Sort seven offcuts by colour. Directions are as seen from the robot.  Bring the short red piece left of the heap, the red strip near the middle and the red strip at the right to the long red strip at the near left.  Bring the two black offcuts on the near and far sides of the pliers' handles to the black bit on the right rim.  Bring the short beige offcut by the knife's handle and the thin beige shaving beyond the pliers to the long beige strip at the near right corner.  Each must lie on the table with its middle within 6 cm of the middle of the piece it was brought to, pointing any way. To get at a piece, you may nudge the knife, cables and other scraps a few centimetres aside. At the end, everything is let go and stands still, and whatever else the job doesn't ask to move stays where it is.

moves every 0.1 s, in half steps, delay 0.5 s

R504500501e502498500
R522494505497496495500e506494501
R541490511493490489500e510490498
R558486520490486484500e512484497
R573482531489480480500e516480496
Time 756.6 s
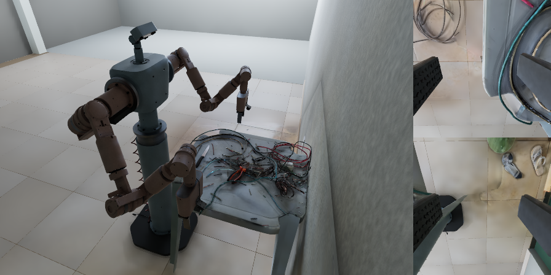C535 R487710411501600499463499407082e438676410 L559711611500600503468502405082e511678602

R582478545489476478500e520474496
R587474558488474476500e521470493
R586474571490470474500e523466491
R583474586492466473500e522462489
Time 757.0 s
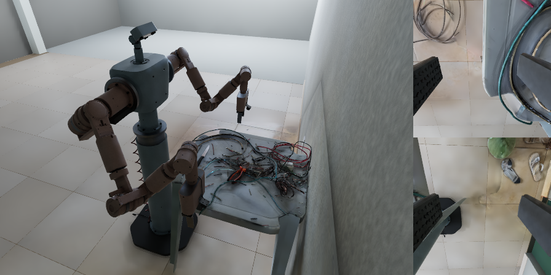C535 R493709414507600494468497405082e439674409 L559711611500600503468502405082e511678602

R572478601492464475500e524458488
R557484608495464479500e524454488
R540492614498464482500e522452487
R522502614500464484500e519450485
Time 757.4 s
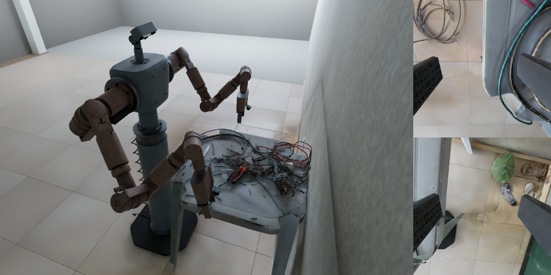C535 R509705424524596490486493401082e442669407 L559711611500600503468502405082e511678602

R502512610501464487500e517450484
R484520602503468493500e515448484
R471526589503472497500e515446486
R460532575504474501500e511448485
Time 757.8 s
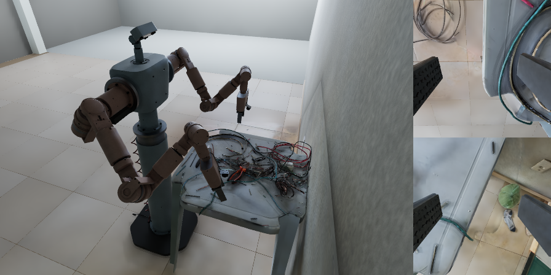C535 R521704446540591495509490401082e446660404 L559711611500600503468502405082e511678602

R452534560505478503500e509450486
R451534546505484505500e508452488
R452532533504486507500e506456490
R456528522503488505500e504462491
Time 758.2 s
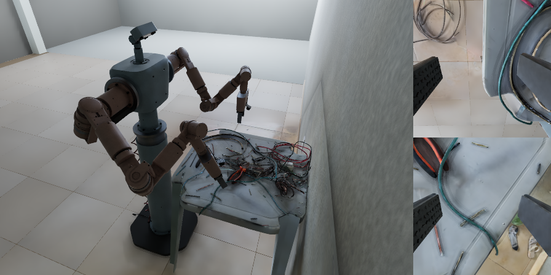C535 R517709467544589507531492405082e448651401 L559711611500600503468502405082e511678602

R464522514503492505500e502470491
R476514510503496503500e503478495
R489504507e502486500
R499498504e502494500
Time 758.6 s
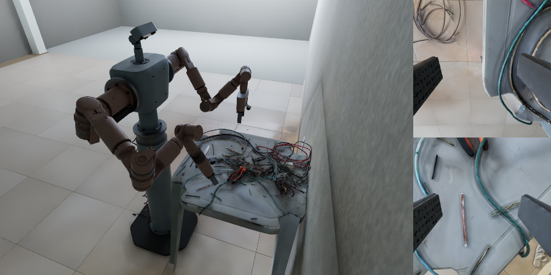C535 R506717477538591516543498410082e450642398 L559711611500600503468502405082e511678602

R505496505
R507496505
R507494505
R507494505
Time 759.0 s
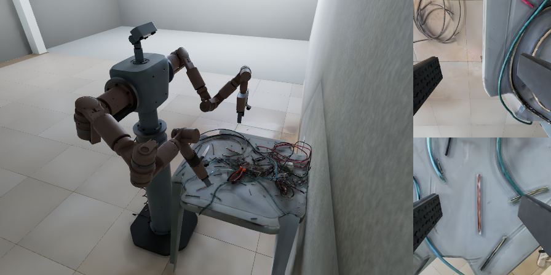C535 R499721479534592518546501411082e450637397 L559711611500600503468502405082e511678602

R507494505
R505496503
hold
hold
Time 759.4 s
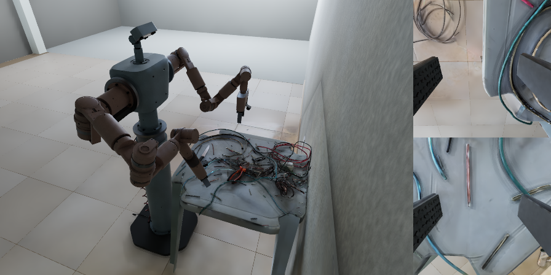C535 R499721479534592519546501411082e450637397 L559711611500600503468502405082e511678602

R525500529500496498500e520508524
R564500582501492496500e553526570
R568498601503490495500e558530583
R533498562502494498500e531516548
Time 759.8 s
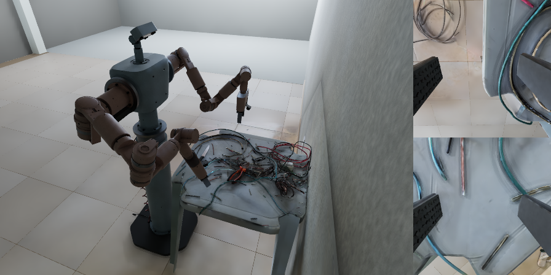C535 R499721479534592519546501411082e452637400 L559711611500600503468502405082e511678602

R506498519
hold
hold
hold
R500508498500504500460
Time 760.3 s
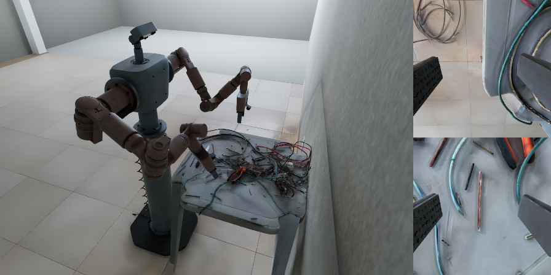C535 R509720495536591522552500415082e458640408 L559711611500600503468502405082e511678602

R501516496502508500460
R499516496502506500463
R499518494500502500476
R499518494500500500488
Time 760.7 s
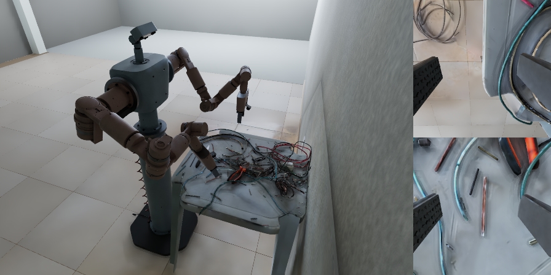C535 R509720495536591522552500414082e459641410 L559711611500600503468502405082e511678602

R499520496500500500495e500498498
R499514496e502492500
R500510498
R502510500
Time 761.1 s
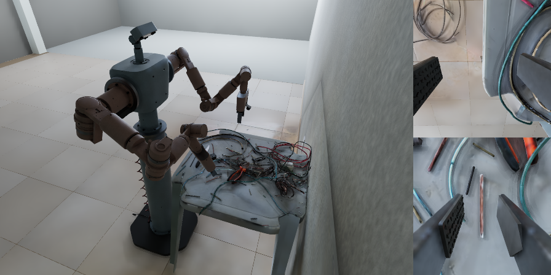C535 R510723494537591521548501412027e459642409 L559711611500600503468502405082e511678602

R500510500
R498508500
R500508500
R500508500
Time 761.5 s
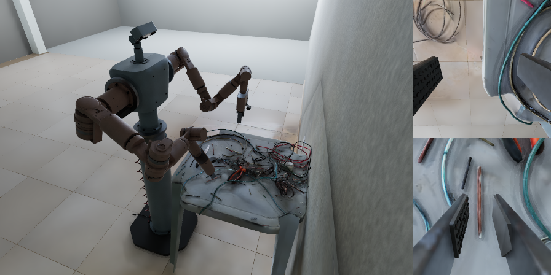C535 R510726492537591520548500412024e458643409 L559711611500600503468502405082e511678602

R500508500e504490501
R500508500e505490503
R502506500
R500506500
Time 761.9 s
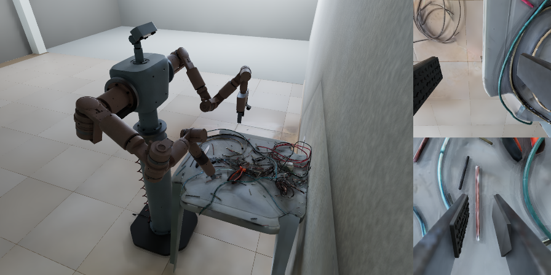C535 R510728492537591520547500412024e458643409 L559711611500600503468502405082e511678602

R500506500
R500508500
R498508500
R498508500
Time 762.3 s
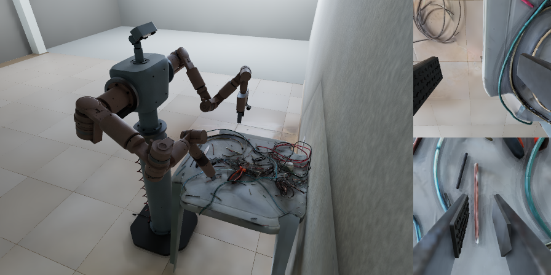C535 R510730492537591520548500412024e458643409 L559711611500600503468502405082e511678602

R500508500
R500508500e505492503
R500508500e505492503
R502506500
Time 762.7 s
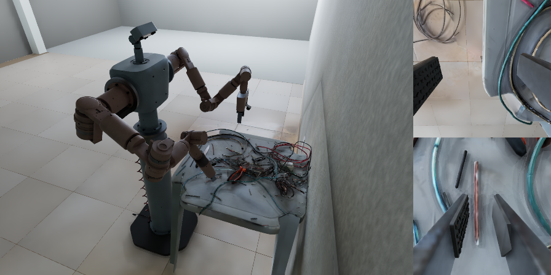C535 R510731492537591520548500412024e458643409 L559711611500600503468502405082e511678602

R500508500
R498508500
R500500500
hold
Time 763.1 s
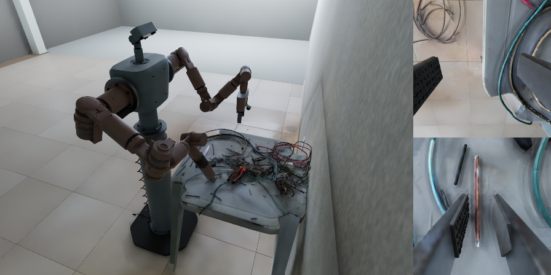C535 R510733492537591520548500412024e458643409 L559711611500600503468502405082e511678602

R500500500
R498498498
R498498498
hold
R500500500500500500487
R500502500500500500487
R498502500500500500484
R500500500500500500487
hold
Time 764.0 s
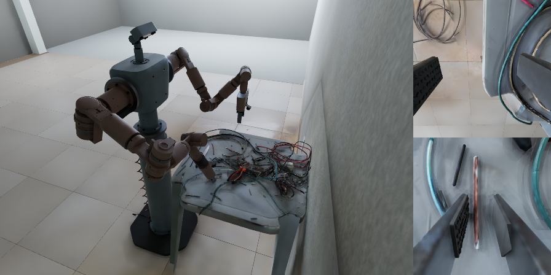C535 R510733492537591520548500412024e458643410 L559711611500600503468502405082e511678602

hold
hold
R500488500
R500474500
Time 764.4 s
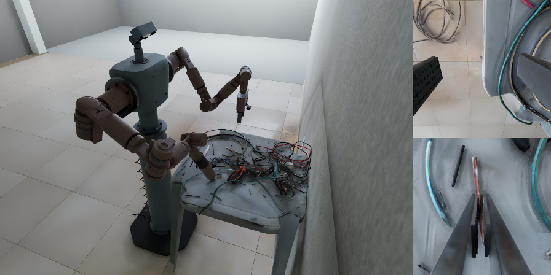C535 R510733492537591520548500412004e458643410 L559711611500600503468502405082e511678602

R500438500
R502406500
R504436499
R504478499
Re502490502
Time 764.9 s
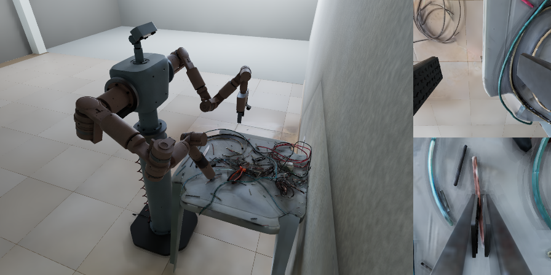C535 R510731492537591520548500412004e459641409 L559711611500600503468502405082e511678602

hold
hold
hold
hold
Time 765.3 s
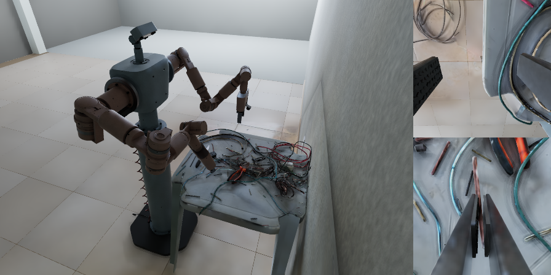C535 R510719493538590521548500412004e460634409 L559711611500600503468502405082e511678602

R505500503e503500503
R514502515498494498498e507506513
R524502532497488497498e514514527
R534502550497484497498e519522541
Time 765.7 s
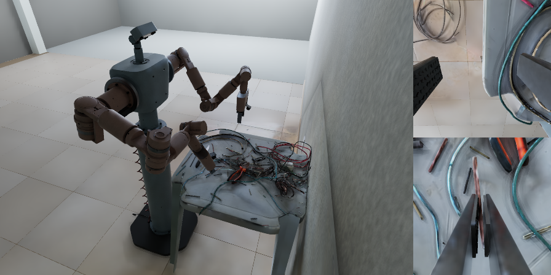C535 R510719492537591520548500412004e461634409 L559711611500600503468502405082e511678602

R541504564498480498498e525528554
R543504581498476498498e528532568
R541504591498474498498e525534576
R535506599498472498498e523536585
R526508605500472500498e520536590
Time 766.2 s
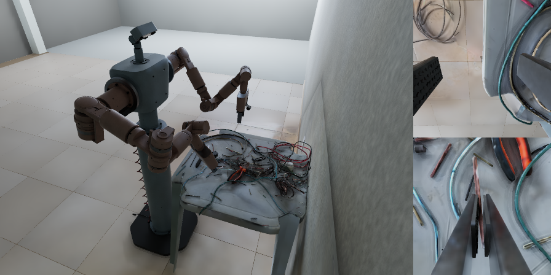C535 R514720497537590521555497416004e463636414 L559711611500600503468502405082e511678602

R517510609500470502498e515536593
R506512607501470504498e509534594
R498512607503472505498e505530593
R488512601503474505498e501524588
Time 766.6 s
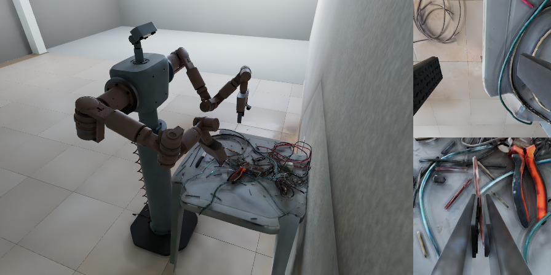C535 R524721514534590526570493429004e468643428 L559711611500600503468502405082e511678602

R480510593503474505498e498518582
R475510581504476507498e496514573
R476508567504482507498e495510559
R479506552503488505498e494508544
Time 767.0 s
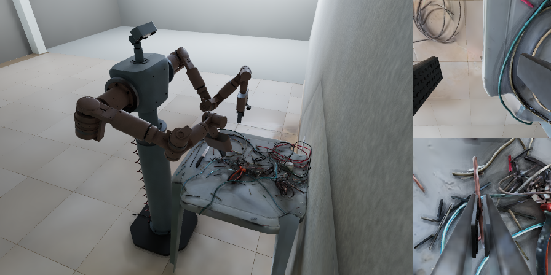C535 R526723535526591532584495447003e470649446 L559711611500600503468502405082e511678602

R487502532502492502498e496504526
R492500512e498502509
R498500502
hold
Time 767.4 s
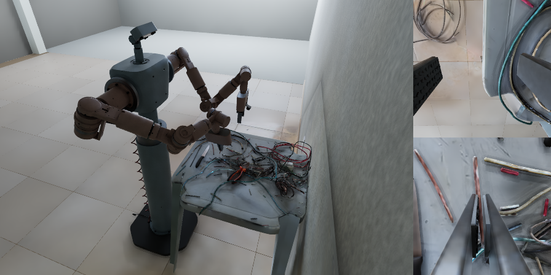C535 R523725550517591538593499462003e470652460 L559711611500600503468502405082e511678602

hold
hold
R502512502
R502524502
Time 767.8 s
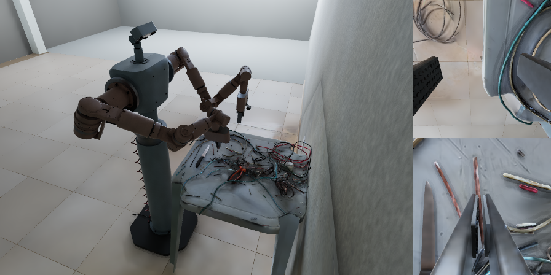C535 R520726555514591539594500465003e469654464 L559711611500600503468502405082e511678602

R502528502
R500522502
R500516500
R500512500
R500508500500500500514
R500504500500500500511
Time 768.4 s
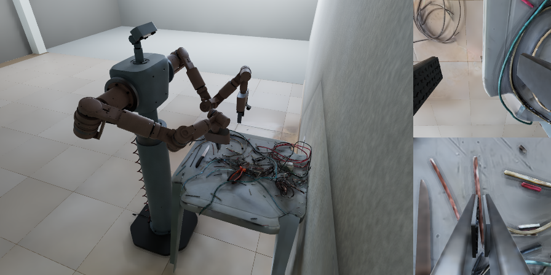C535 R521729555514591539594500465003e469655465 L559711611500600503468502405082e511678602

R500490500
R500476500
R502440500
R502408500
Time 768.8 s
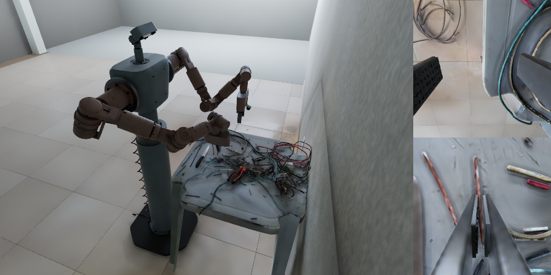C535 R521732555514591539594501465009e468656465 L559711611500600503468502405082e511678602

R504436501
R504478499
R500500498
hold
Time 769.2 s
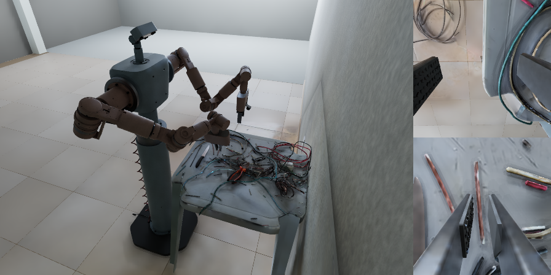C535 R521727555514591539594500465015e469654465 L559711611500600503468502405082e511678602

hold
hold
R488504484495502503500e503496493
R460516441484506510500e505492468
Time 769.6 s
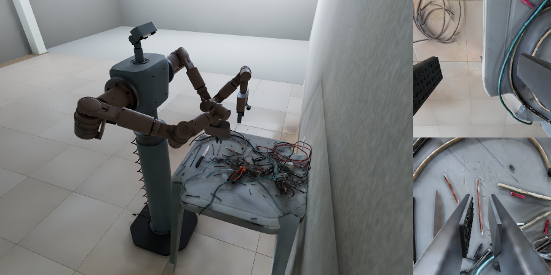C535 R521718556515591540594500466015e471649464 L559711611500600503468502405082e511678602

R425528386471510517500e507486439
R399536336461512519500e506482417
R392536311455514518500e502478411
R404528323456514514500e499476424
R438514379471508509500e499482451
R476504448488502503500e499492478
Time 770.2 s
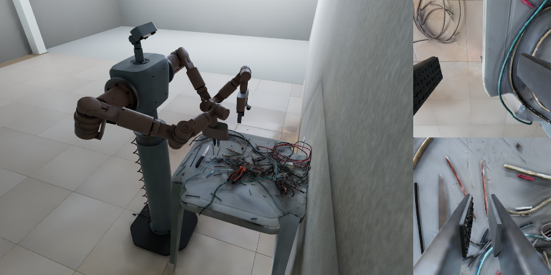C535 R512721544509595529592503461015e471648458 L559711611500600503468502405082e511678602

R495500487
hold
hold
hold
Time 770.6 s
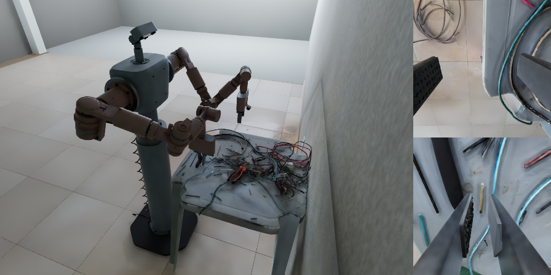C535 R493727511500600501588500452015e472645445 L559711611500600503468502405082e511678602

hold
R502512508500502500500e500506508
R501532522500506500500e497520523
R498536527500506500500e496524528
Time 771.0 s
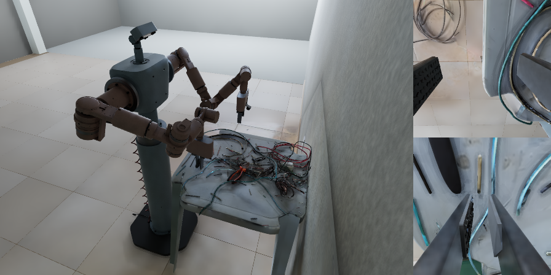C535 R493727509500600500587500451015e472645443 L559711611500600503468502405082e511678602

R496520517e498514517
R499506506
hold
hold
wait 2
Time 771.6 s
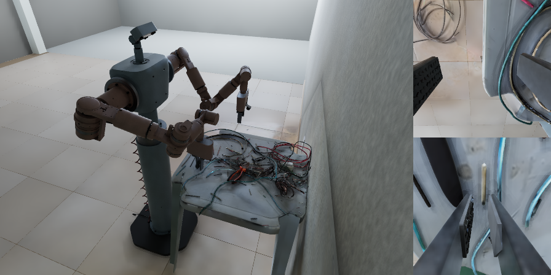C535 R492732513499600500586500448015e471647446 L559711611500600503468502405082e511678602

hold
R502502500
R504504499
R504504499
R502504502
R502504502
hold
R500504502
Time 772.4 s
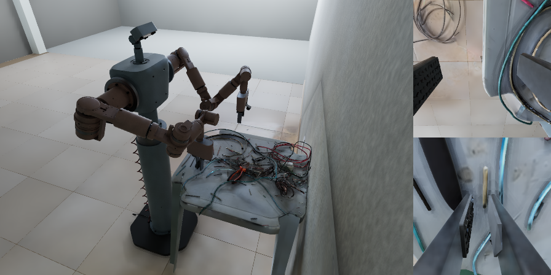C535 R493732513500600500585500448015e471647447 L559711611500600503468502405082e511678602

R500504502e495514503
R500504502e495516503
R500504502
R500504502
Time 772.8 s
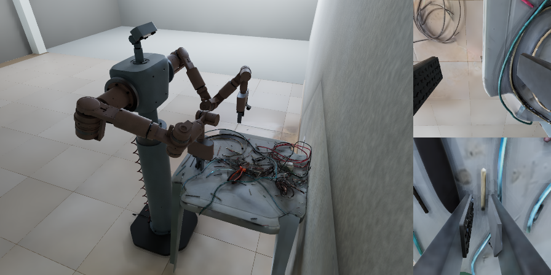C535 R493733513500600500585500448015e471648447 L559711611500600503468502405082e511678602

R500504502
R500504500
R500504500
R500500500
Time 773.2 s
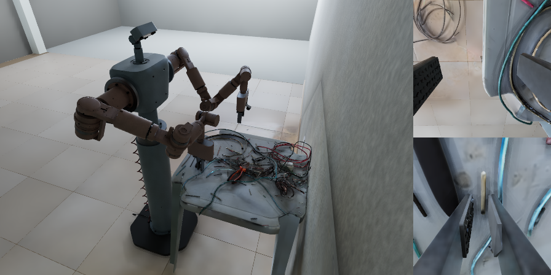C535 R493734513500600500586500448015e471649448 L559711611500600503468502405082e511678602

R500500500
hold
hold
R500502500
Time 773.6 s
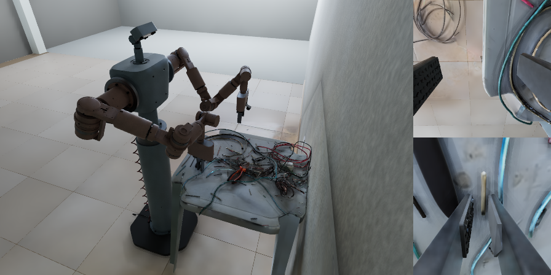C535 R493734513500600500585500448015e470650448 L559711611500600503468502405082e511678602

R500504500
R500504500
R500504500
R500500500
hold
R500500500
R500498498
R500496498
hold
R500500500500500500495
R500504500500500500495
R500502500500500500488
R500500500500500500490
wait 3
R500488500
R500474500
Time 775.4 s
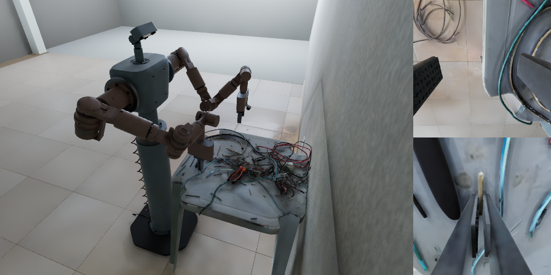C535 R493734513500600500586500448003e470650448 L559711611500600503468502405082e511678602

R500438500
R500406500
R504436501
R504480501
hold
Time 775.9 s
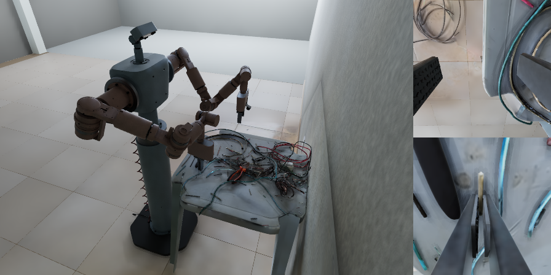C535 R494732513500600500586500448003e471648448 L559711611500600503468502405082e511678602

hold
R501504485e499500488
R502510452500492500498e494500454
R500516410500484498498e485500415
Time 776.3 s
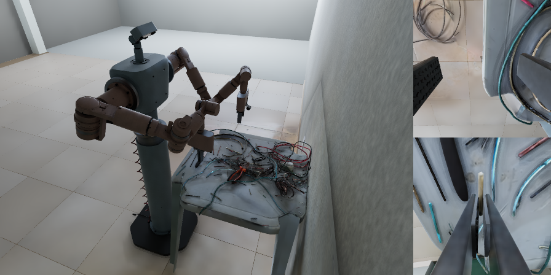C535 R494720514500600500586500449003e473642447 L559711611500600503468502405082e511678602

R493522377500480498498e472498383
R480524359498478500498e458494368
R466520358498480500498e448490368
R457514372500482502498e442486380
R457510399500486502498e446486406
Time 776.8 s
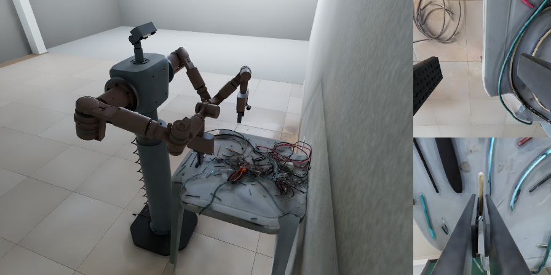C535 R493722505501600500589499454003e470642438 L559711611500600503468502405082e511678602

R471506437500492502498e464490442
R488502472e484496477
R496500493
hold
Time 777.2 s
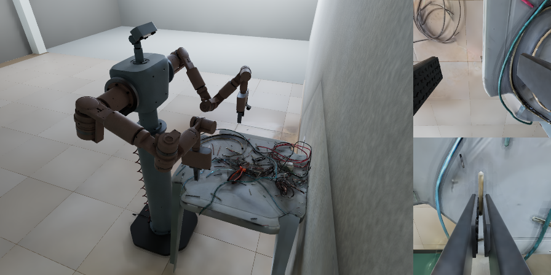C535 R487726478500600500596500470003e463641416 L559711611500600503468502405082e511678602

hold
hold
R500512502
R500524502
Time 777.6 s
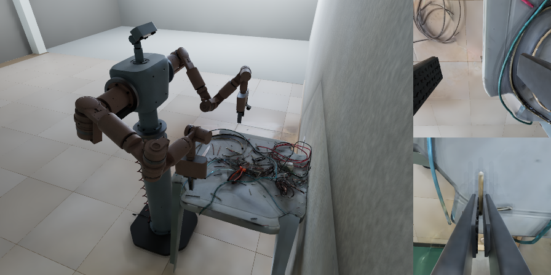C535 R483727470499600500596501473003e457640406 L559711611500600503468502405082e511678602

R500530502498500498498
R500522500
R500514500
R500512500
R500508500500500500514
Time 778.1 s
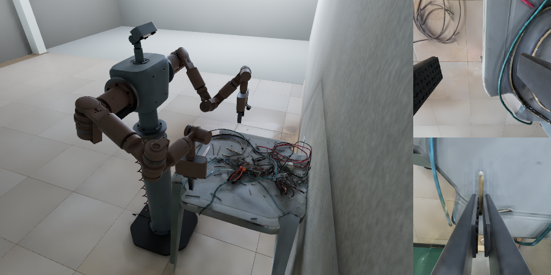C535 R483729470499600500596501473003e457640406 L559711611500600503468502405082e511678602

R500504500500500500511
R500490500
R500476500
R500440500500500500528e511452495
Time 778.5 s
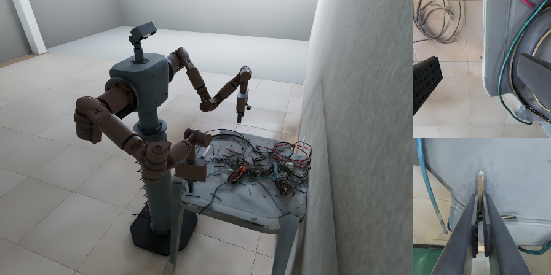C535 R483732470500600499596500473003e457642407 L559711611500600503468502405082e511678602

R502408500500500500528e513430493
R506436499500500498510
R504480499
hold
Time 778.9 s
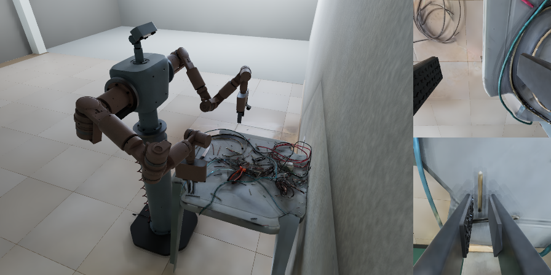C535 R483731470500600499596500474015e457640407 L559711611500600503468502405082e511678602

hold
hold
R509498502e500500502
R531496511503502497500e504504507
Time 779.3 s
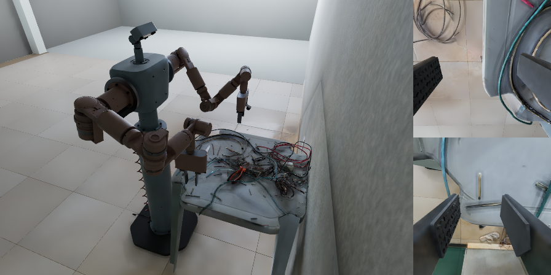C535 R483719471500600500596500474042e459633406 L559711611500600503468502405082e511678602

R564492520509502494500e507508511
R593486528512504491500e510510518
R616482531516506488500e514512526
R632478530518508488500e517516531
R641476523518510488500e519518537
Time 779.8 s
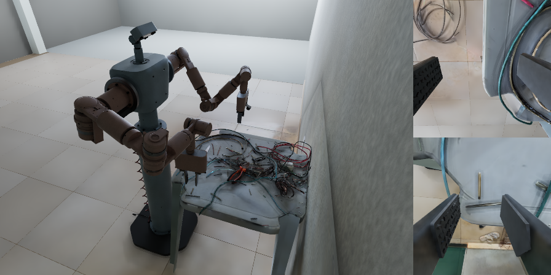C535 R485719471500600500596500473042e459633407 L559711611500600503468502405082e511678602

R643476517518510488500e519518541
R638482504518510488500e519518541
R628490494518512490500e518518541
R611502485517512494500e516518544
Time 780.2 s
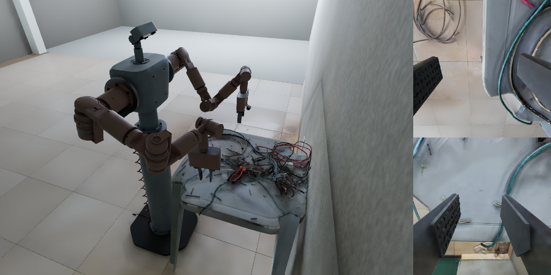C535 R508716476508599510595495470042e462636411 L559711611500600503468502405082e511678602

R592514479516512496500e516518544
R571526478514510499500e513516540
R550536478513508501500e511514539
R535542482513508503500e510512535
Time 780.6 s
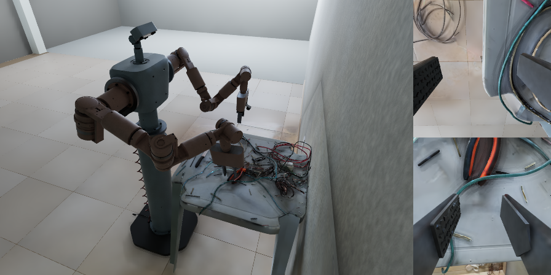C535 R537712477518596522593491463042e465639419 L559711611500600503468502405082e511678602

R518544488511506504500e509510531
R506540492507506505500e506508525
R501532496505504505500e505504521
R500520500e505502515
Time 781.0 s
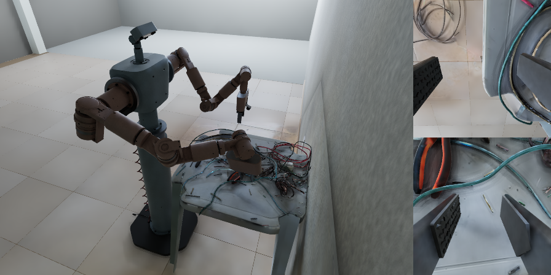C535 R553716472522593530590493457042e468642427 L559711611500600503468502405082e511678602

R500508500e501500506
hold
hold
hold
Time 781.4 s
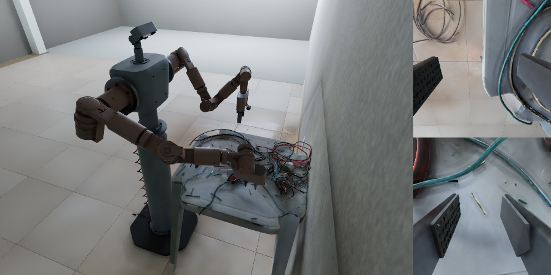C535 R556724470520592534589498454042e469644432 L559711611500600503468502405082e511678602

hold
R501506506502502500483
R503512512502504500483
R502510508500504502492
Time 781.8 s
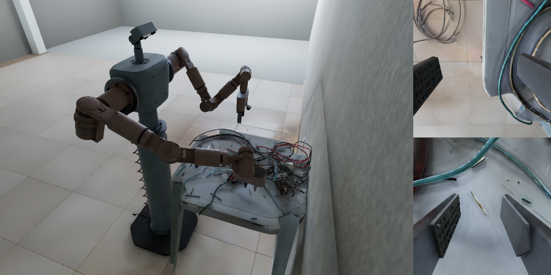C535 R556725470520592535588498453042e470645433 L559711611500600503468502405082e511678602

R502510508
R503512512
R502510510
R501514506
R500518502
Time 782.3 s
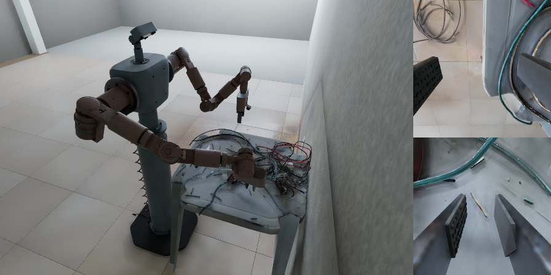C535 R556727471520591535587499451027e470645434 L559711611500600503468502405082e511678602

R500518502
R500512502
R500508502
R500506502
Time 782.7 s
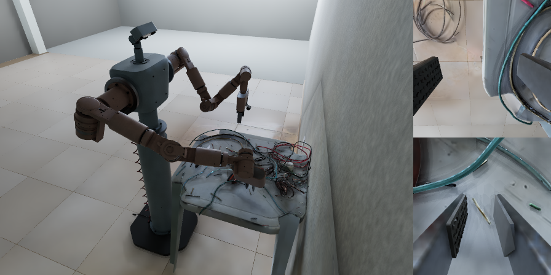C535 R557729472520591535587499451027e471645437 L559711611500600503468502405082e511678602

R498506500e497508497
R498506500e497508495
R500506500
R500504500
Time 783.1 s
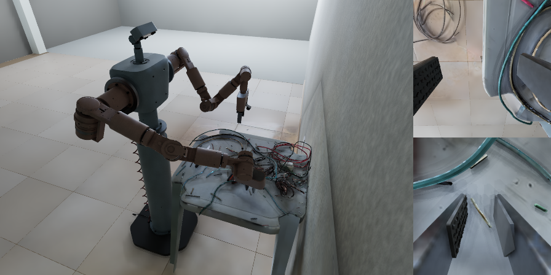C535 R557732473520591535587499451027e471645438 L559711611500600503468502405082e511678602

R500504500
R500506500
R500506500
R500500500
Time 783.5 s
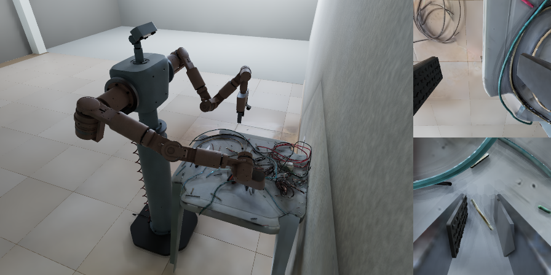C535 R557733473520591535587499451027e471646439 L559711611500600503468502405082e511678602

hold
hold
R498498498
R496498499
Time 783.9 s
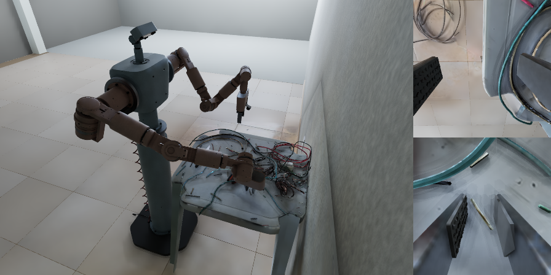C535 R557733473520591536587500451027e471646439 L559711611500600503468502405082e511678602

hold
R500502498500500500484
R500502500500500500484
R500500500500500500482
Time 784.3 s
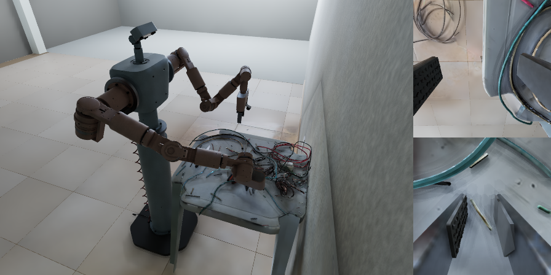C535 R557733473521591535587499451027e471646439 L559711611500600503468502405082e511678602

R500500500500500500487
hold
hold
hold
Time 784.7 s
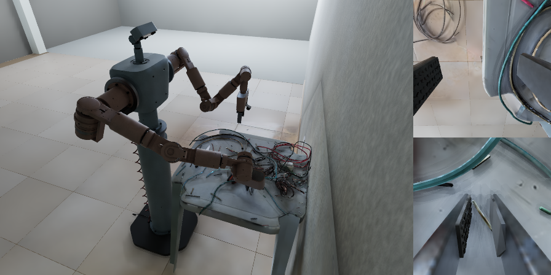C535 R556733474520591535588499452014e470647438 L559711611500600503468502405082e511678602

R500488500
R500474500
R500438498
R502408498
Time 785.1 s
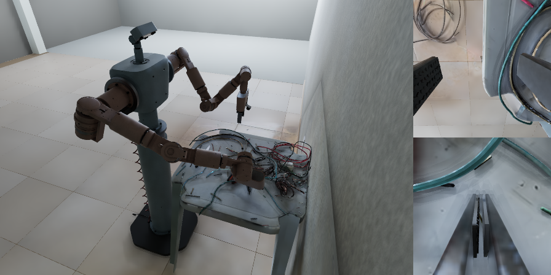C535 R556733474520591536588499452002e470647437 L559711611500600503468502405082e511678602

R503438497
R502480498
hold
hold
hold
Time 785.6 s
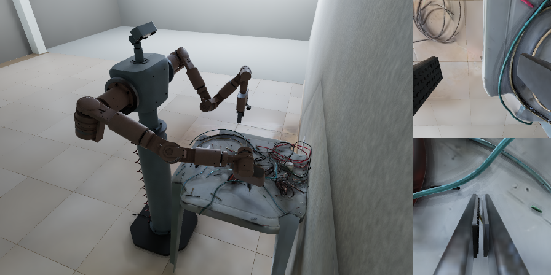C535 R556722474520591535587499451002e470645435 L559711611500600503468502405082e511678602

hold
R502498498e500498500
R504494491498504498499e499498494
R509490486495508497499e495500485
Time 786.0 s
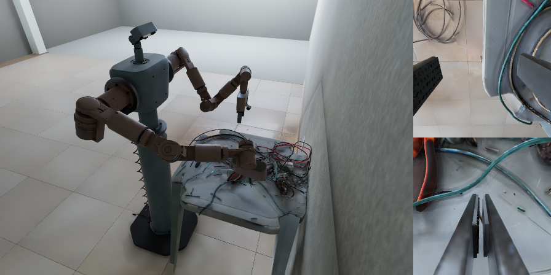C535 R557719474521591535588499452002e470643433 L559711611500600503468502405082e511678602

R511484477492508494499e493498477
R513480475492512492499e489498470
R510478471492514492499e485498462
R504478472491514490499e484498458
R495478477491514490499e479498453
R484482483492512492499e477496452
R473488490494512491499e474494448
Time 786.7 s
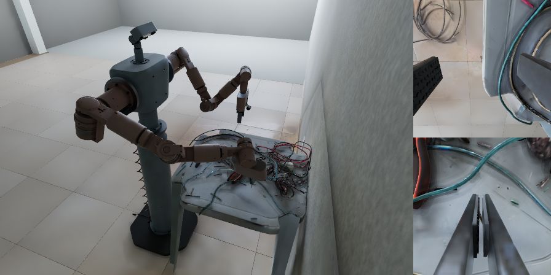C535 R558717469526592529583494445002e468643429 L559711611500600503468502405082e511678602

R458496495496512493499e471494445
R441506501499512496499e467492444
R426514507500510498499e465492444
R412522510502508500499e463490447
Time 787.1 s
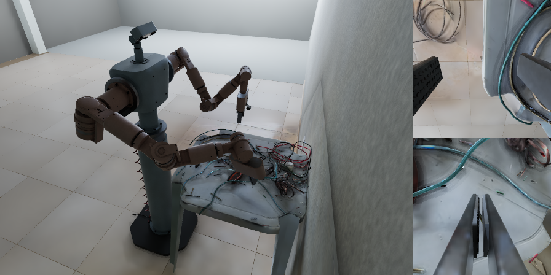C535 R557712466534591521576486436002e464643419 L559711611500600503468502405082e511678602

R398526513505508503499e461490447
R388532513506508507499e462488451
R382532514506508509499e464488457
R377532511507506511499e464488459
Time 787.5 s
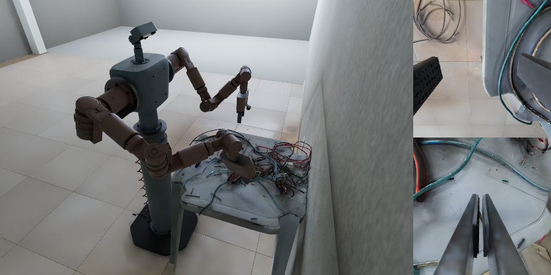C535 R546713467540590517568483429002e458641409 L559711611500600503468502405082e511678602

R379530511507506513499e465490463
R385526510507506513499e468490468
R397520509507504511499e473492473
R415516505507504511499e477492479
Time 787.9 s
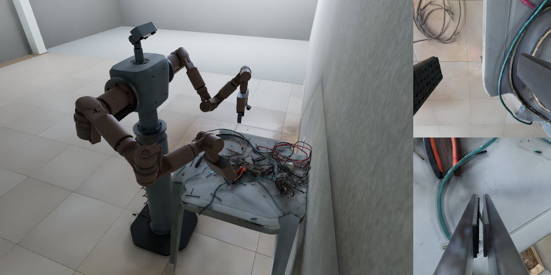C535 R524719470537591518563490423002e451639399 L559711611500600503468502405082e511678602

R437510504504504509499e484494485
R465504500e492496492
R485502499e497498497
hold
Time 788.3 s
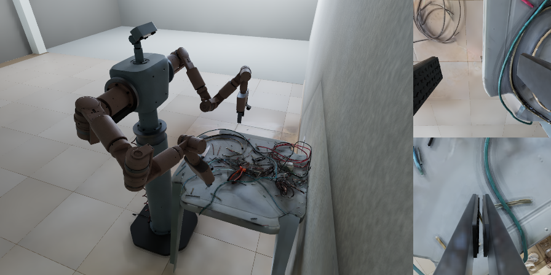C535 R500724473530593522560499420002e445637393 L559711611500600503468502405082e511678602

hold
hold
hold
R500512502
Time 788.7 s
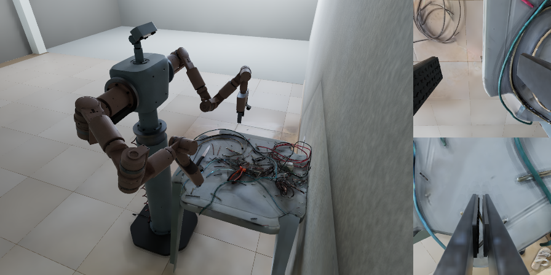C535 R491725474527594523558504419002e443637390 L559711611500600503468502405082e511678602

R500524502
R500530502
R500524500
R498516500e505492503
R498512500e509486502
R502506500500500500514
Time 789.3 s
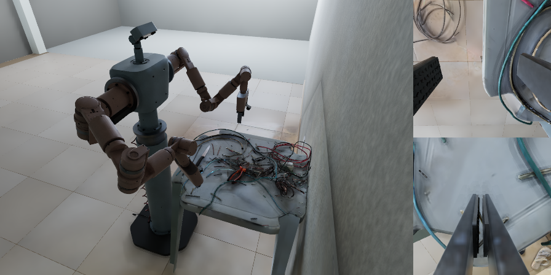C535 R491727473527594523558504419002e442637390 L559711611500600503468502405082e511678602

R502502502500500500512
R500488502500500500505
R500476500
R502440500500500500528e509444494
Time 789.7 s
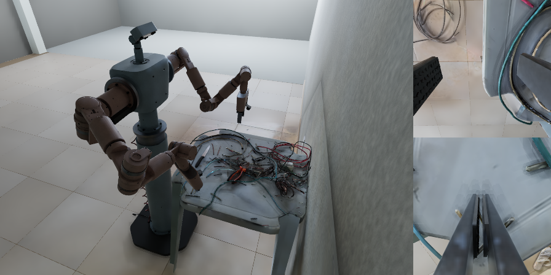C535 R491732473526594523558504419002e442638391 L559711611500600503468502405082e511678602

R502408500500500500528e509420494
R506436499500498498510
R504478499
hold
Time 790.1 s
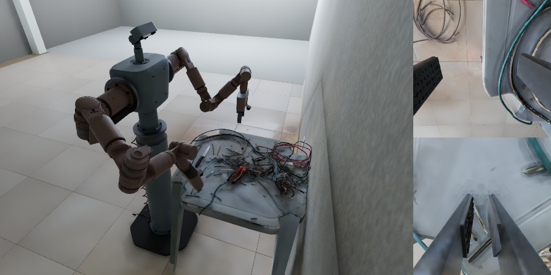C535 R491730473526594523558504419014e443634391 L559711611500600503468502405082e511678602

hold
hold
R508502500498502500500e505504505
R531506503496506501500e523510521
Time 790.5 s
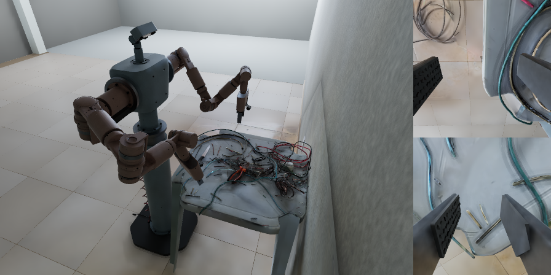C535 R492718474527593524558504419041e445626390 L559711611500600503468502405082e511678602

R560512513492510502500e544518541
R580514525490512502500e562526566
R587516538489516507500e570532585
R581518551490520510500e572536603
R566518567491520514500e569538616
R546516576494520518500e561538624
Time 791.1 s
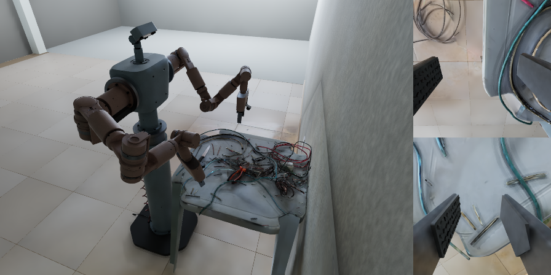C535 R498720473527594519554502416041e449628395 L559711611500600503468502405082e511678602

R521516585494520520500e549534624
R501514584495518522500e537528619
R485512577497514521500e525522603
R479508560498510517500e514516579
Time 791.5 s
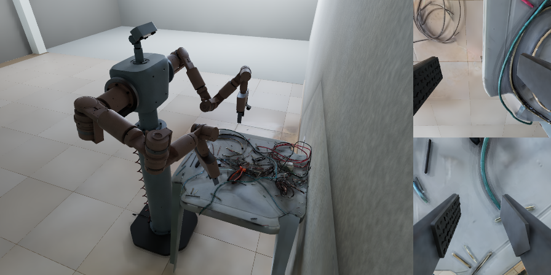C535 R515723481522597508542498409041e462635414 L559711611500600503468502405082e511678602

R484504538498506511500e507510548
R494500518e502504520
R497500507
hold
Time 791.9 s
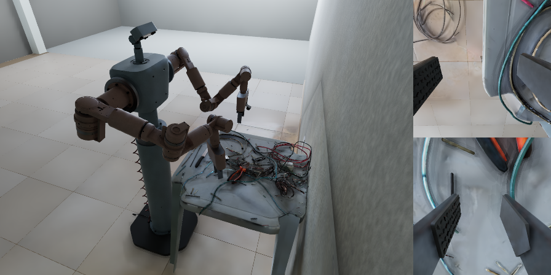C535 R517726496508600502530499405041e471640435 L559711611500600503468502405082e511678602

hold
hold
R507506503502504500481
R512510506502510500481
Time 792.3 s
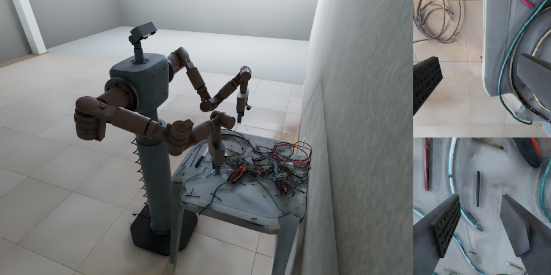C535 R515727501503600501527500404041e472642443 L559711611500600503468502405082e511678602

R509508504500508500491
R507510505
R510512506
R510512506
R505514503
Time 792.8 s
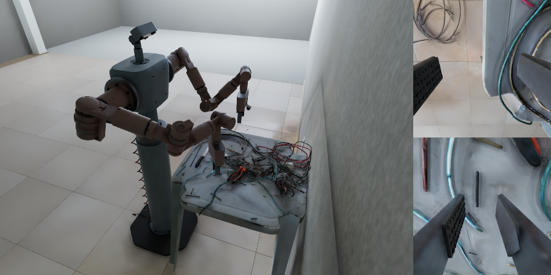C535 R516728500503600501524500403026e472643443 L559711611500600503468502405082e511678602

R500518502
R498520502
R498514502
R500508500
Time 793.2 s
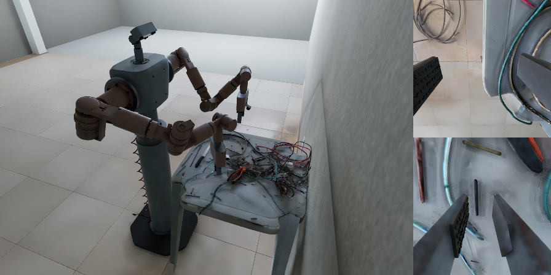C535 R517730501503600500522500403024e472644445 L559711611500600503468502405082e511678602

R500506500
R500506500
R500506500
R500506500
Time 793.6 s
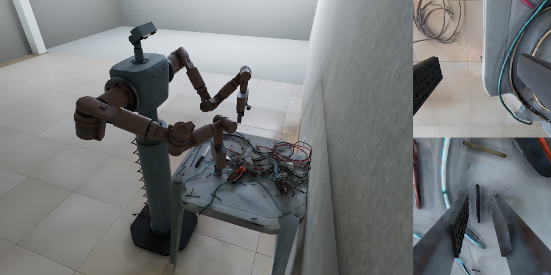C535 R518733502503600501522500402024e472645446 L559711611500600503468502405082e511678602

R500506500
R500504500
R500500500
hold
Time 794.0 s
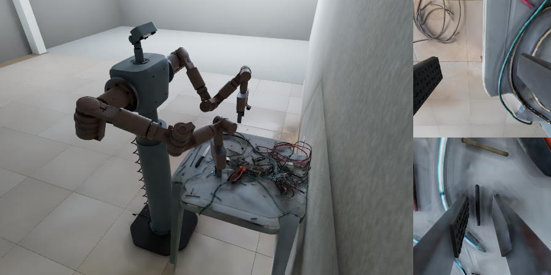C535 R518734502503600501522500402024e472646446 L559711611500600503468502405082e511678602

R500500500
R500498500
R498496500
hold
R500500500500500500487
R500502500500500500487
R500500498500500500483
R500500498500500500487
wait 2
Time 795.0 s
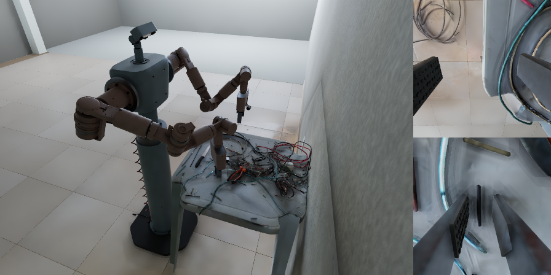C535 R518734502503600501523500403017e472646447 L559711611500600503468502405082e511678602

hold
R500488500
R500474500
R502438500
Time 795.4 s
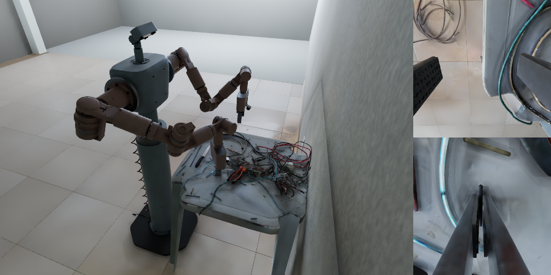C535 R517734502503600501523500403003e472645446 L559711611500600503468502405082e511678602

R502408500
R504436501
R504478499
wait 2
R506498501e500500502
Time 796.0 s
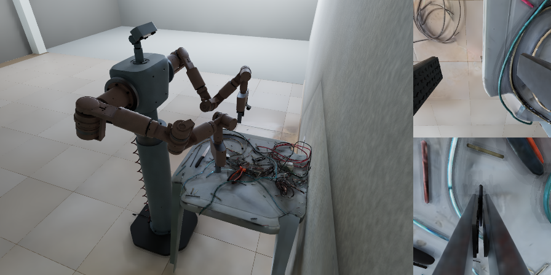C535 R517723502503600501523500403003e473642446 L559711611500600503468502405082e511678602

R524492499503502495499e500502502
R549482499504506491499e500504502
R570472492505508487499e499506504
R588466482507510484499e499506504
R600462469508512482499e499506504
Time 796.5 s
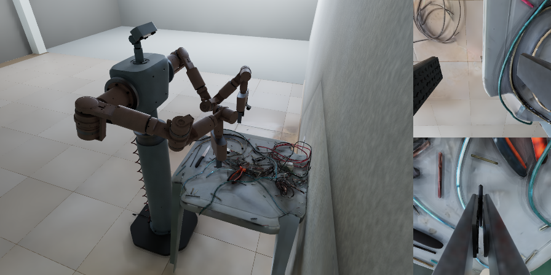C535 R518720502504600501523500403003e474639445 L559711611500600503468502405082e511678602

R604460452506514482499e501508504
R602464434505516485499e501506506
R594472417503520487499e501506506
R580482400502522491499e501506504
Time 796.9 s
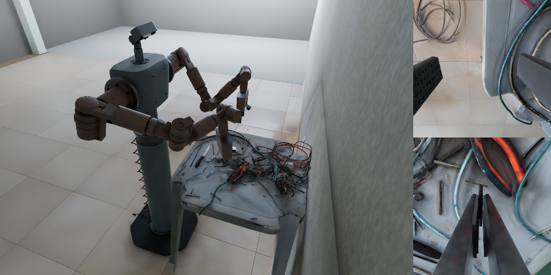C535 R532715500512599504519502402003e474639446 L559711611500600503468502405082e511678602

R561494390499520496499e501504504
R541510384498518500498e502504502
R521524385499516504498e502504500
R501536389500516508499e502502498
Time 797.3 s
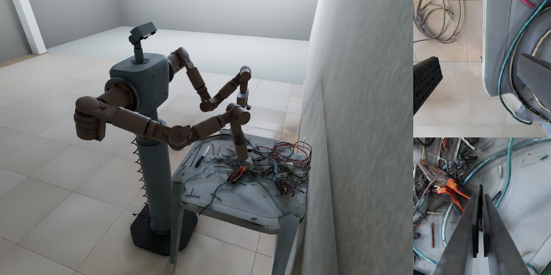C535 R553707487525597505509503400003e474640447 L559711611500600503468502405082e511678602

R485544399499512513498e503500497
R472550412499508515498e504498499
R466550430502506516498e503498497
R460552443502504516498e503496497
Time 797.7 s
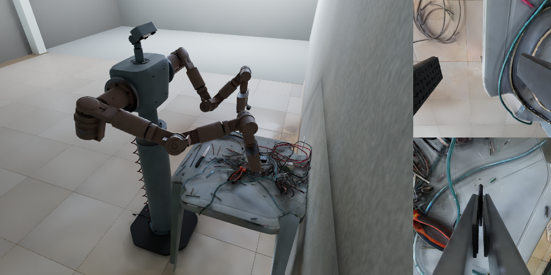C535 R563708464526597500497501400003e474641448 L559711611500600503468502405082e511678602

R460544460503500514498e501502494
R467536471503498512498e501504494
R473528480502500510498e501500496
R484516491e499504496
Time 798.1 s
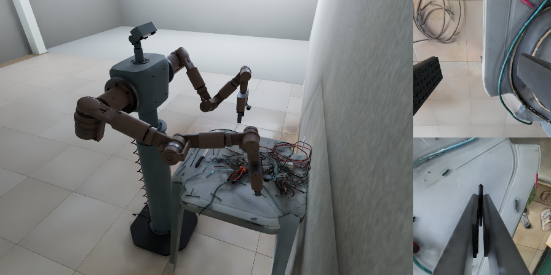C535 R558718444516599498491499400003e474642447 L559711611500600503468502405082e511678602

R495506497e497508497
hold
hold
hold
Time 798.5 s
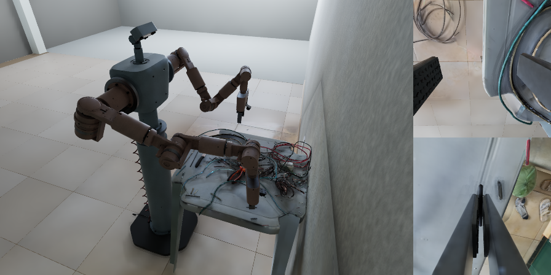C535 R550726436507600499490499400003e475641446 L559711611500600503468502405082e511678602

hold
R500512500
R500524500
R498528500
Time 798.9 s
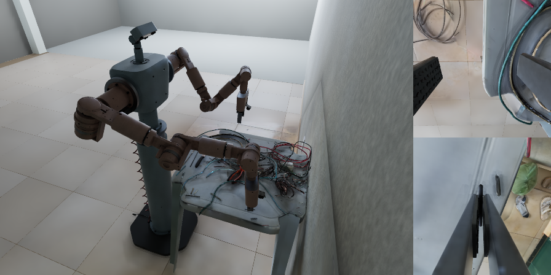C535 R550726437507600499490500400003e475641446 L559711611500600503468502405082e511678602

R498522500
R500514500
R500510500
R502506500500500500514
R500502500500500500511
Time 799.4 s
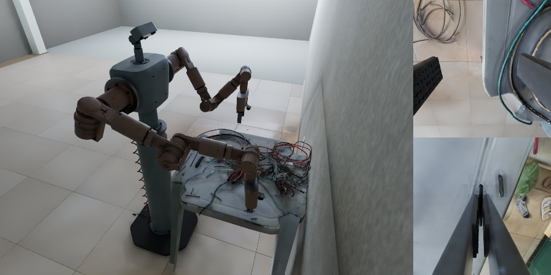C535 R550731437507600500491500400003e475641446 L559711611500600503468502405082e511678602

R500486500
R500478500
R500442500500500500528
R500410500500500500528
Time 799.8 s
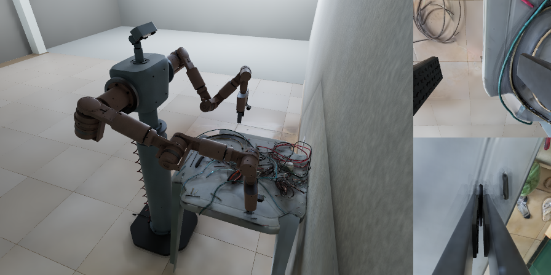C535 R550733437507600500491500400009e475641445 L559711611500600503468502405082e511678602

R504438501500500498510
R502482500
hold
hold
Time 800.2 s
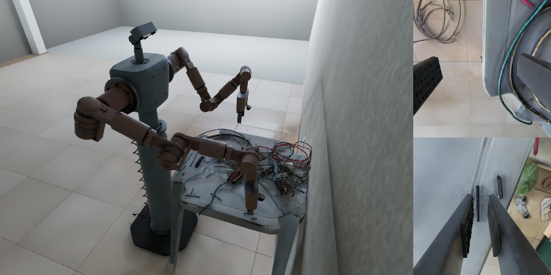C535 R549727437506600499490500400032e475641446 L559711611500600503468502405082e511678602

hold
hold
R501502504e500500502
R501504512498506498500e500506510
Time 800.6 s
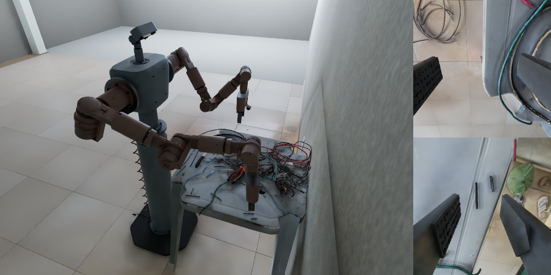C535 R550719436507600499490500400041e475642446 L559711611500600503468502405082e511678602

R503508524494512499500e498516517
R503514540493514497500e496518528
R505514556493518495500e493530532
R505518567492520494500e490534537
R504518579492518492500e487536542
R500516592493518489500e485538542
R496514601497518488500e483536543
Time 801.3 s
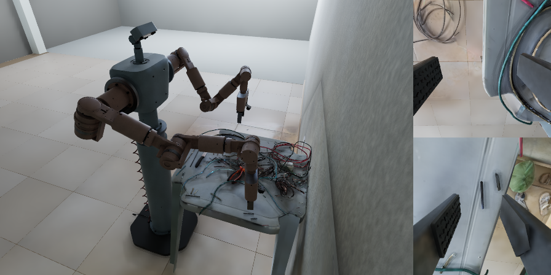C535 R551721440508600495482497402041e474644449 L559711611500600503468502405082e511678602

R494512602499516488500e483532541
R490510601500514490500e484526538
R489508595502512489500e485522534
R488504583502510491500e486520528
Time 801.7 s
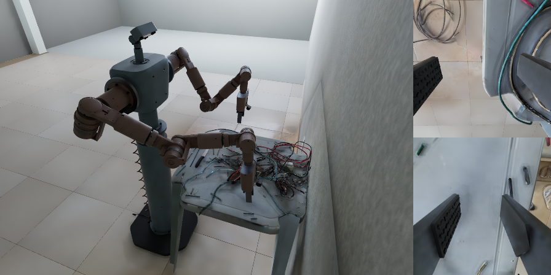C535 R552724455513598488466493406041e472651457 L559711611500600503468502405082e511678602

R487504562503506493500e488514521
R492502539e492510512
R497502515e497504505
R499500504
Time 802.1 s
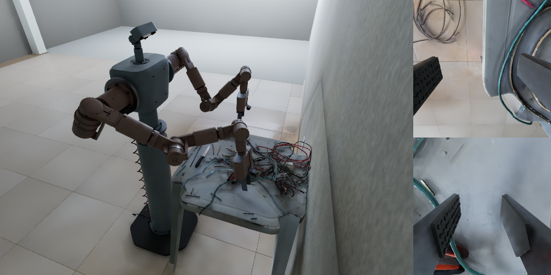C535 R550726476520597486454497411041e469657464 L559711611500600503468502405082e511678602

hold
hold
hold
hold
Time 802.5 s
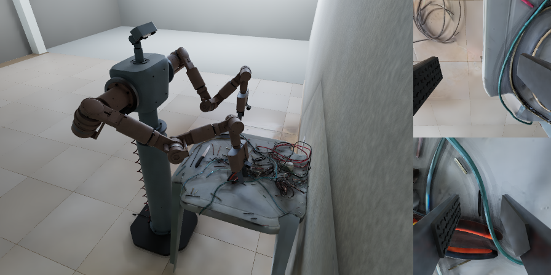C535 R549726485523597487452500413041e467659467 L559711611500600503468502405082e511678602

R507502505500500500481
R512506509500500500481
R513508513500500500491
R514506515
R509502510e507484496
R508502508e509482494
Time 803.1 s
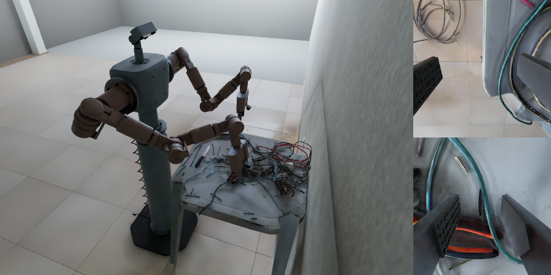C535 R549727485522597487451499413032e467658468 L559711611500600503468502405082e511678602

R512506508
R513508511
R513508511
R509504510
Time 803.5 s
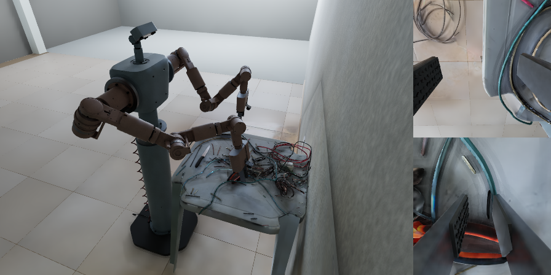C535 R551728488522597487451500413024e469654470 L559711611500600503468502405082e511678602

R503504505
R500506502
R497508497
R496510493e498514480
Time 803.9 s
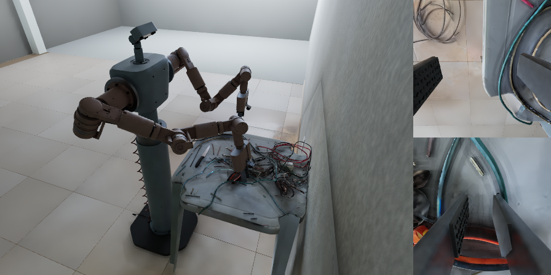C535 R553730489522597487451499413024e470650471 L559711611500600503468502405082e511678602

R493508487e498518472
R492502481
R491502479
R490504482
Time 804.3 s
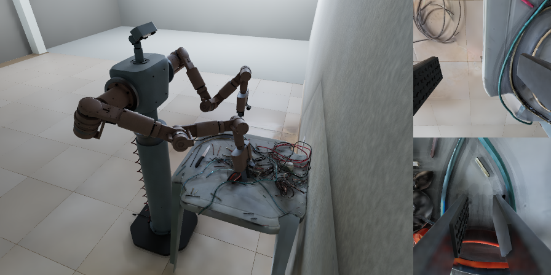C535 R554731490523597487452500413024e471649472 L559711611500600503468502405082e511678602

R489504480
R490502482
R495502487
R496504493e499502480
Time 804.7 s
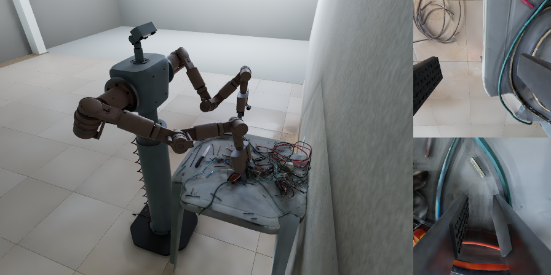C535 R553731488523596487452500412024e470652468 L559711611500600503468502405082e511678602

R497504495e501502479
R498504492
R499504496
R500504500
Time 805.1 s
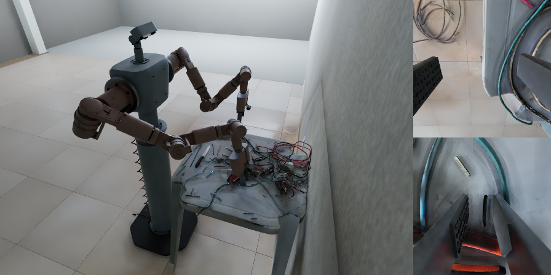C535 R551732484523597487452500412024e469656465 L559711611500600503468502405082e511678602

R500506500
R500506500
R500506500
R500506500
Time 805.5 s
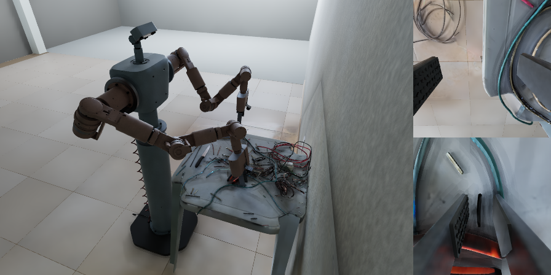C535 R550733484522597487452500412024e469656463 L559711611500600503468502405082e511678602

R500506500e502496489
R500506500e502496489
R500500500
R500500500
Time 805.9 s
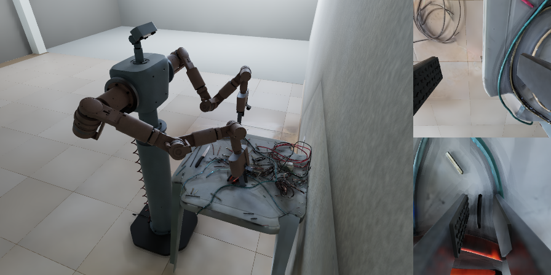C535 R550733484523597487452500412024e469656463 L559711611500600503468502405082e511678602

R500500498
R498498498
hold
R500502500500500500487
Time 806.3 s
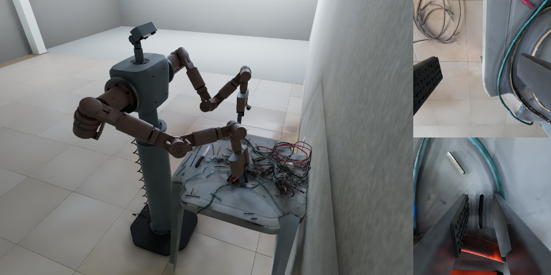C535 R550734484523597487452500412023e469655462 L559711611500600503468502405082e511678602

R500504500500500500487
R500502500500500500484
R500502500500500500487
R496502501
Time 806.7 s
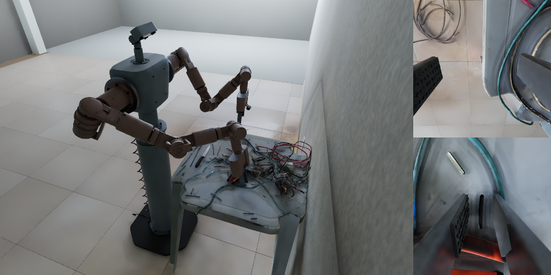C535 R550734484523596487452500412023e469655462 L559711611500600503468502405082e511678602

hold
hold
R506496509
R511490520
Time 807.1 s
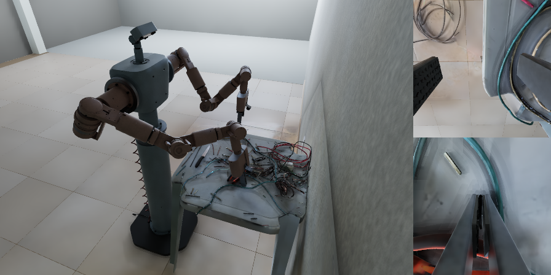C535 R550734483523596487452499412003e469655462 L559711611500600503468502405082e511678602

R512488526
R512488526
R509490514
R503448505
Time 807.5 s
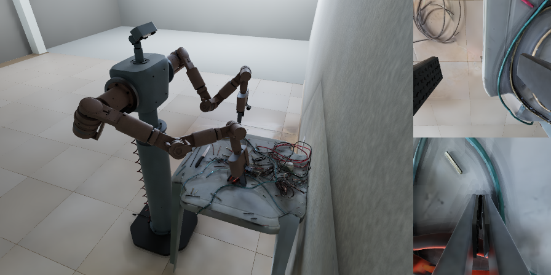C535 R550734483522597487452500413003e469655462 L559711611500600503468502405082e511678602

R500406502
R504432499
R504478499
hold
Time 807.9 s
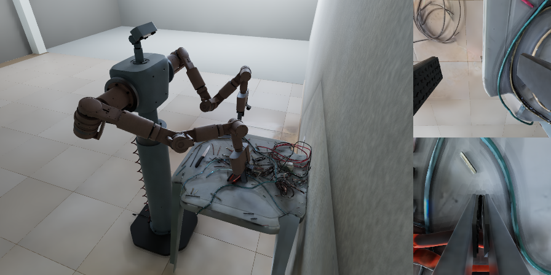C535 R552732488522597487451500413003e471650466 L559711611500600503468502405082e511678602

hold
hold
R509502477e502496491
R527510422e505494468
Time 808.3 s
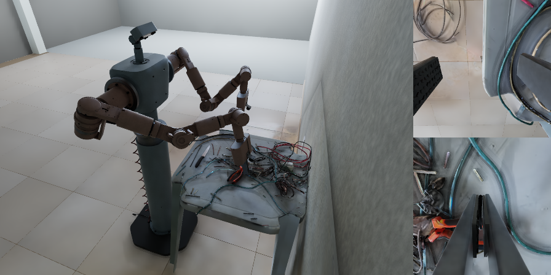C535 R553719488523596487452500412003e472647465 L559711611500600503468502405082e511678602

R541522353500504502499e507490441
R544524305502506502499e507484423
R534522297502506500499e504484417
R519516321500506500499e502484426
R508510381e500486453
R503502450e499496476
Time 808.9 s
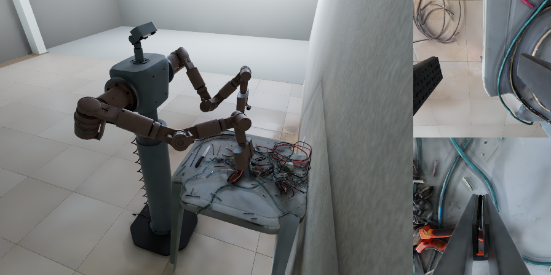C535 R557722474522597488453500412003e473646459 L559711611500600503468502405082e511678602

R502500491e497504488
R500500500e496506491
Re496506491
hold
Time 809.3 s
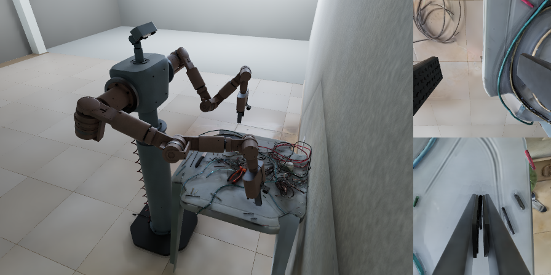C535 R561726438521597486450499413003e474643447 L559711611500600503468502405082e511678602

hold
hold
R500512502502502498499
R502524500
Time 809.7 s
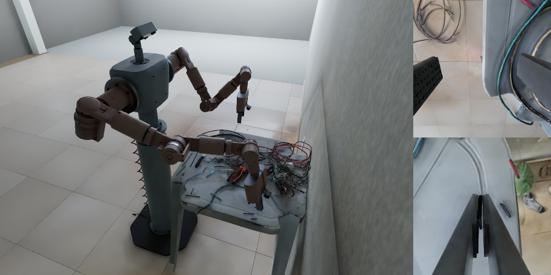C535 R562726437521597487450500413003e474642445 L559711611500600503468502405082e511678602

R500532500
R498522500
R498514500
R500512500
R500508500500500500514
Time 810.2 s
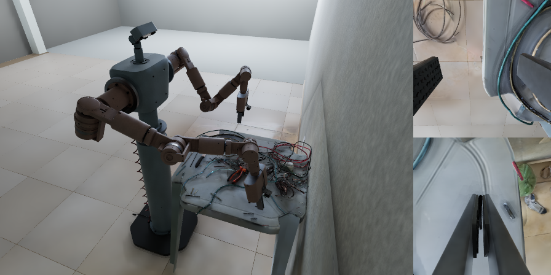C535 R562728438523597488450501414003e474643445 L559711611500600503468502405082e511678602

R500504502500500500512
R500488502
R500476500
R500440498500500500540
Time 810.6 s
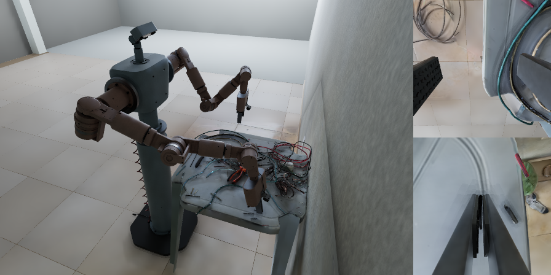C535 R562732437522597488449501414003e473643445 L559711611500600503468502405082e511678602

R500410500500500500540
R503430497500500498540
R502464500500500498528
R500482500500500500513
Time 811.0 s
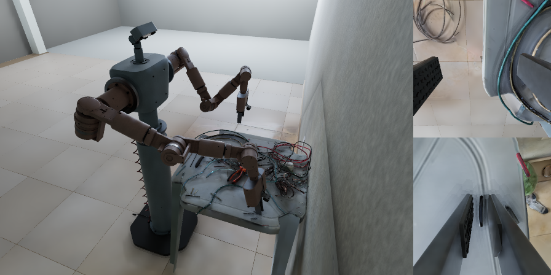C535 R562729438523597488450501414015e474643445 L559711611500600503468502405082e511678602

R500482500
R500488500
hold
hold
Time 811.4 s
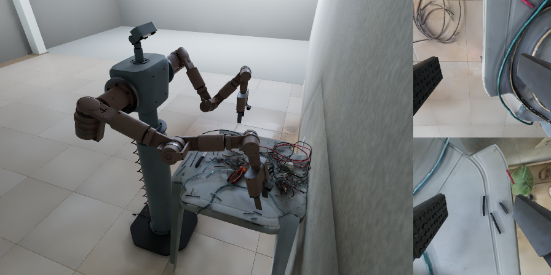C535 R562716438523597488449501414080e474642444 L559711611500600503468502405082e511678602

hold
R495500497e499502494
R484498483505504503500e493510479
R465496465507506505500e486520458
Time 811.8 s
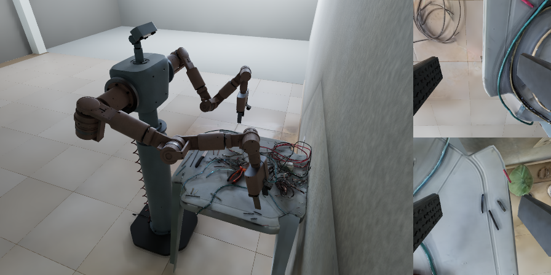C535 R562714438523597488449501414082e474641443 L559711611500600503468502405082e511678602

R446492451512508506500e473534436
R426494443512508509500e464540422
R405496442511506512500e457540418
R390496447507500515500e448542413
R376498452506496517500e442538417
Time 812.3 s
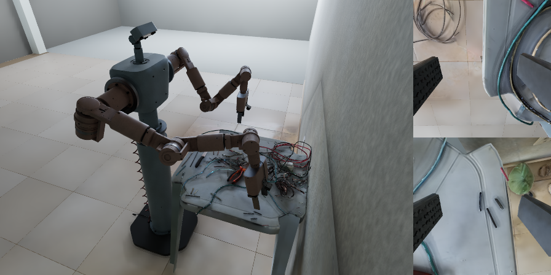C535 R559713435521597490448503415082e472644438 L559711611500600503468502405082e511678602

R376498460504494518500e442532425
R384502467502492516500e447526436
R404502475499492513500e456520451
R439502483498496509500e471512472
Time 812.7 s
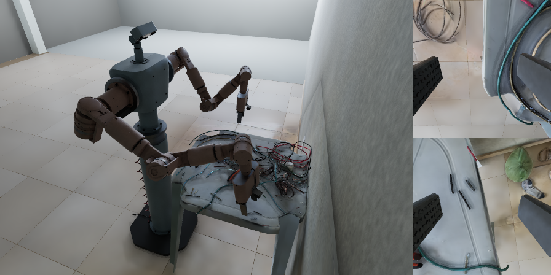C535 R541711425513599498445505417082e464651423 L559711611500600503468502405082e511678602

R474502494e489504488
R494502499
hold
hold
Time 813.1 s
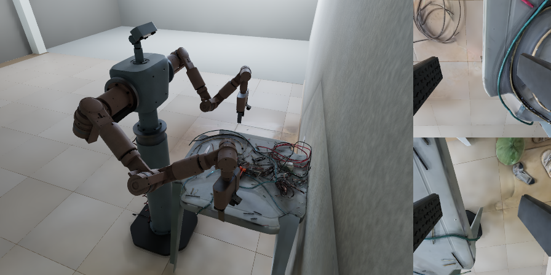C535 R518711419502600500449501414082e455656411 L559711611500600503468502405082e511678602

hold
L502500498e500500500
L508498488e502498498
L516496478499500496500e502498498
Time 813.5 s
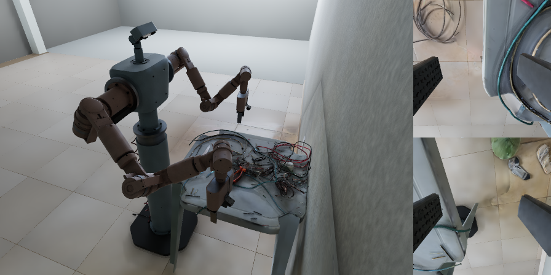C535 R514711418500600499449499414082e452657408 L559711611500600503468502405082e511678601

L521494465500500492500e501498496
L524492453500500492500e501496496
L526490441498500492500e505494495
L527490428496502491500e505492493
L527490418496502491500e504490491
L522490407496500491500e506490488
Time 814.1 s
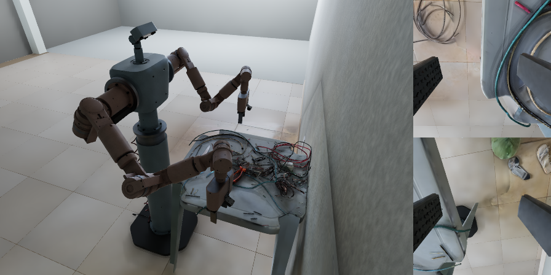C535 R514711418500600499449499414082e452657408 L561710607502600503470504405082e512677601

L514490398496500491500e506488488
L504492390494500493500e505488487
L493494387493500495500e505486487
L482496385493498497500e505486485
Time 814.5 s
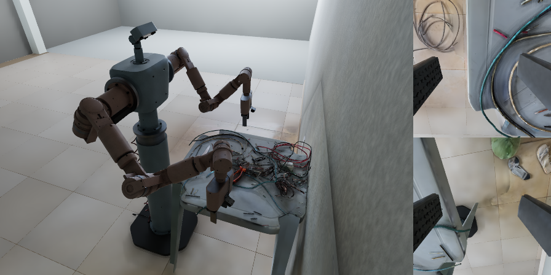C535 R514711418500600499449499414082e452657408 L567709593508600501471503404082e512676600

L470502386494498499500e505486485
L458506387494498499500e503488485
L449512393494496501500e503488485
L439516401495494505500e502486483
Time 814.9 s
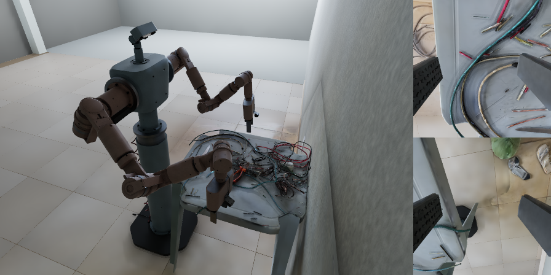C535 R514711418500600499449499414082e452657408 L568707571514599497474501403082e513674597

L431520411497492507500e502486481
L427524420499492506500e500486482
L423528431502490508500e500486482
L421530442502488510500e500486484
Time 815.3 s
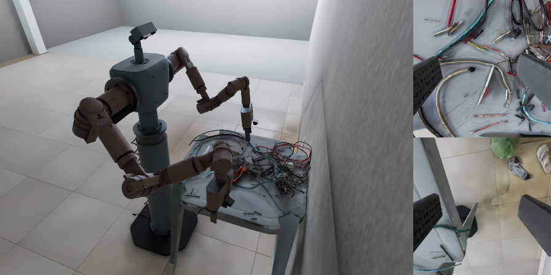C535 R514711418500600499449499414082e452657408 L561708548514599493479496402082e514671594

L424532454504490509500e498488484
L428532463504488507500e499490486
L432530472506488507500e497490486
L438530481506490507500e497490488
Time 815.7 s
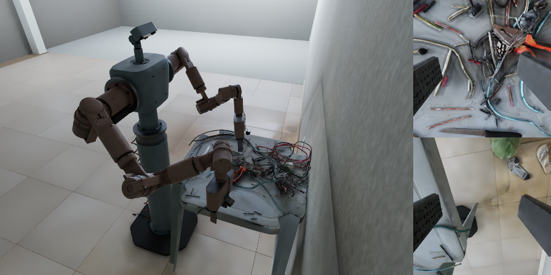C535 R514711418500600499449499414082e452657408 L546713531509599493488494401082e514669591

L447526485505488505500e498492490
L457524491505490505500e498492490
L466518495505492503500e498494492
L475514498505494503500e499496494
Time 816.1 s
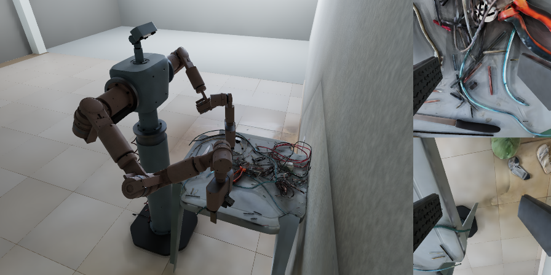C535 R514711418500600499449499414082e452657408 L531720523504600496498496400082e514667588

L485508499e499496496
L494502499e500500500
hold
hold
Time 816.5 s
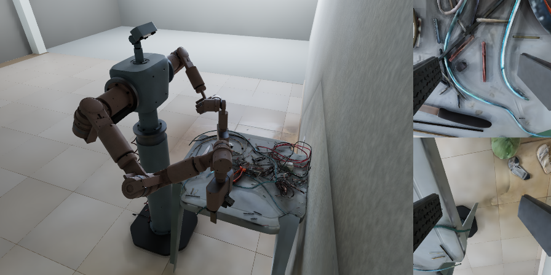C535 R514711418500600499449499414082e452657408 L522724521501600499506499400082e514665586

hold
hold
L500510500500500500460
L498518500500500500460
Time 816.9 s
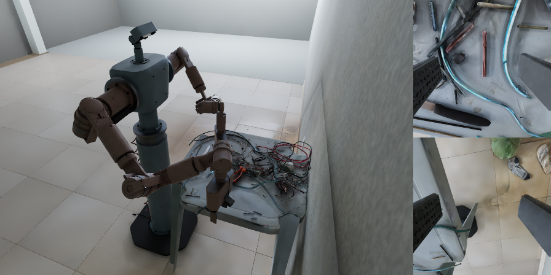C535 R514711418500600499449499414082e452657408 L520725520500600501507501400082e513665586

L500512500500500500460
L498514500500500500472
L498518500500500500487
L498518500500500500495
L500516500e485516499
L500518500e483516498
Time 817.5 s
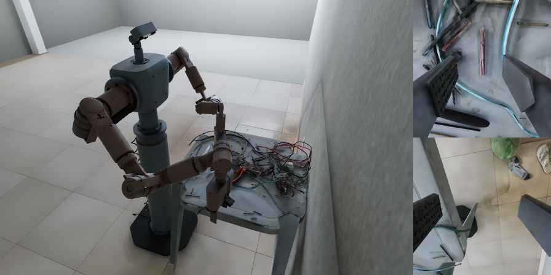C535 R514711418500600499449499414082e452657408 L519727520499600500507500400032e513665586

L498516498
L498510500
L498508500
L498508500
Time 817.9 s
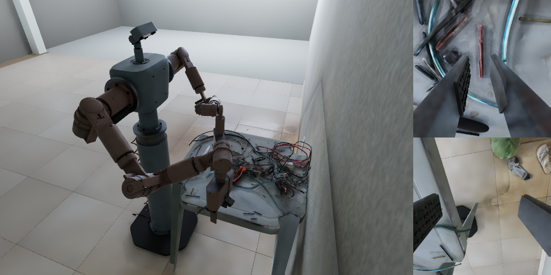C535 R514711418500600499449499414082e452657408 L519730519500600500506500400020e512667586

L500508500
L500508500
L500508500
L500508500
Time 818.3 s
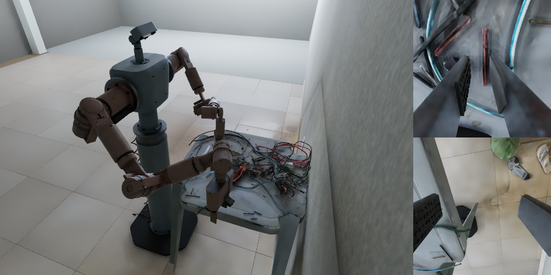C535 R514711418500600499449499414082e452657408 L519733520500600500507500400019e511669586

L500508500e489510496
L500508500e487510497
L498510498
L500500500
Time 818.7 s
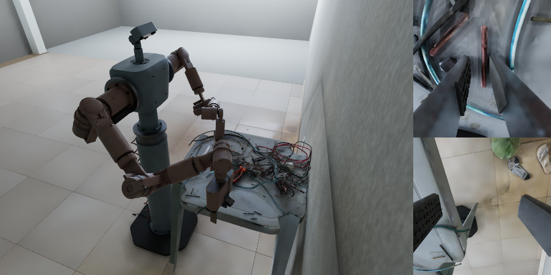C535 R514711418500600499449499414082e452657408 L519734520500600500507500400019e510670586

L500500500
L500502500
L498498500
L498498502
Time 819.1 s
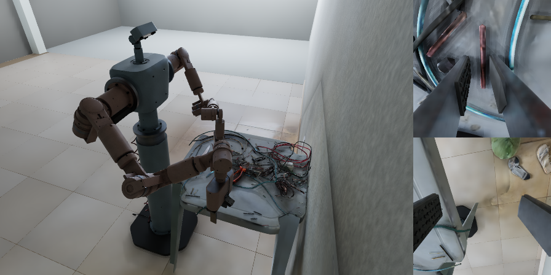C535 R514711418500600499449499414082e452657408 L519734519500600500506500400019e509670586

hold
L500502500500500500491
L500502500500500500491
L500502500500500500485
L500502500500500500488
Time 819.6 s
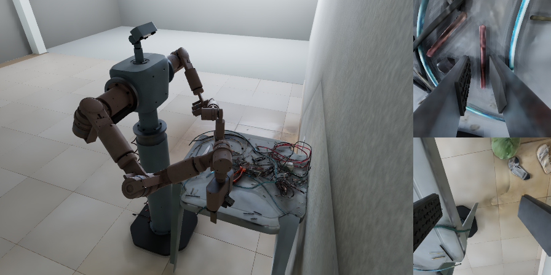C535 R514711418500600499449499414082e452657408 L519734519500600500506500400019e509671586

hold
hold
hold
L500488500
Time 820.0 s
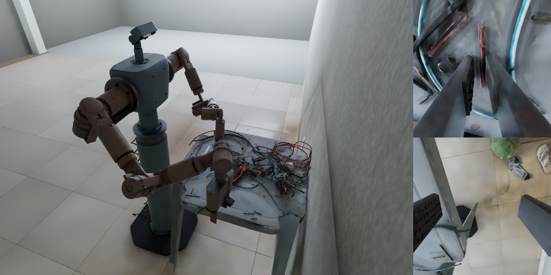C535 R514711418500600499449499414082e452657408 L519734520500600500506500400005e509671586

L500474500
L500438500
L500408498
L501438496
L503478497
hold
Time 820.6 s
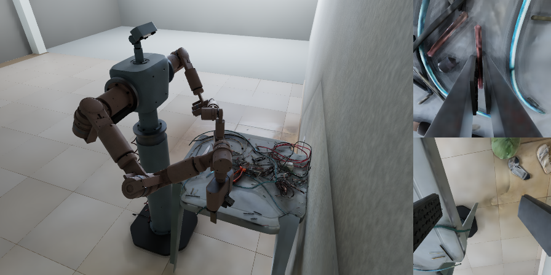C535 R514711418500600499449499414082e452657408 L519733520500600500506500400005e509669586

hold
hold
L500500502500502500496e500500500
L497502505500508500496e501502504
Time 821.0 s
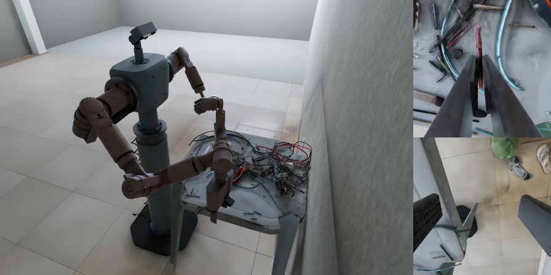C535 R514711418500600499449499414082e452657408 L519721519500600499506499400004e512665584

L496504511500518502496e502506508
L493504516500526502496e503510512
L490506521500530502496e501516514
L489508525501536504496e500518518
L488508529499542504496e501522522
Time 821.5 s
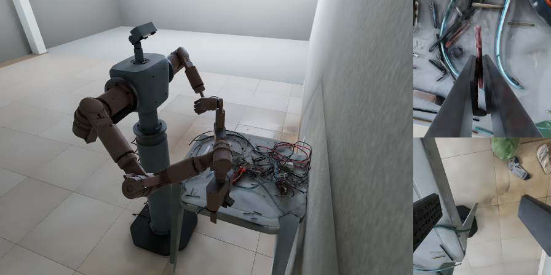C535 R514711418500600499449499414082e452657408 L519721519500600499504499400005e512665584

L487508534499546504496e502524526
L486510538499550504496e502524528
L486510538499552504496e501526531
L485508540497554505496e499526531
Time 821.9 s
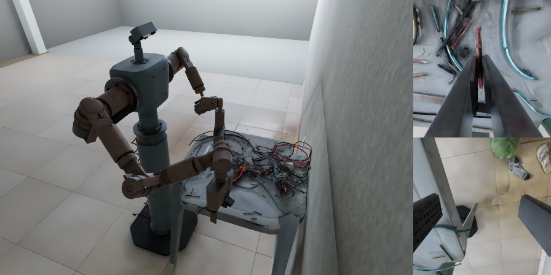C535 R514711418500600499449499414082e452657408 L517722523498600500481500402005e512668587

L483508543497554505496e499526533
L483510543497554505496e499526531
L485508542497552505496e499524531
L485506542497550503496e498522529
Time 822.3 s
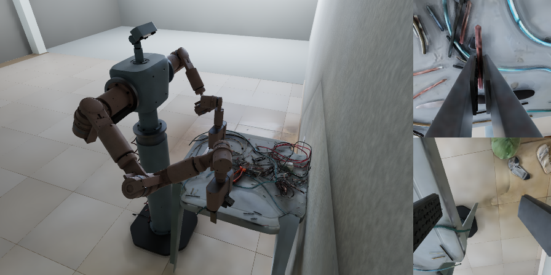C535 R514711418500600499449499414082e452657408 L514723530495600500446498416005e512673592

L487506540497548503496e496520530
L486506538497544503496e498518525
L487506534498540502496e497516523
L490504529498534502496e496514519
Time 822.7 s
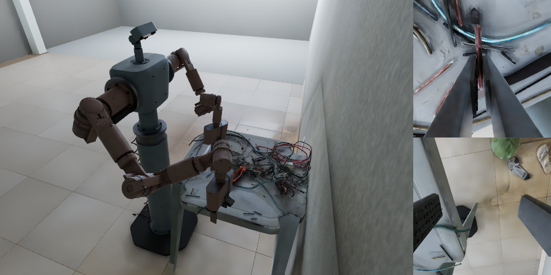C535 R514711418500600499449499414082e452657408 L511725539492600500417494445005e512677598

L491502525498526502496e498512517
L494502518498520502496e499508515
L496502511498512500496e500506508
L499502504e499504504
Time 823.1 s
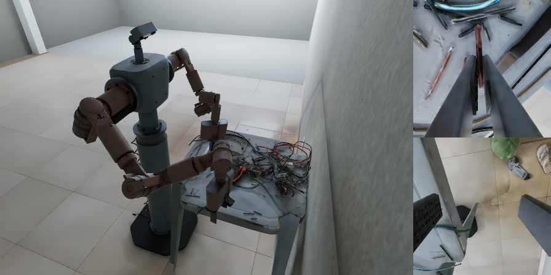C535 R514711418500600499449499414082e452657408 L508726546491600501403491476005e512681604

hold
hold
hold
hold
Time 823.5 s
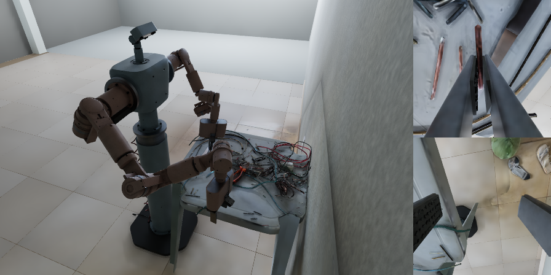C535 R514711418500600499449499414082e452657408 L507726550490599501401490491005e511683606

L506510501
L511520502
L515526503
L515526503
L509520502e488510501
L502514502e483512496
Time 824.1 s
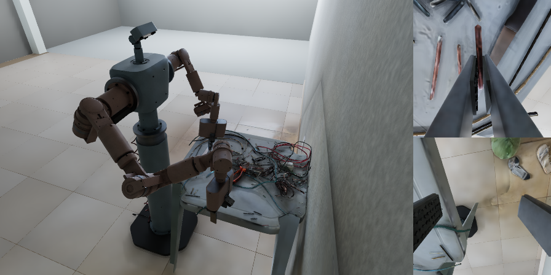C535 R514711418500600499449499414082e452657408 L507727550490599501401490492005e511683607

L498506498500498502514
L498502498500500502509
L500488500
L500476500
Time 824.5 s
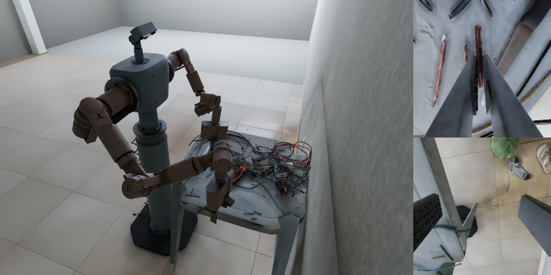C535 R514711418500600499449499414082e452657408 L510732551490600501401490492005e511684609

L500440500500500500506
L500408498500500500506
L501436496
L501480496
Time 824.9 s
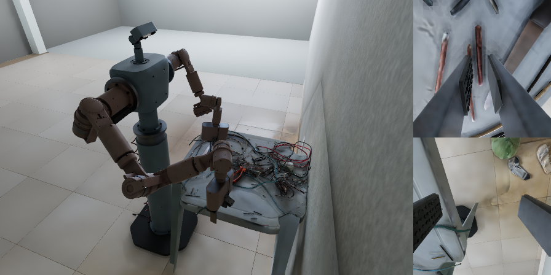C535 R514711418500600499449499414082e452657408 L510732552489599502401490491014e510685608

hold
hold
hold
hold
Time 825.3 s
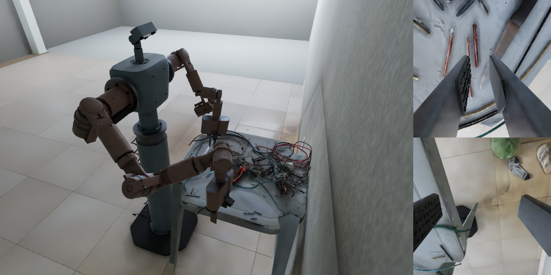C535 R514711418500600499449499414082e452657408 L509719551489599501401490492019e511682604

L510502500500490498500e500502502
L534512505501462496500e499508513
L563524514502432491500e497514523
L582534527504414489500e495520532
L587536538504412489500e495520532
L574530539504426489500e494516528
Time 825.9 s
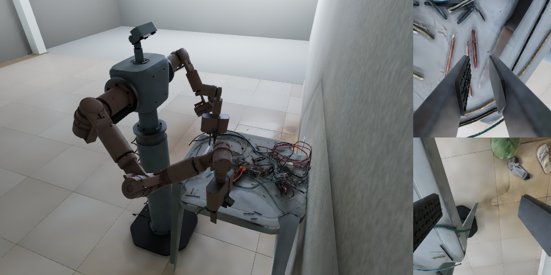C535 R514711418500600499449499414082e452657408 L510719551489599501401490490019e511681604

L550520530503452493500e498510517
L519508512502482498500e499504506
L505502503
hold
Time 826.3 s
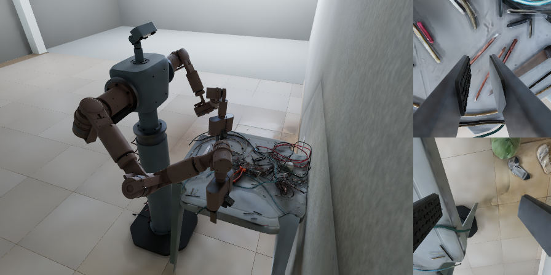C535 R514711418500600499449499414082e452657408 L525724555497600499423497436019e511684608

hold
hold
L500502498
L500502498500498500500
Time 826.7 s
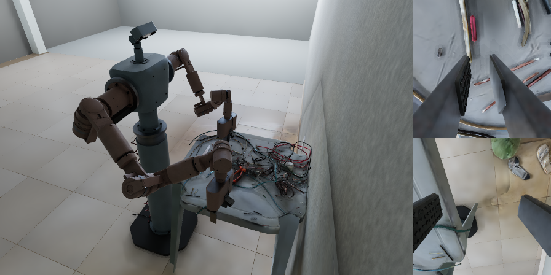C535 R514711418500600499449499414082e452657408 L531727559500600500438500422019e510686611

L499504496
L499504496e513494511
L499504496500498500500e515492513
L502504500
L500504498
L500504498500498500500
L500504498
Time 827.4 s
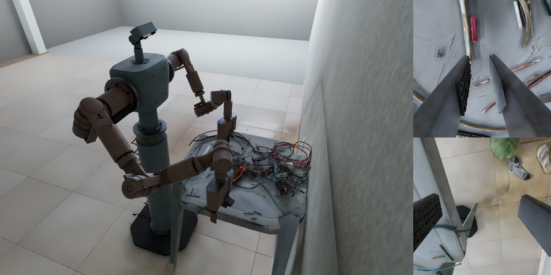C535 R514711418500600499449499414082e452657408 L531728558500600500439500421019e511685611

L499504496500498500500e510496508
L499506496e510494508
L500506500500498500500
L500504498
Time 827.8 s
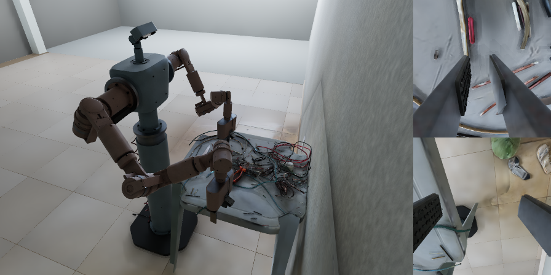C535 R514711418500600499449499414082e452657408 L531728558500600500439500420019e512685612

L499504496
L499504496500498500500
L499504496
L500506498
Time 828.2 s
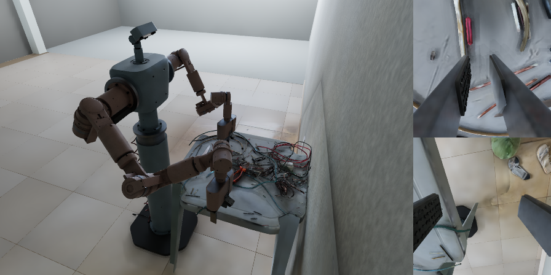C535 R514711418500600499449499414082e452657408 L531729558500600500440500420019e513684613

L500506500
L500504500
L500504500
L500506500
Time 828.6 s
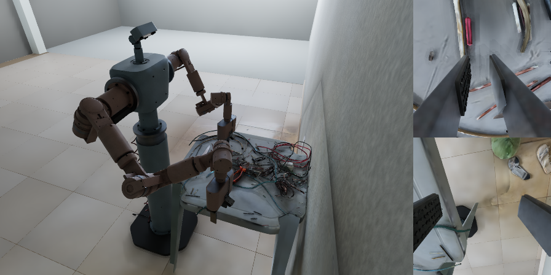C535 R514711418500600499449499414082e452657408 L531730557500600500441500419019e513684613

L500506500e506498507
L500506500e508496506
L500506502
L500506500
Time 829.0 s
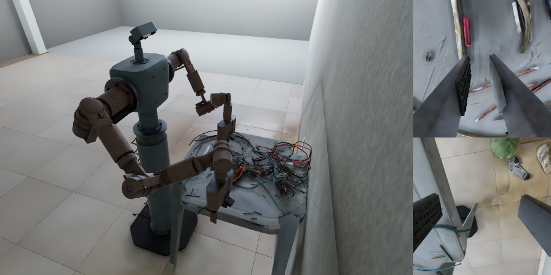C535 R514711418500600499449499414082e452657408 L531731557499600500441500419019e513685614

L500506500
L500504500
L502504500
L500506500
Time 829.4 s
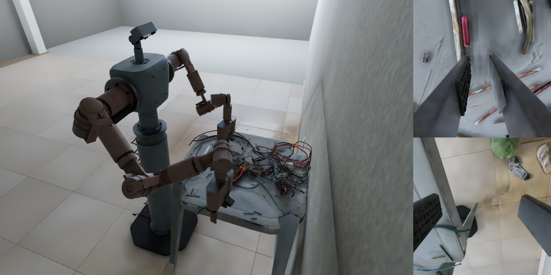C535 R514711418500600499449499414082e452657408 L531732557500600500441500419019e513685614

L500506500
L500504500
L500504500
L500506500
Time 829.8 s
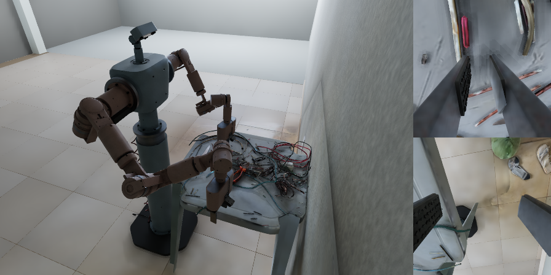C535 R514711418500600499449499414082e452657408 L531733557500600500441500419019e513685615

L500504500
L500504500
L500504500
L500504500
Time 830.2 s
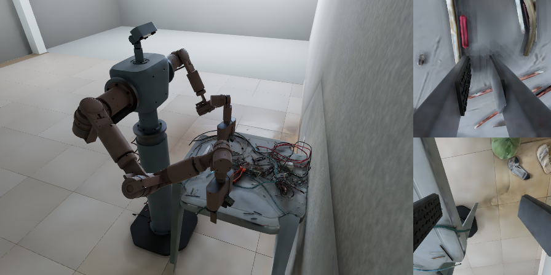C535 R514711418500600499449499414082e452657408 L530733557499600500441499419019e513685615

L500504500
L500500500
hold
hold
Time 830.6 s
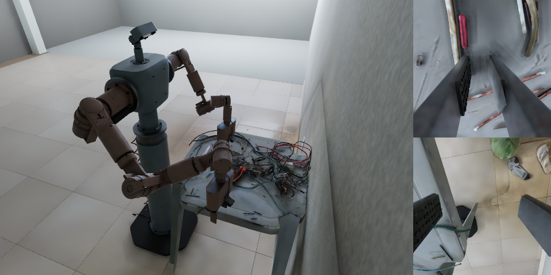C535 R514711418500600499449499414082e452657408 L530734557499600500441499419019e513685615

hold
L503500503
L504498507
L503498505
L503500505
L505500505
L506500507
L506500507
L504500507
L503500505
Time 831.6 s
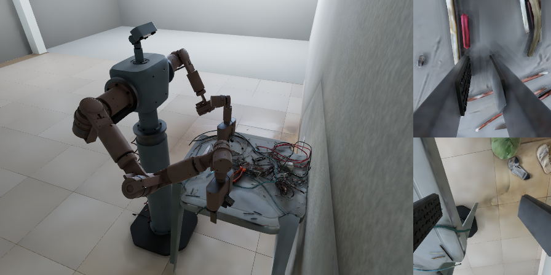C535 R514711418500600499449499414082e452657408 L531734557500600499441499419019e513685616

L503500505
L503500503
L503500503
L503500503
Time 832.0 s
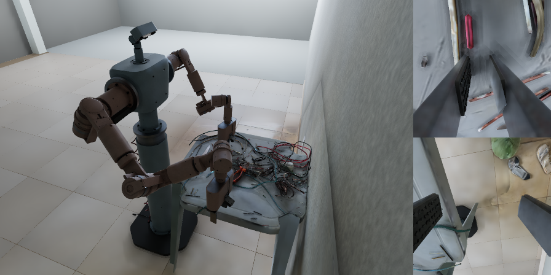C535 R514711418500600499449499414082e452657408 L532734558500600499441499419019e513685617

L503500505
L503500505
L505500505
L503500505
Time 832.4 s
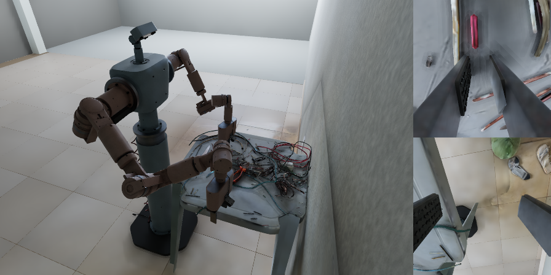C535 R514711418500600499449499414082e452657408 L532734559500600499441499419019e513685618

L503500505
L503500505
L503500503
hold
hold
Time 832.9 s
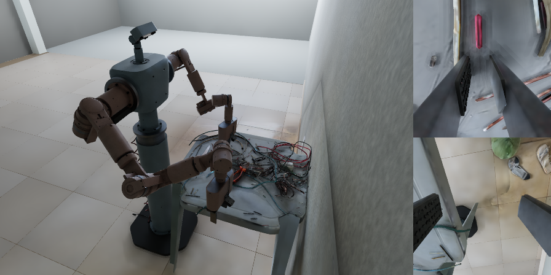C535 R514711418500600499449499414082e452657408 L533734560500600499441499419019e514685618

hold
hold
L505500495
L510498490
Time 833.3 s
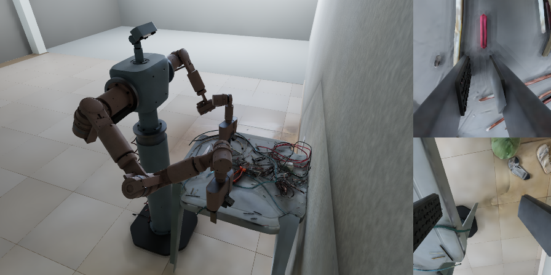C535 R514711418500600499449499414082e452657408 L533734560500600499441499419019e514685619

L508498490
L510498490
L514500489
L517500486
L514498489
L514500489
L516500488
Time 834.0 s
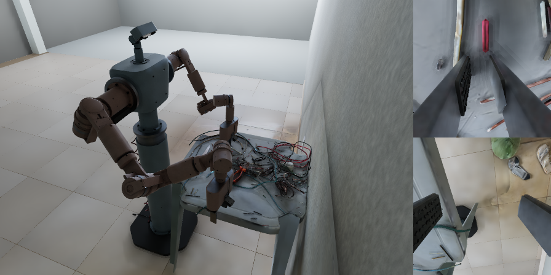C535 R514711418500600499449499414082e452657408 L535734560499600500441500419019e515684618

L510500491
L500500500
L500500500
hold
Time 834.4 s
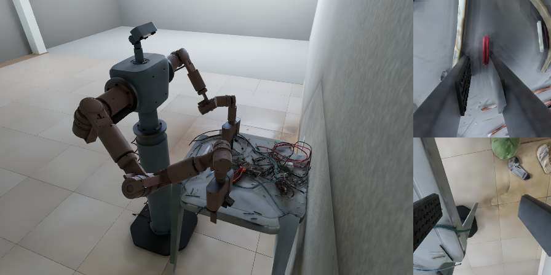C535 R514711418500600499449499414082e452657408 L538734558499600501441500419019e516682616

hold
L500500500500500500491
L500502498500500500491
L500502498500500500485
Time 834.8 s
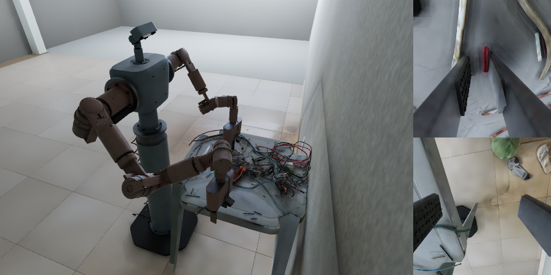C535 R514711418500600499449499414082e452657408 L539734557499600500441500419019e517681615

L500500500500500500488
hold
hold
hold
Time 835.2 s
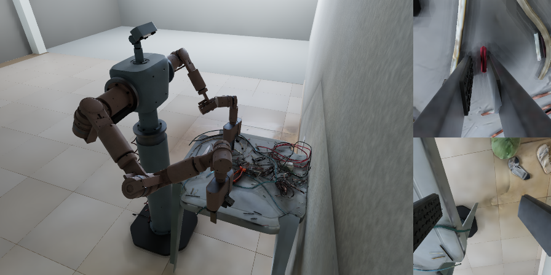C535 R514711418500600499449499414082e452657408 L539734557499600500441500419012e517681615

L500488500
L500474500
L500438500
L500408500
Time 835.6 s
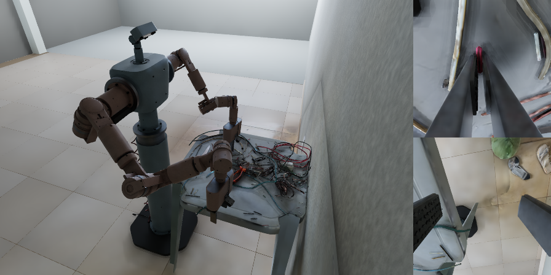C535 R514711418500600499449499414082e452657408 L539734557500600500441500419004e517680615

L503436495
L503478495e512486499
Le508494506
hold
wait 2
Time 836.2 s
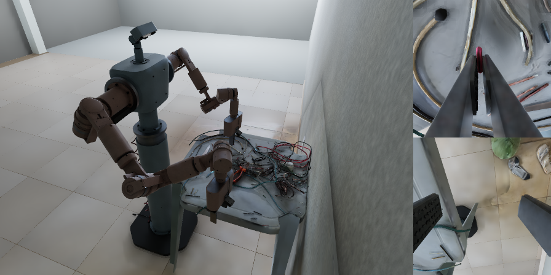C535 R514711418500600499449499414082e452657408 L540720557501600500441500419004e520677613

hold
L494502501500506500496e498502500
L481508506502520502496e492510500
L464512512505538503496e483518498
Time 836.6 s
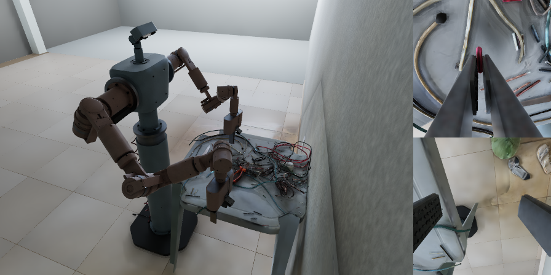C535 R514711418500600499449499414082e452657408 L539720557500600500441500419004e521676612

L449516518507554505496e476524495
L439518522507562505496e470528496
L435518523508566506496e469530497
L437516522508564506496e468528495
L445512521506556507496e470524496
L456508516503544505496e475520498
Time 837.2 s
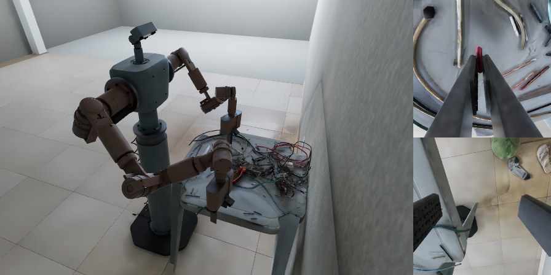C535 R514711418500600499449499414082e452657408 L533723560498600503422501437004e518679612

L474504510501526504496e485512499
L489502505500510502496e494506499
hold
hold
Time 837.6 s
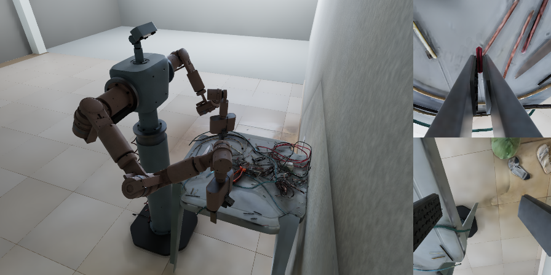C535 R514711418500600499449499414082e452657408 L521726564497599510402499480004e513684611

hold
hold
L498512500
L498524500
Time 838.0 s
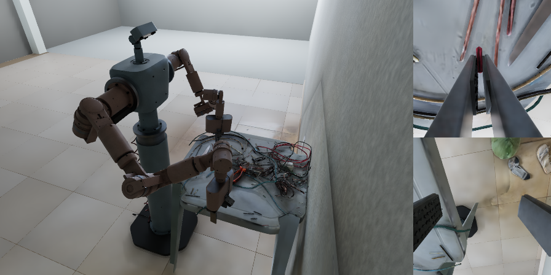C535 R514711418500600499449499414082e452657408 L518726565497599510400498491004e510686611

L498530502
L498524502
L500516500
L500512500e505500513
L500508500498500498514e505500511
L500504502498500498509
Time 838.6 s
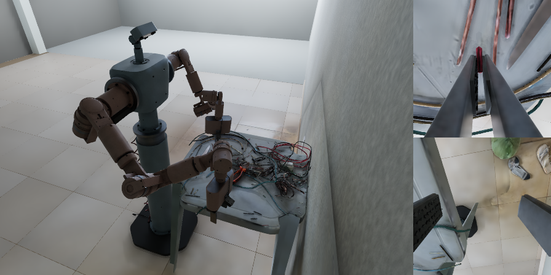C535 R514711418500600499449499414082e452657408 L517729565497599510400497491004e509687612

L500488502
L500476500
L503442495505500503540
L505410493507500505540
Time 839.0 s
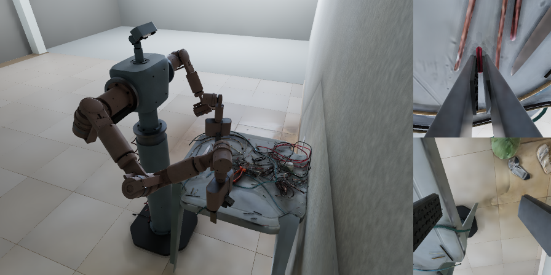C535 R514711418500600499449499414082e452657408 L517732565497599510400498491010e509687614

L506428488503500503540
L503464493500500502529e540462497
L500480498502500500513e544464513
L505478503
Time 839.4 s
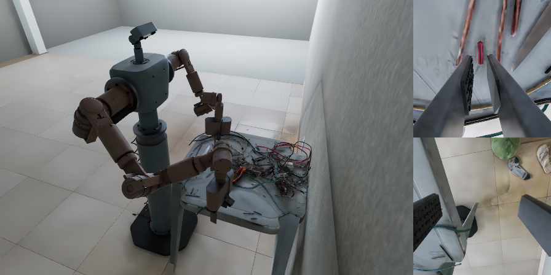C535 R514711418500600499449499414082e452657408 L518727566496599512400497491036e511685612

L504488499
L502496500e511492504
Le510494506
hold
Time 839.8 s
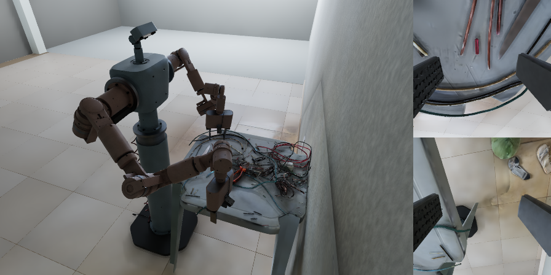C535 R514711418500600499449499414082e452657408 L518716565494599514401496491081e515679606

hold
hold
L511502504e506498509
L541504517497500503500e517496529
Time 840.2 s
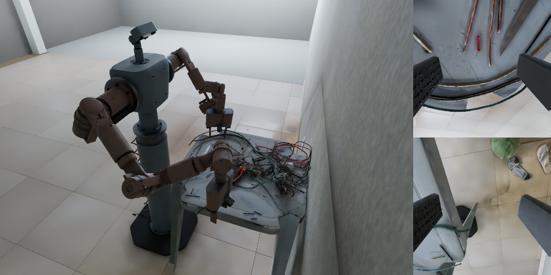C535 R514711418500600499449499414082e452657408 L518715564495599514400496491081e519676607

L578504536495498503500e529492555
L611500555492496500500e538486576
L633494570489496496500e540480587
L641486581488496492500e537476592
L633478581488496491500e532474585
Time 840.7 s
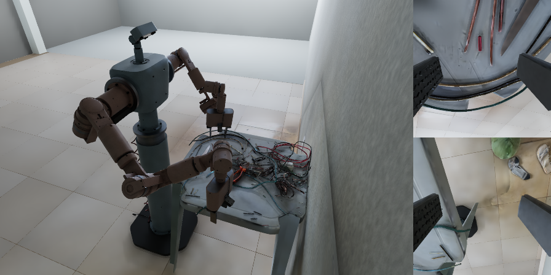C535 R514711418500600499449499414082e452657408 L521715565494599513400495493081e521675611

L607476572490496490500e522476569
L566482549494496493500e514484544
L528492522e506492517
L507498505
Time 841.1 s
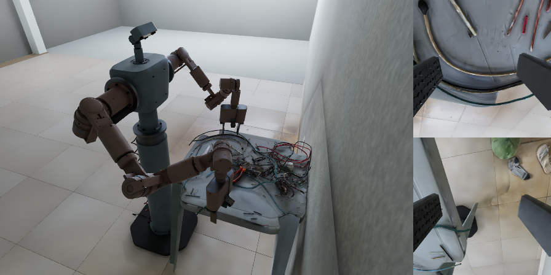C535 R514711418500600499449499414082e452657408 L545714578495600505400495494081e527672625

hold
hold
hold
hold
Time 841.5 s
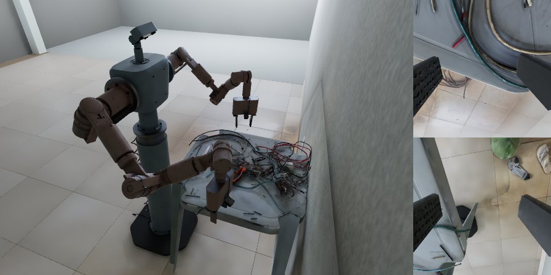C535 R514711418500600499449499414082e452657408 L561711590500600501400500491081e531669636

hold
hold
hold
hold
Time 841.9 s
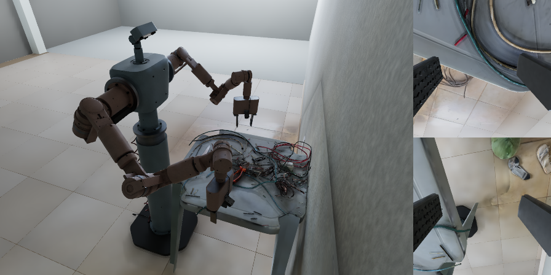C535 R514711418500600499449499414082e452657408 L561711589500600501400500491081e531669636

hold
hold
hold
hold
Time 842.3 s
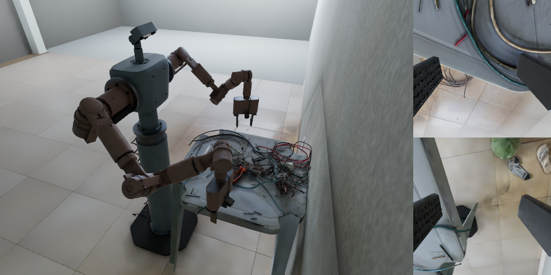C535 R514711418500600499449499414082e452657408 L561711589500600501400500491081e531669636

hold
hold
hold
hold
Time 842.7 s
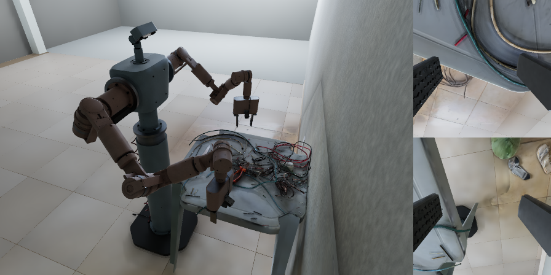C535 R514711418500600499449499414082e452657408 L561711589500600501400500491081e531669636

done
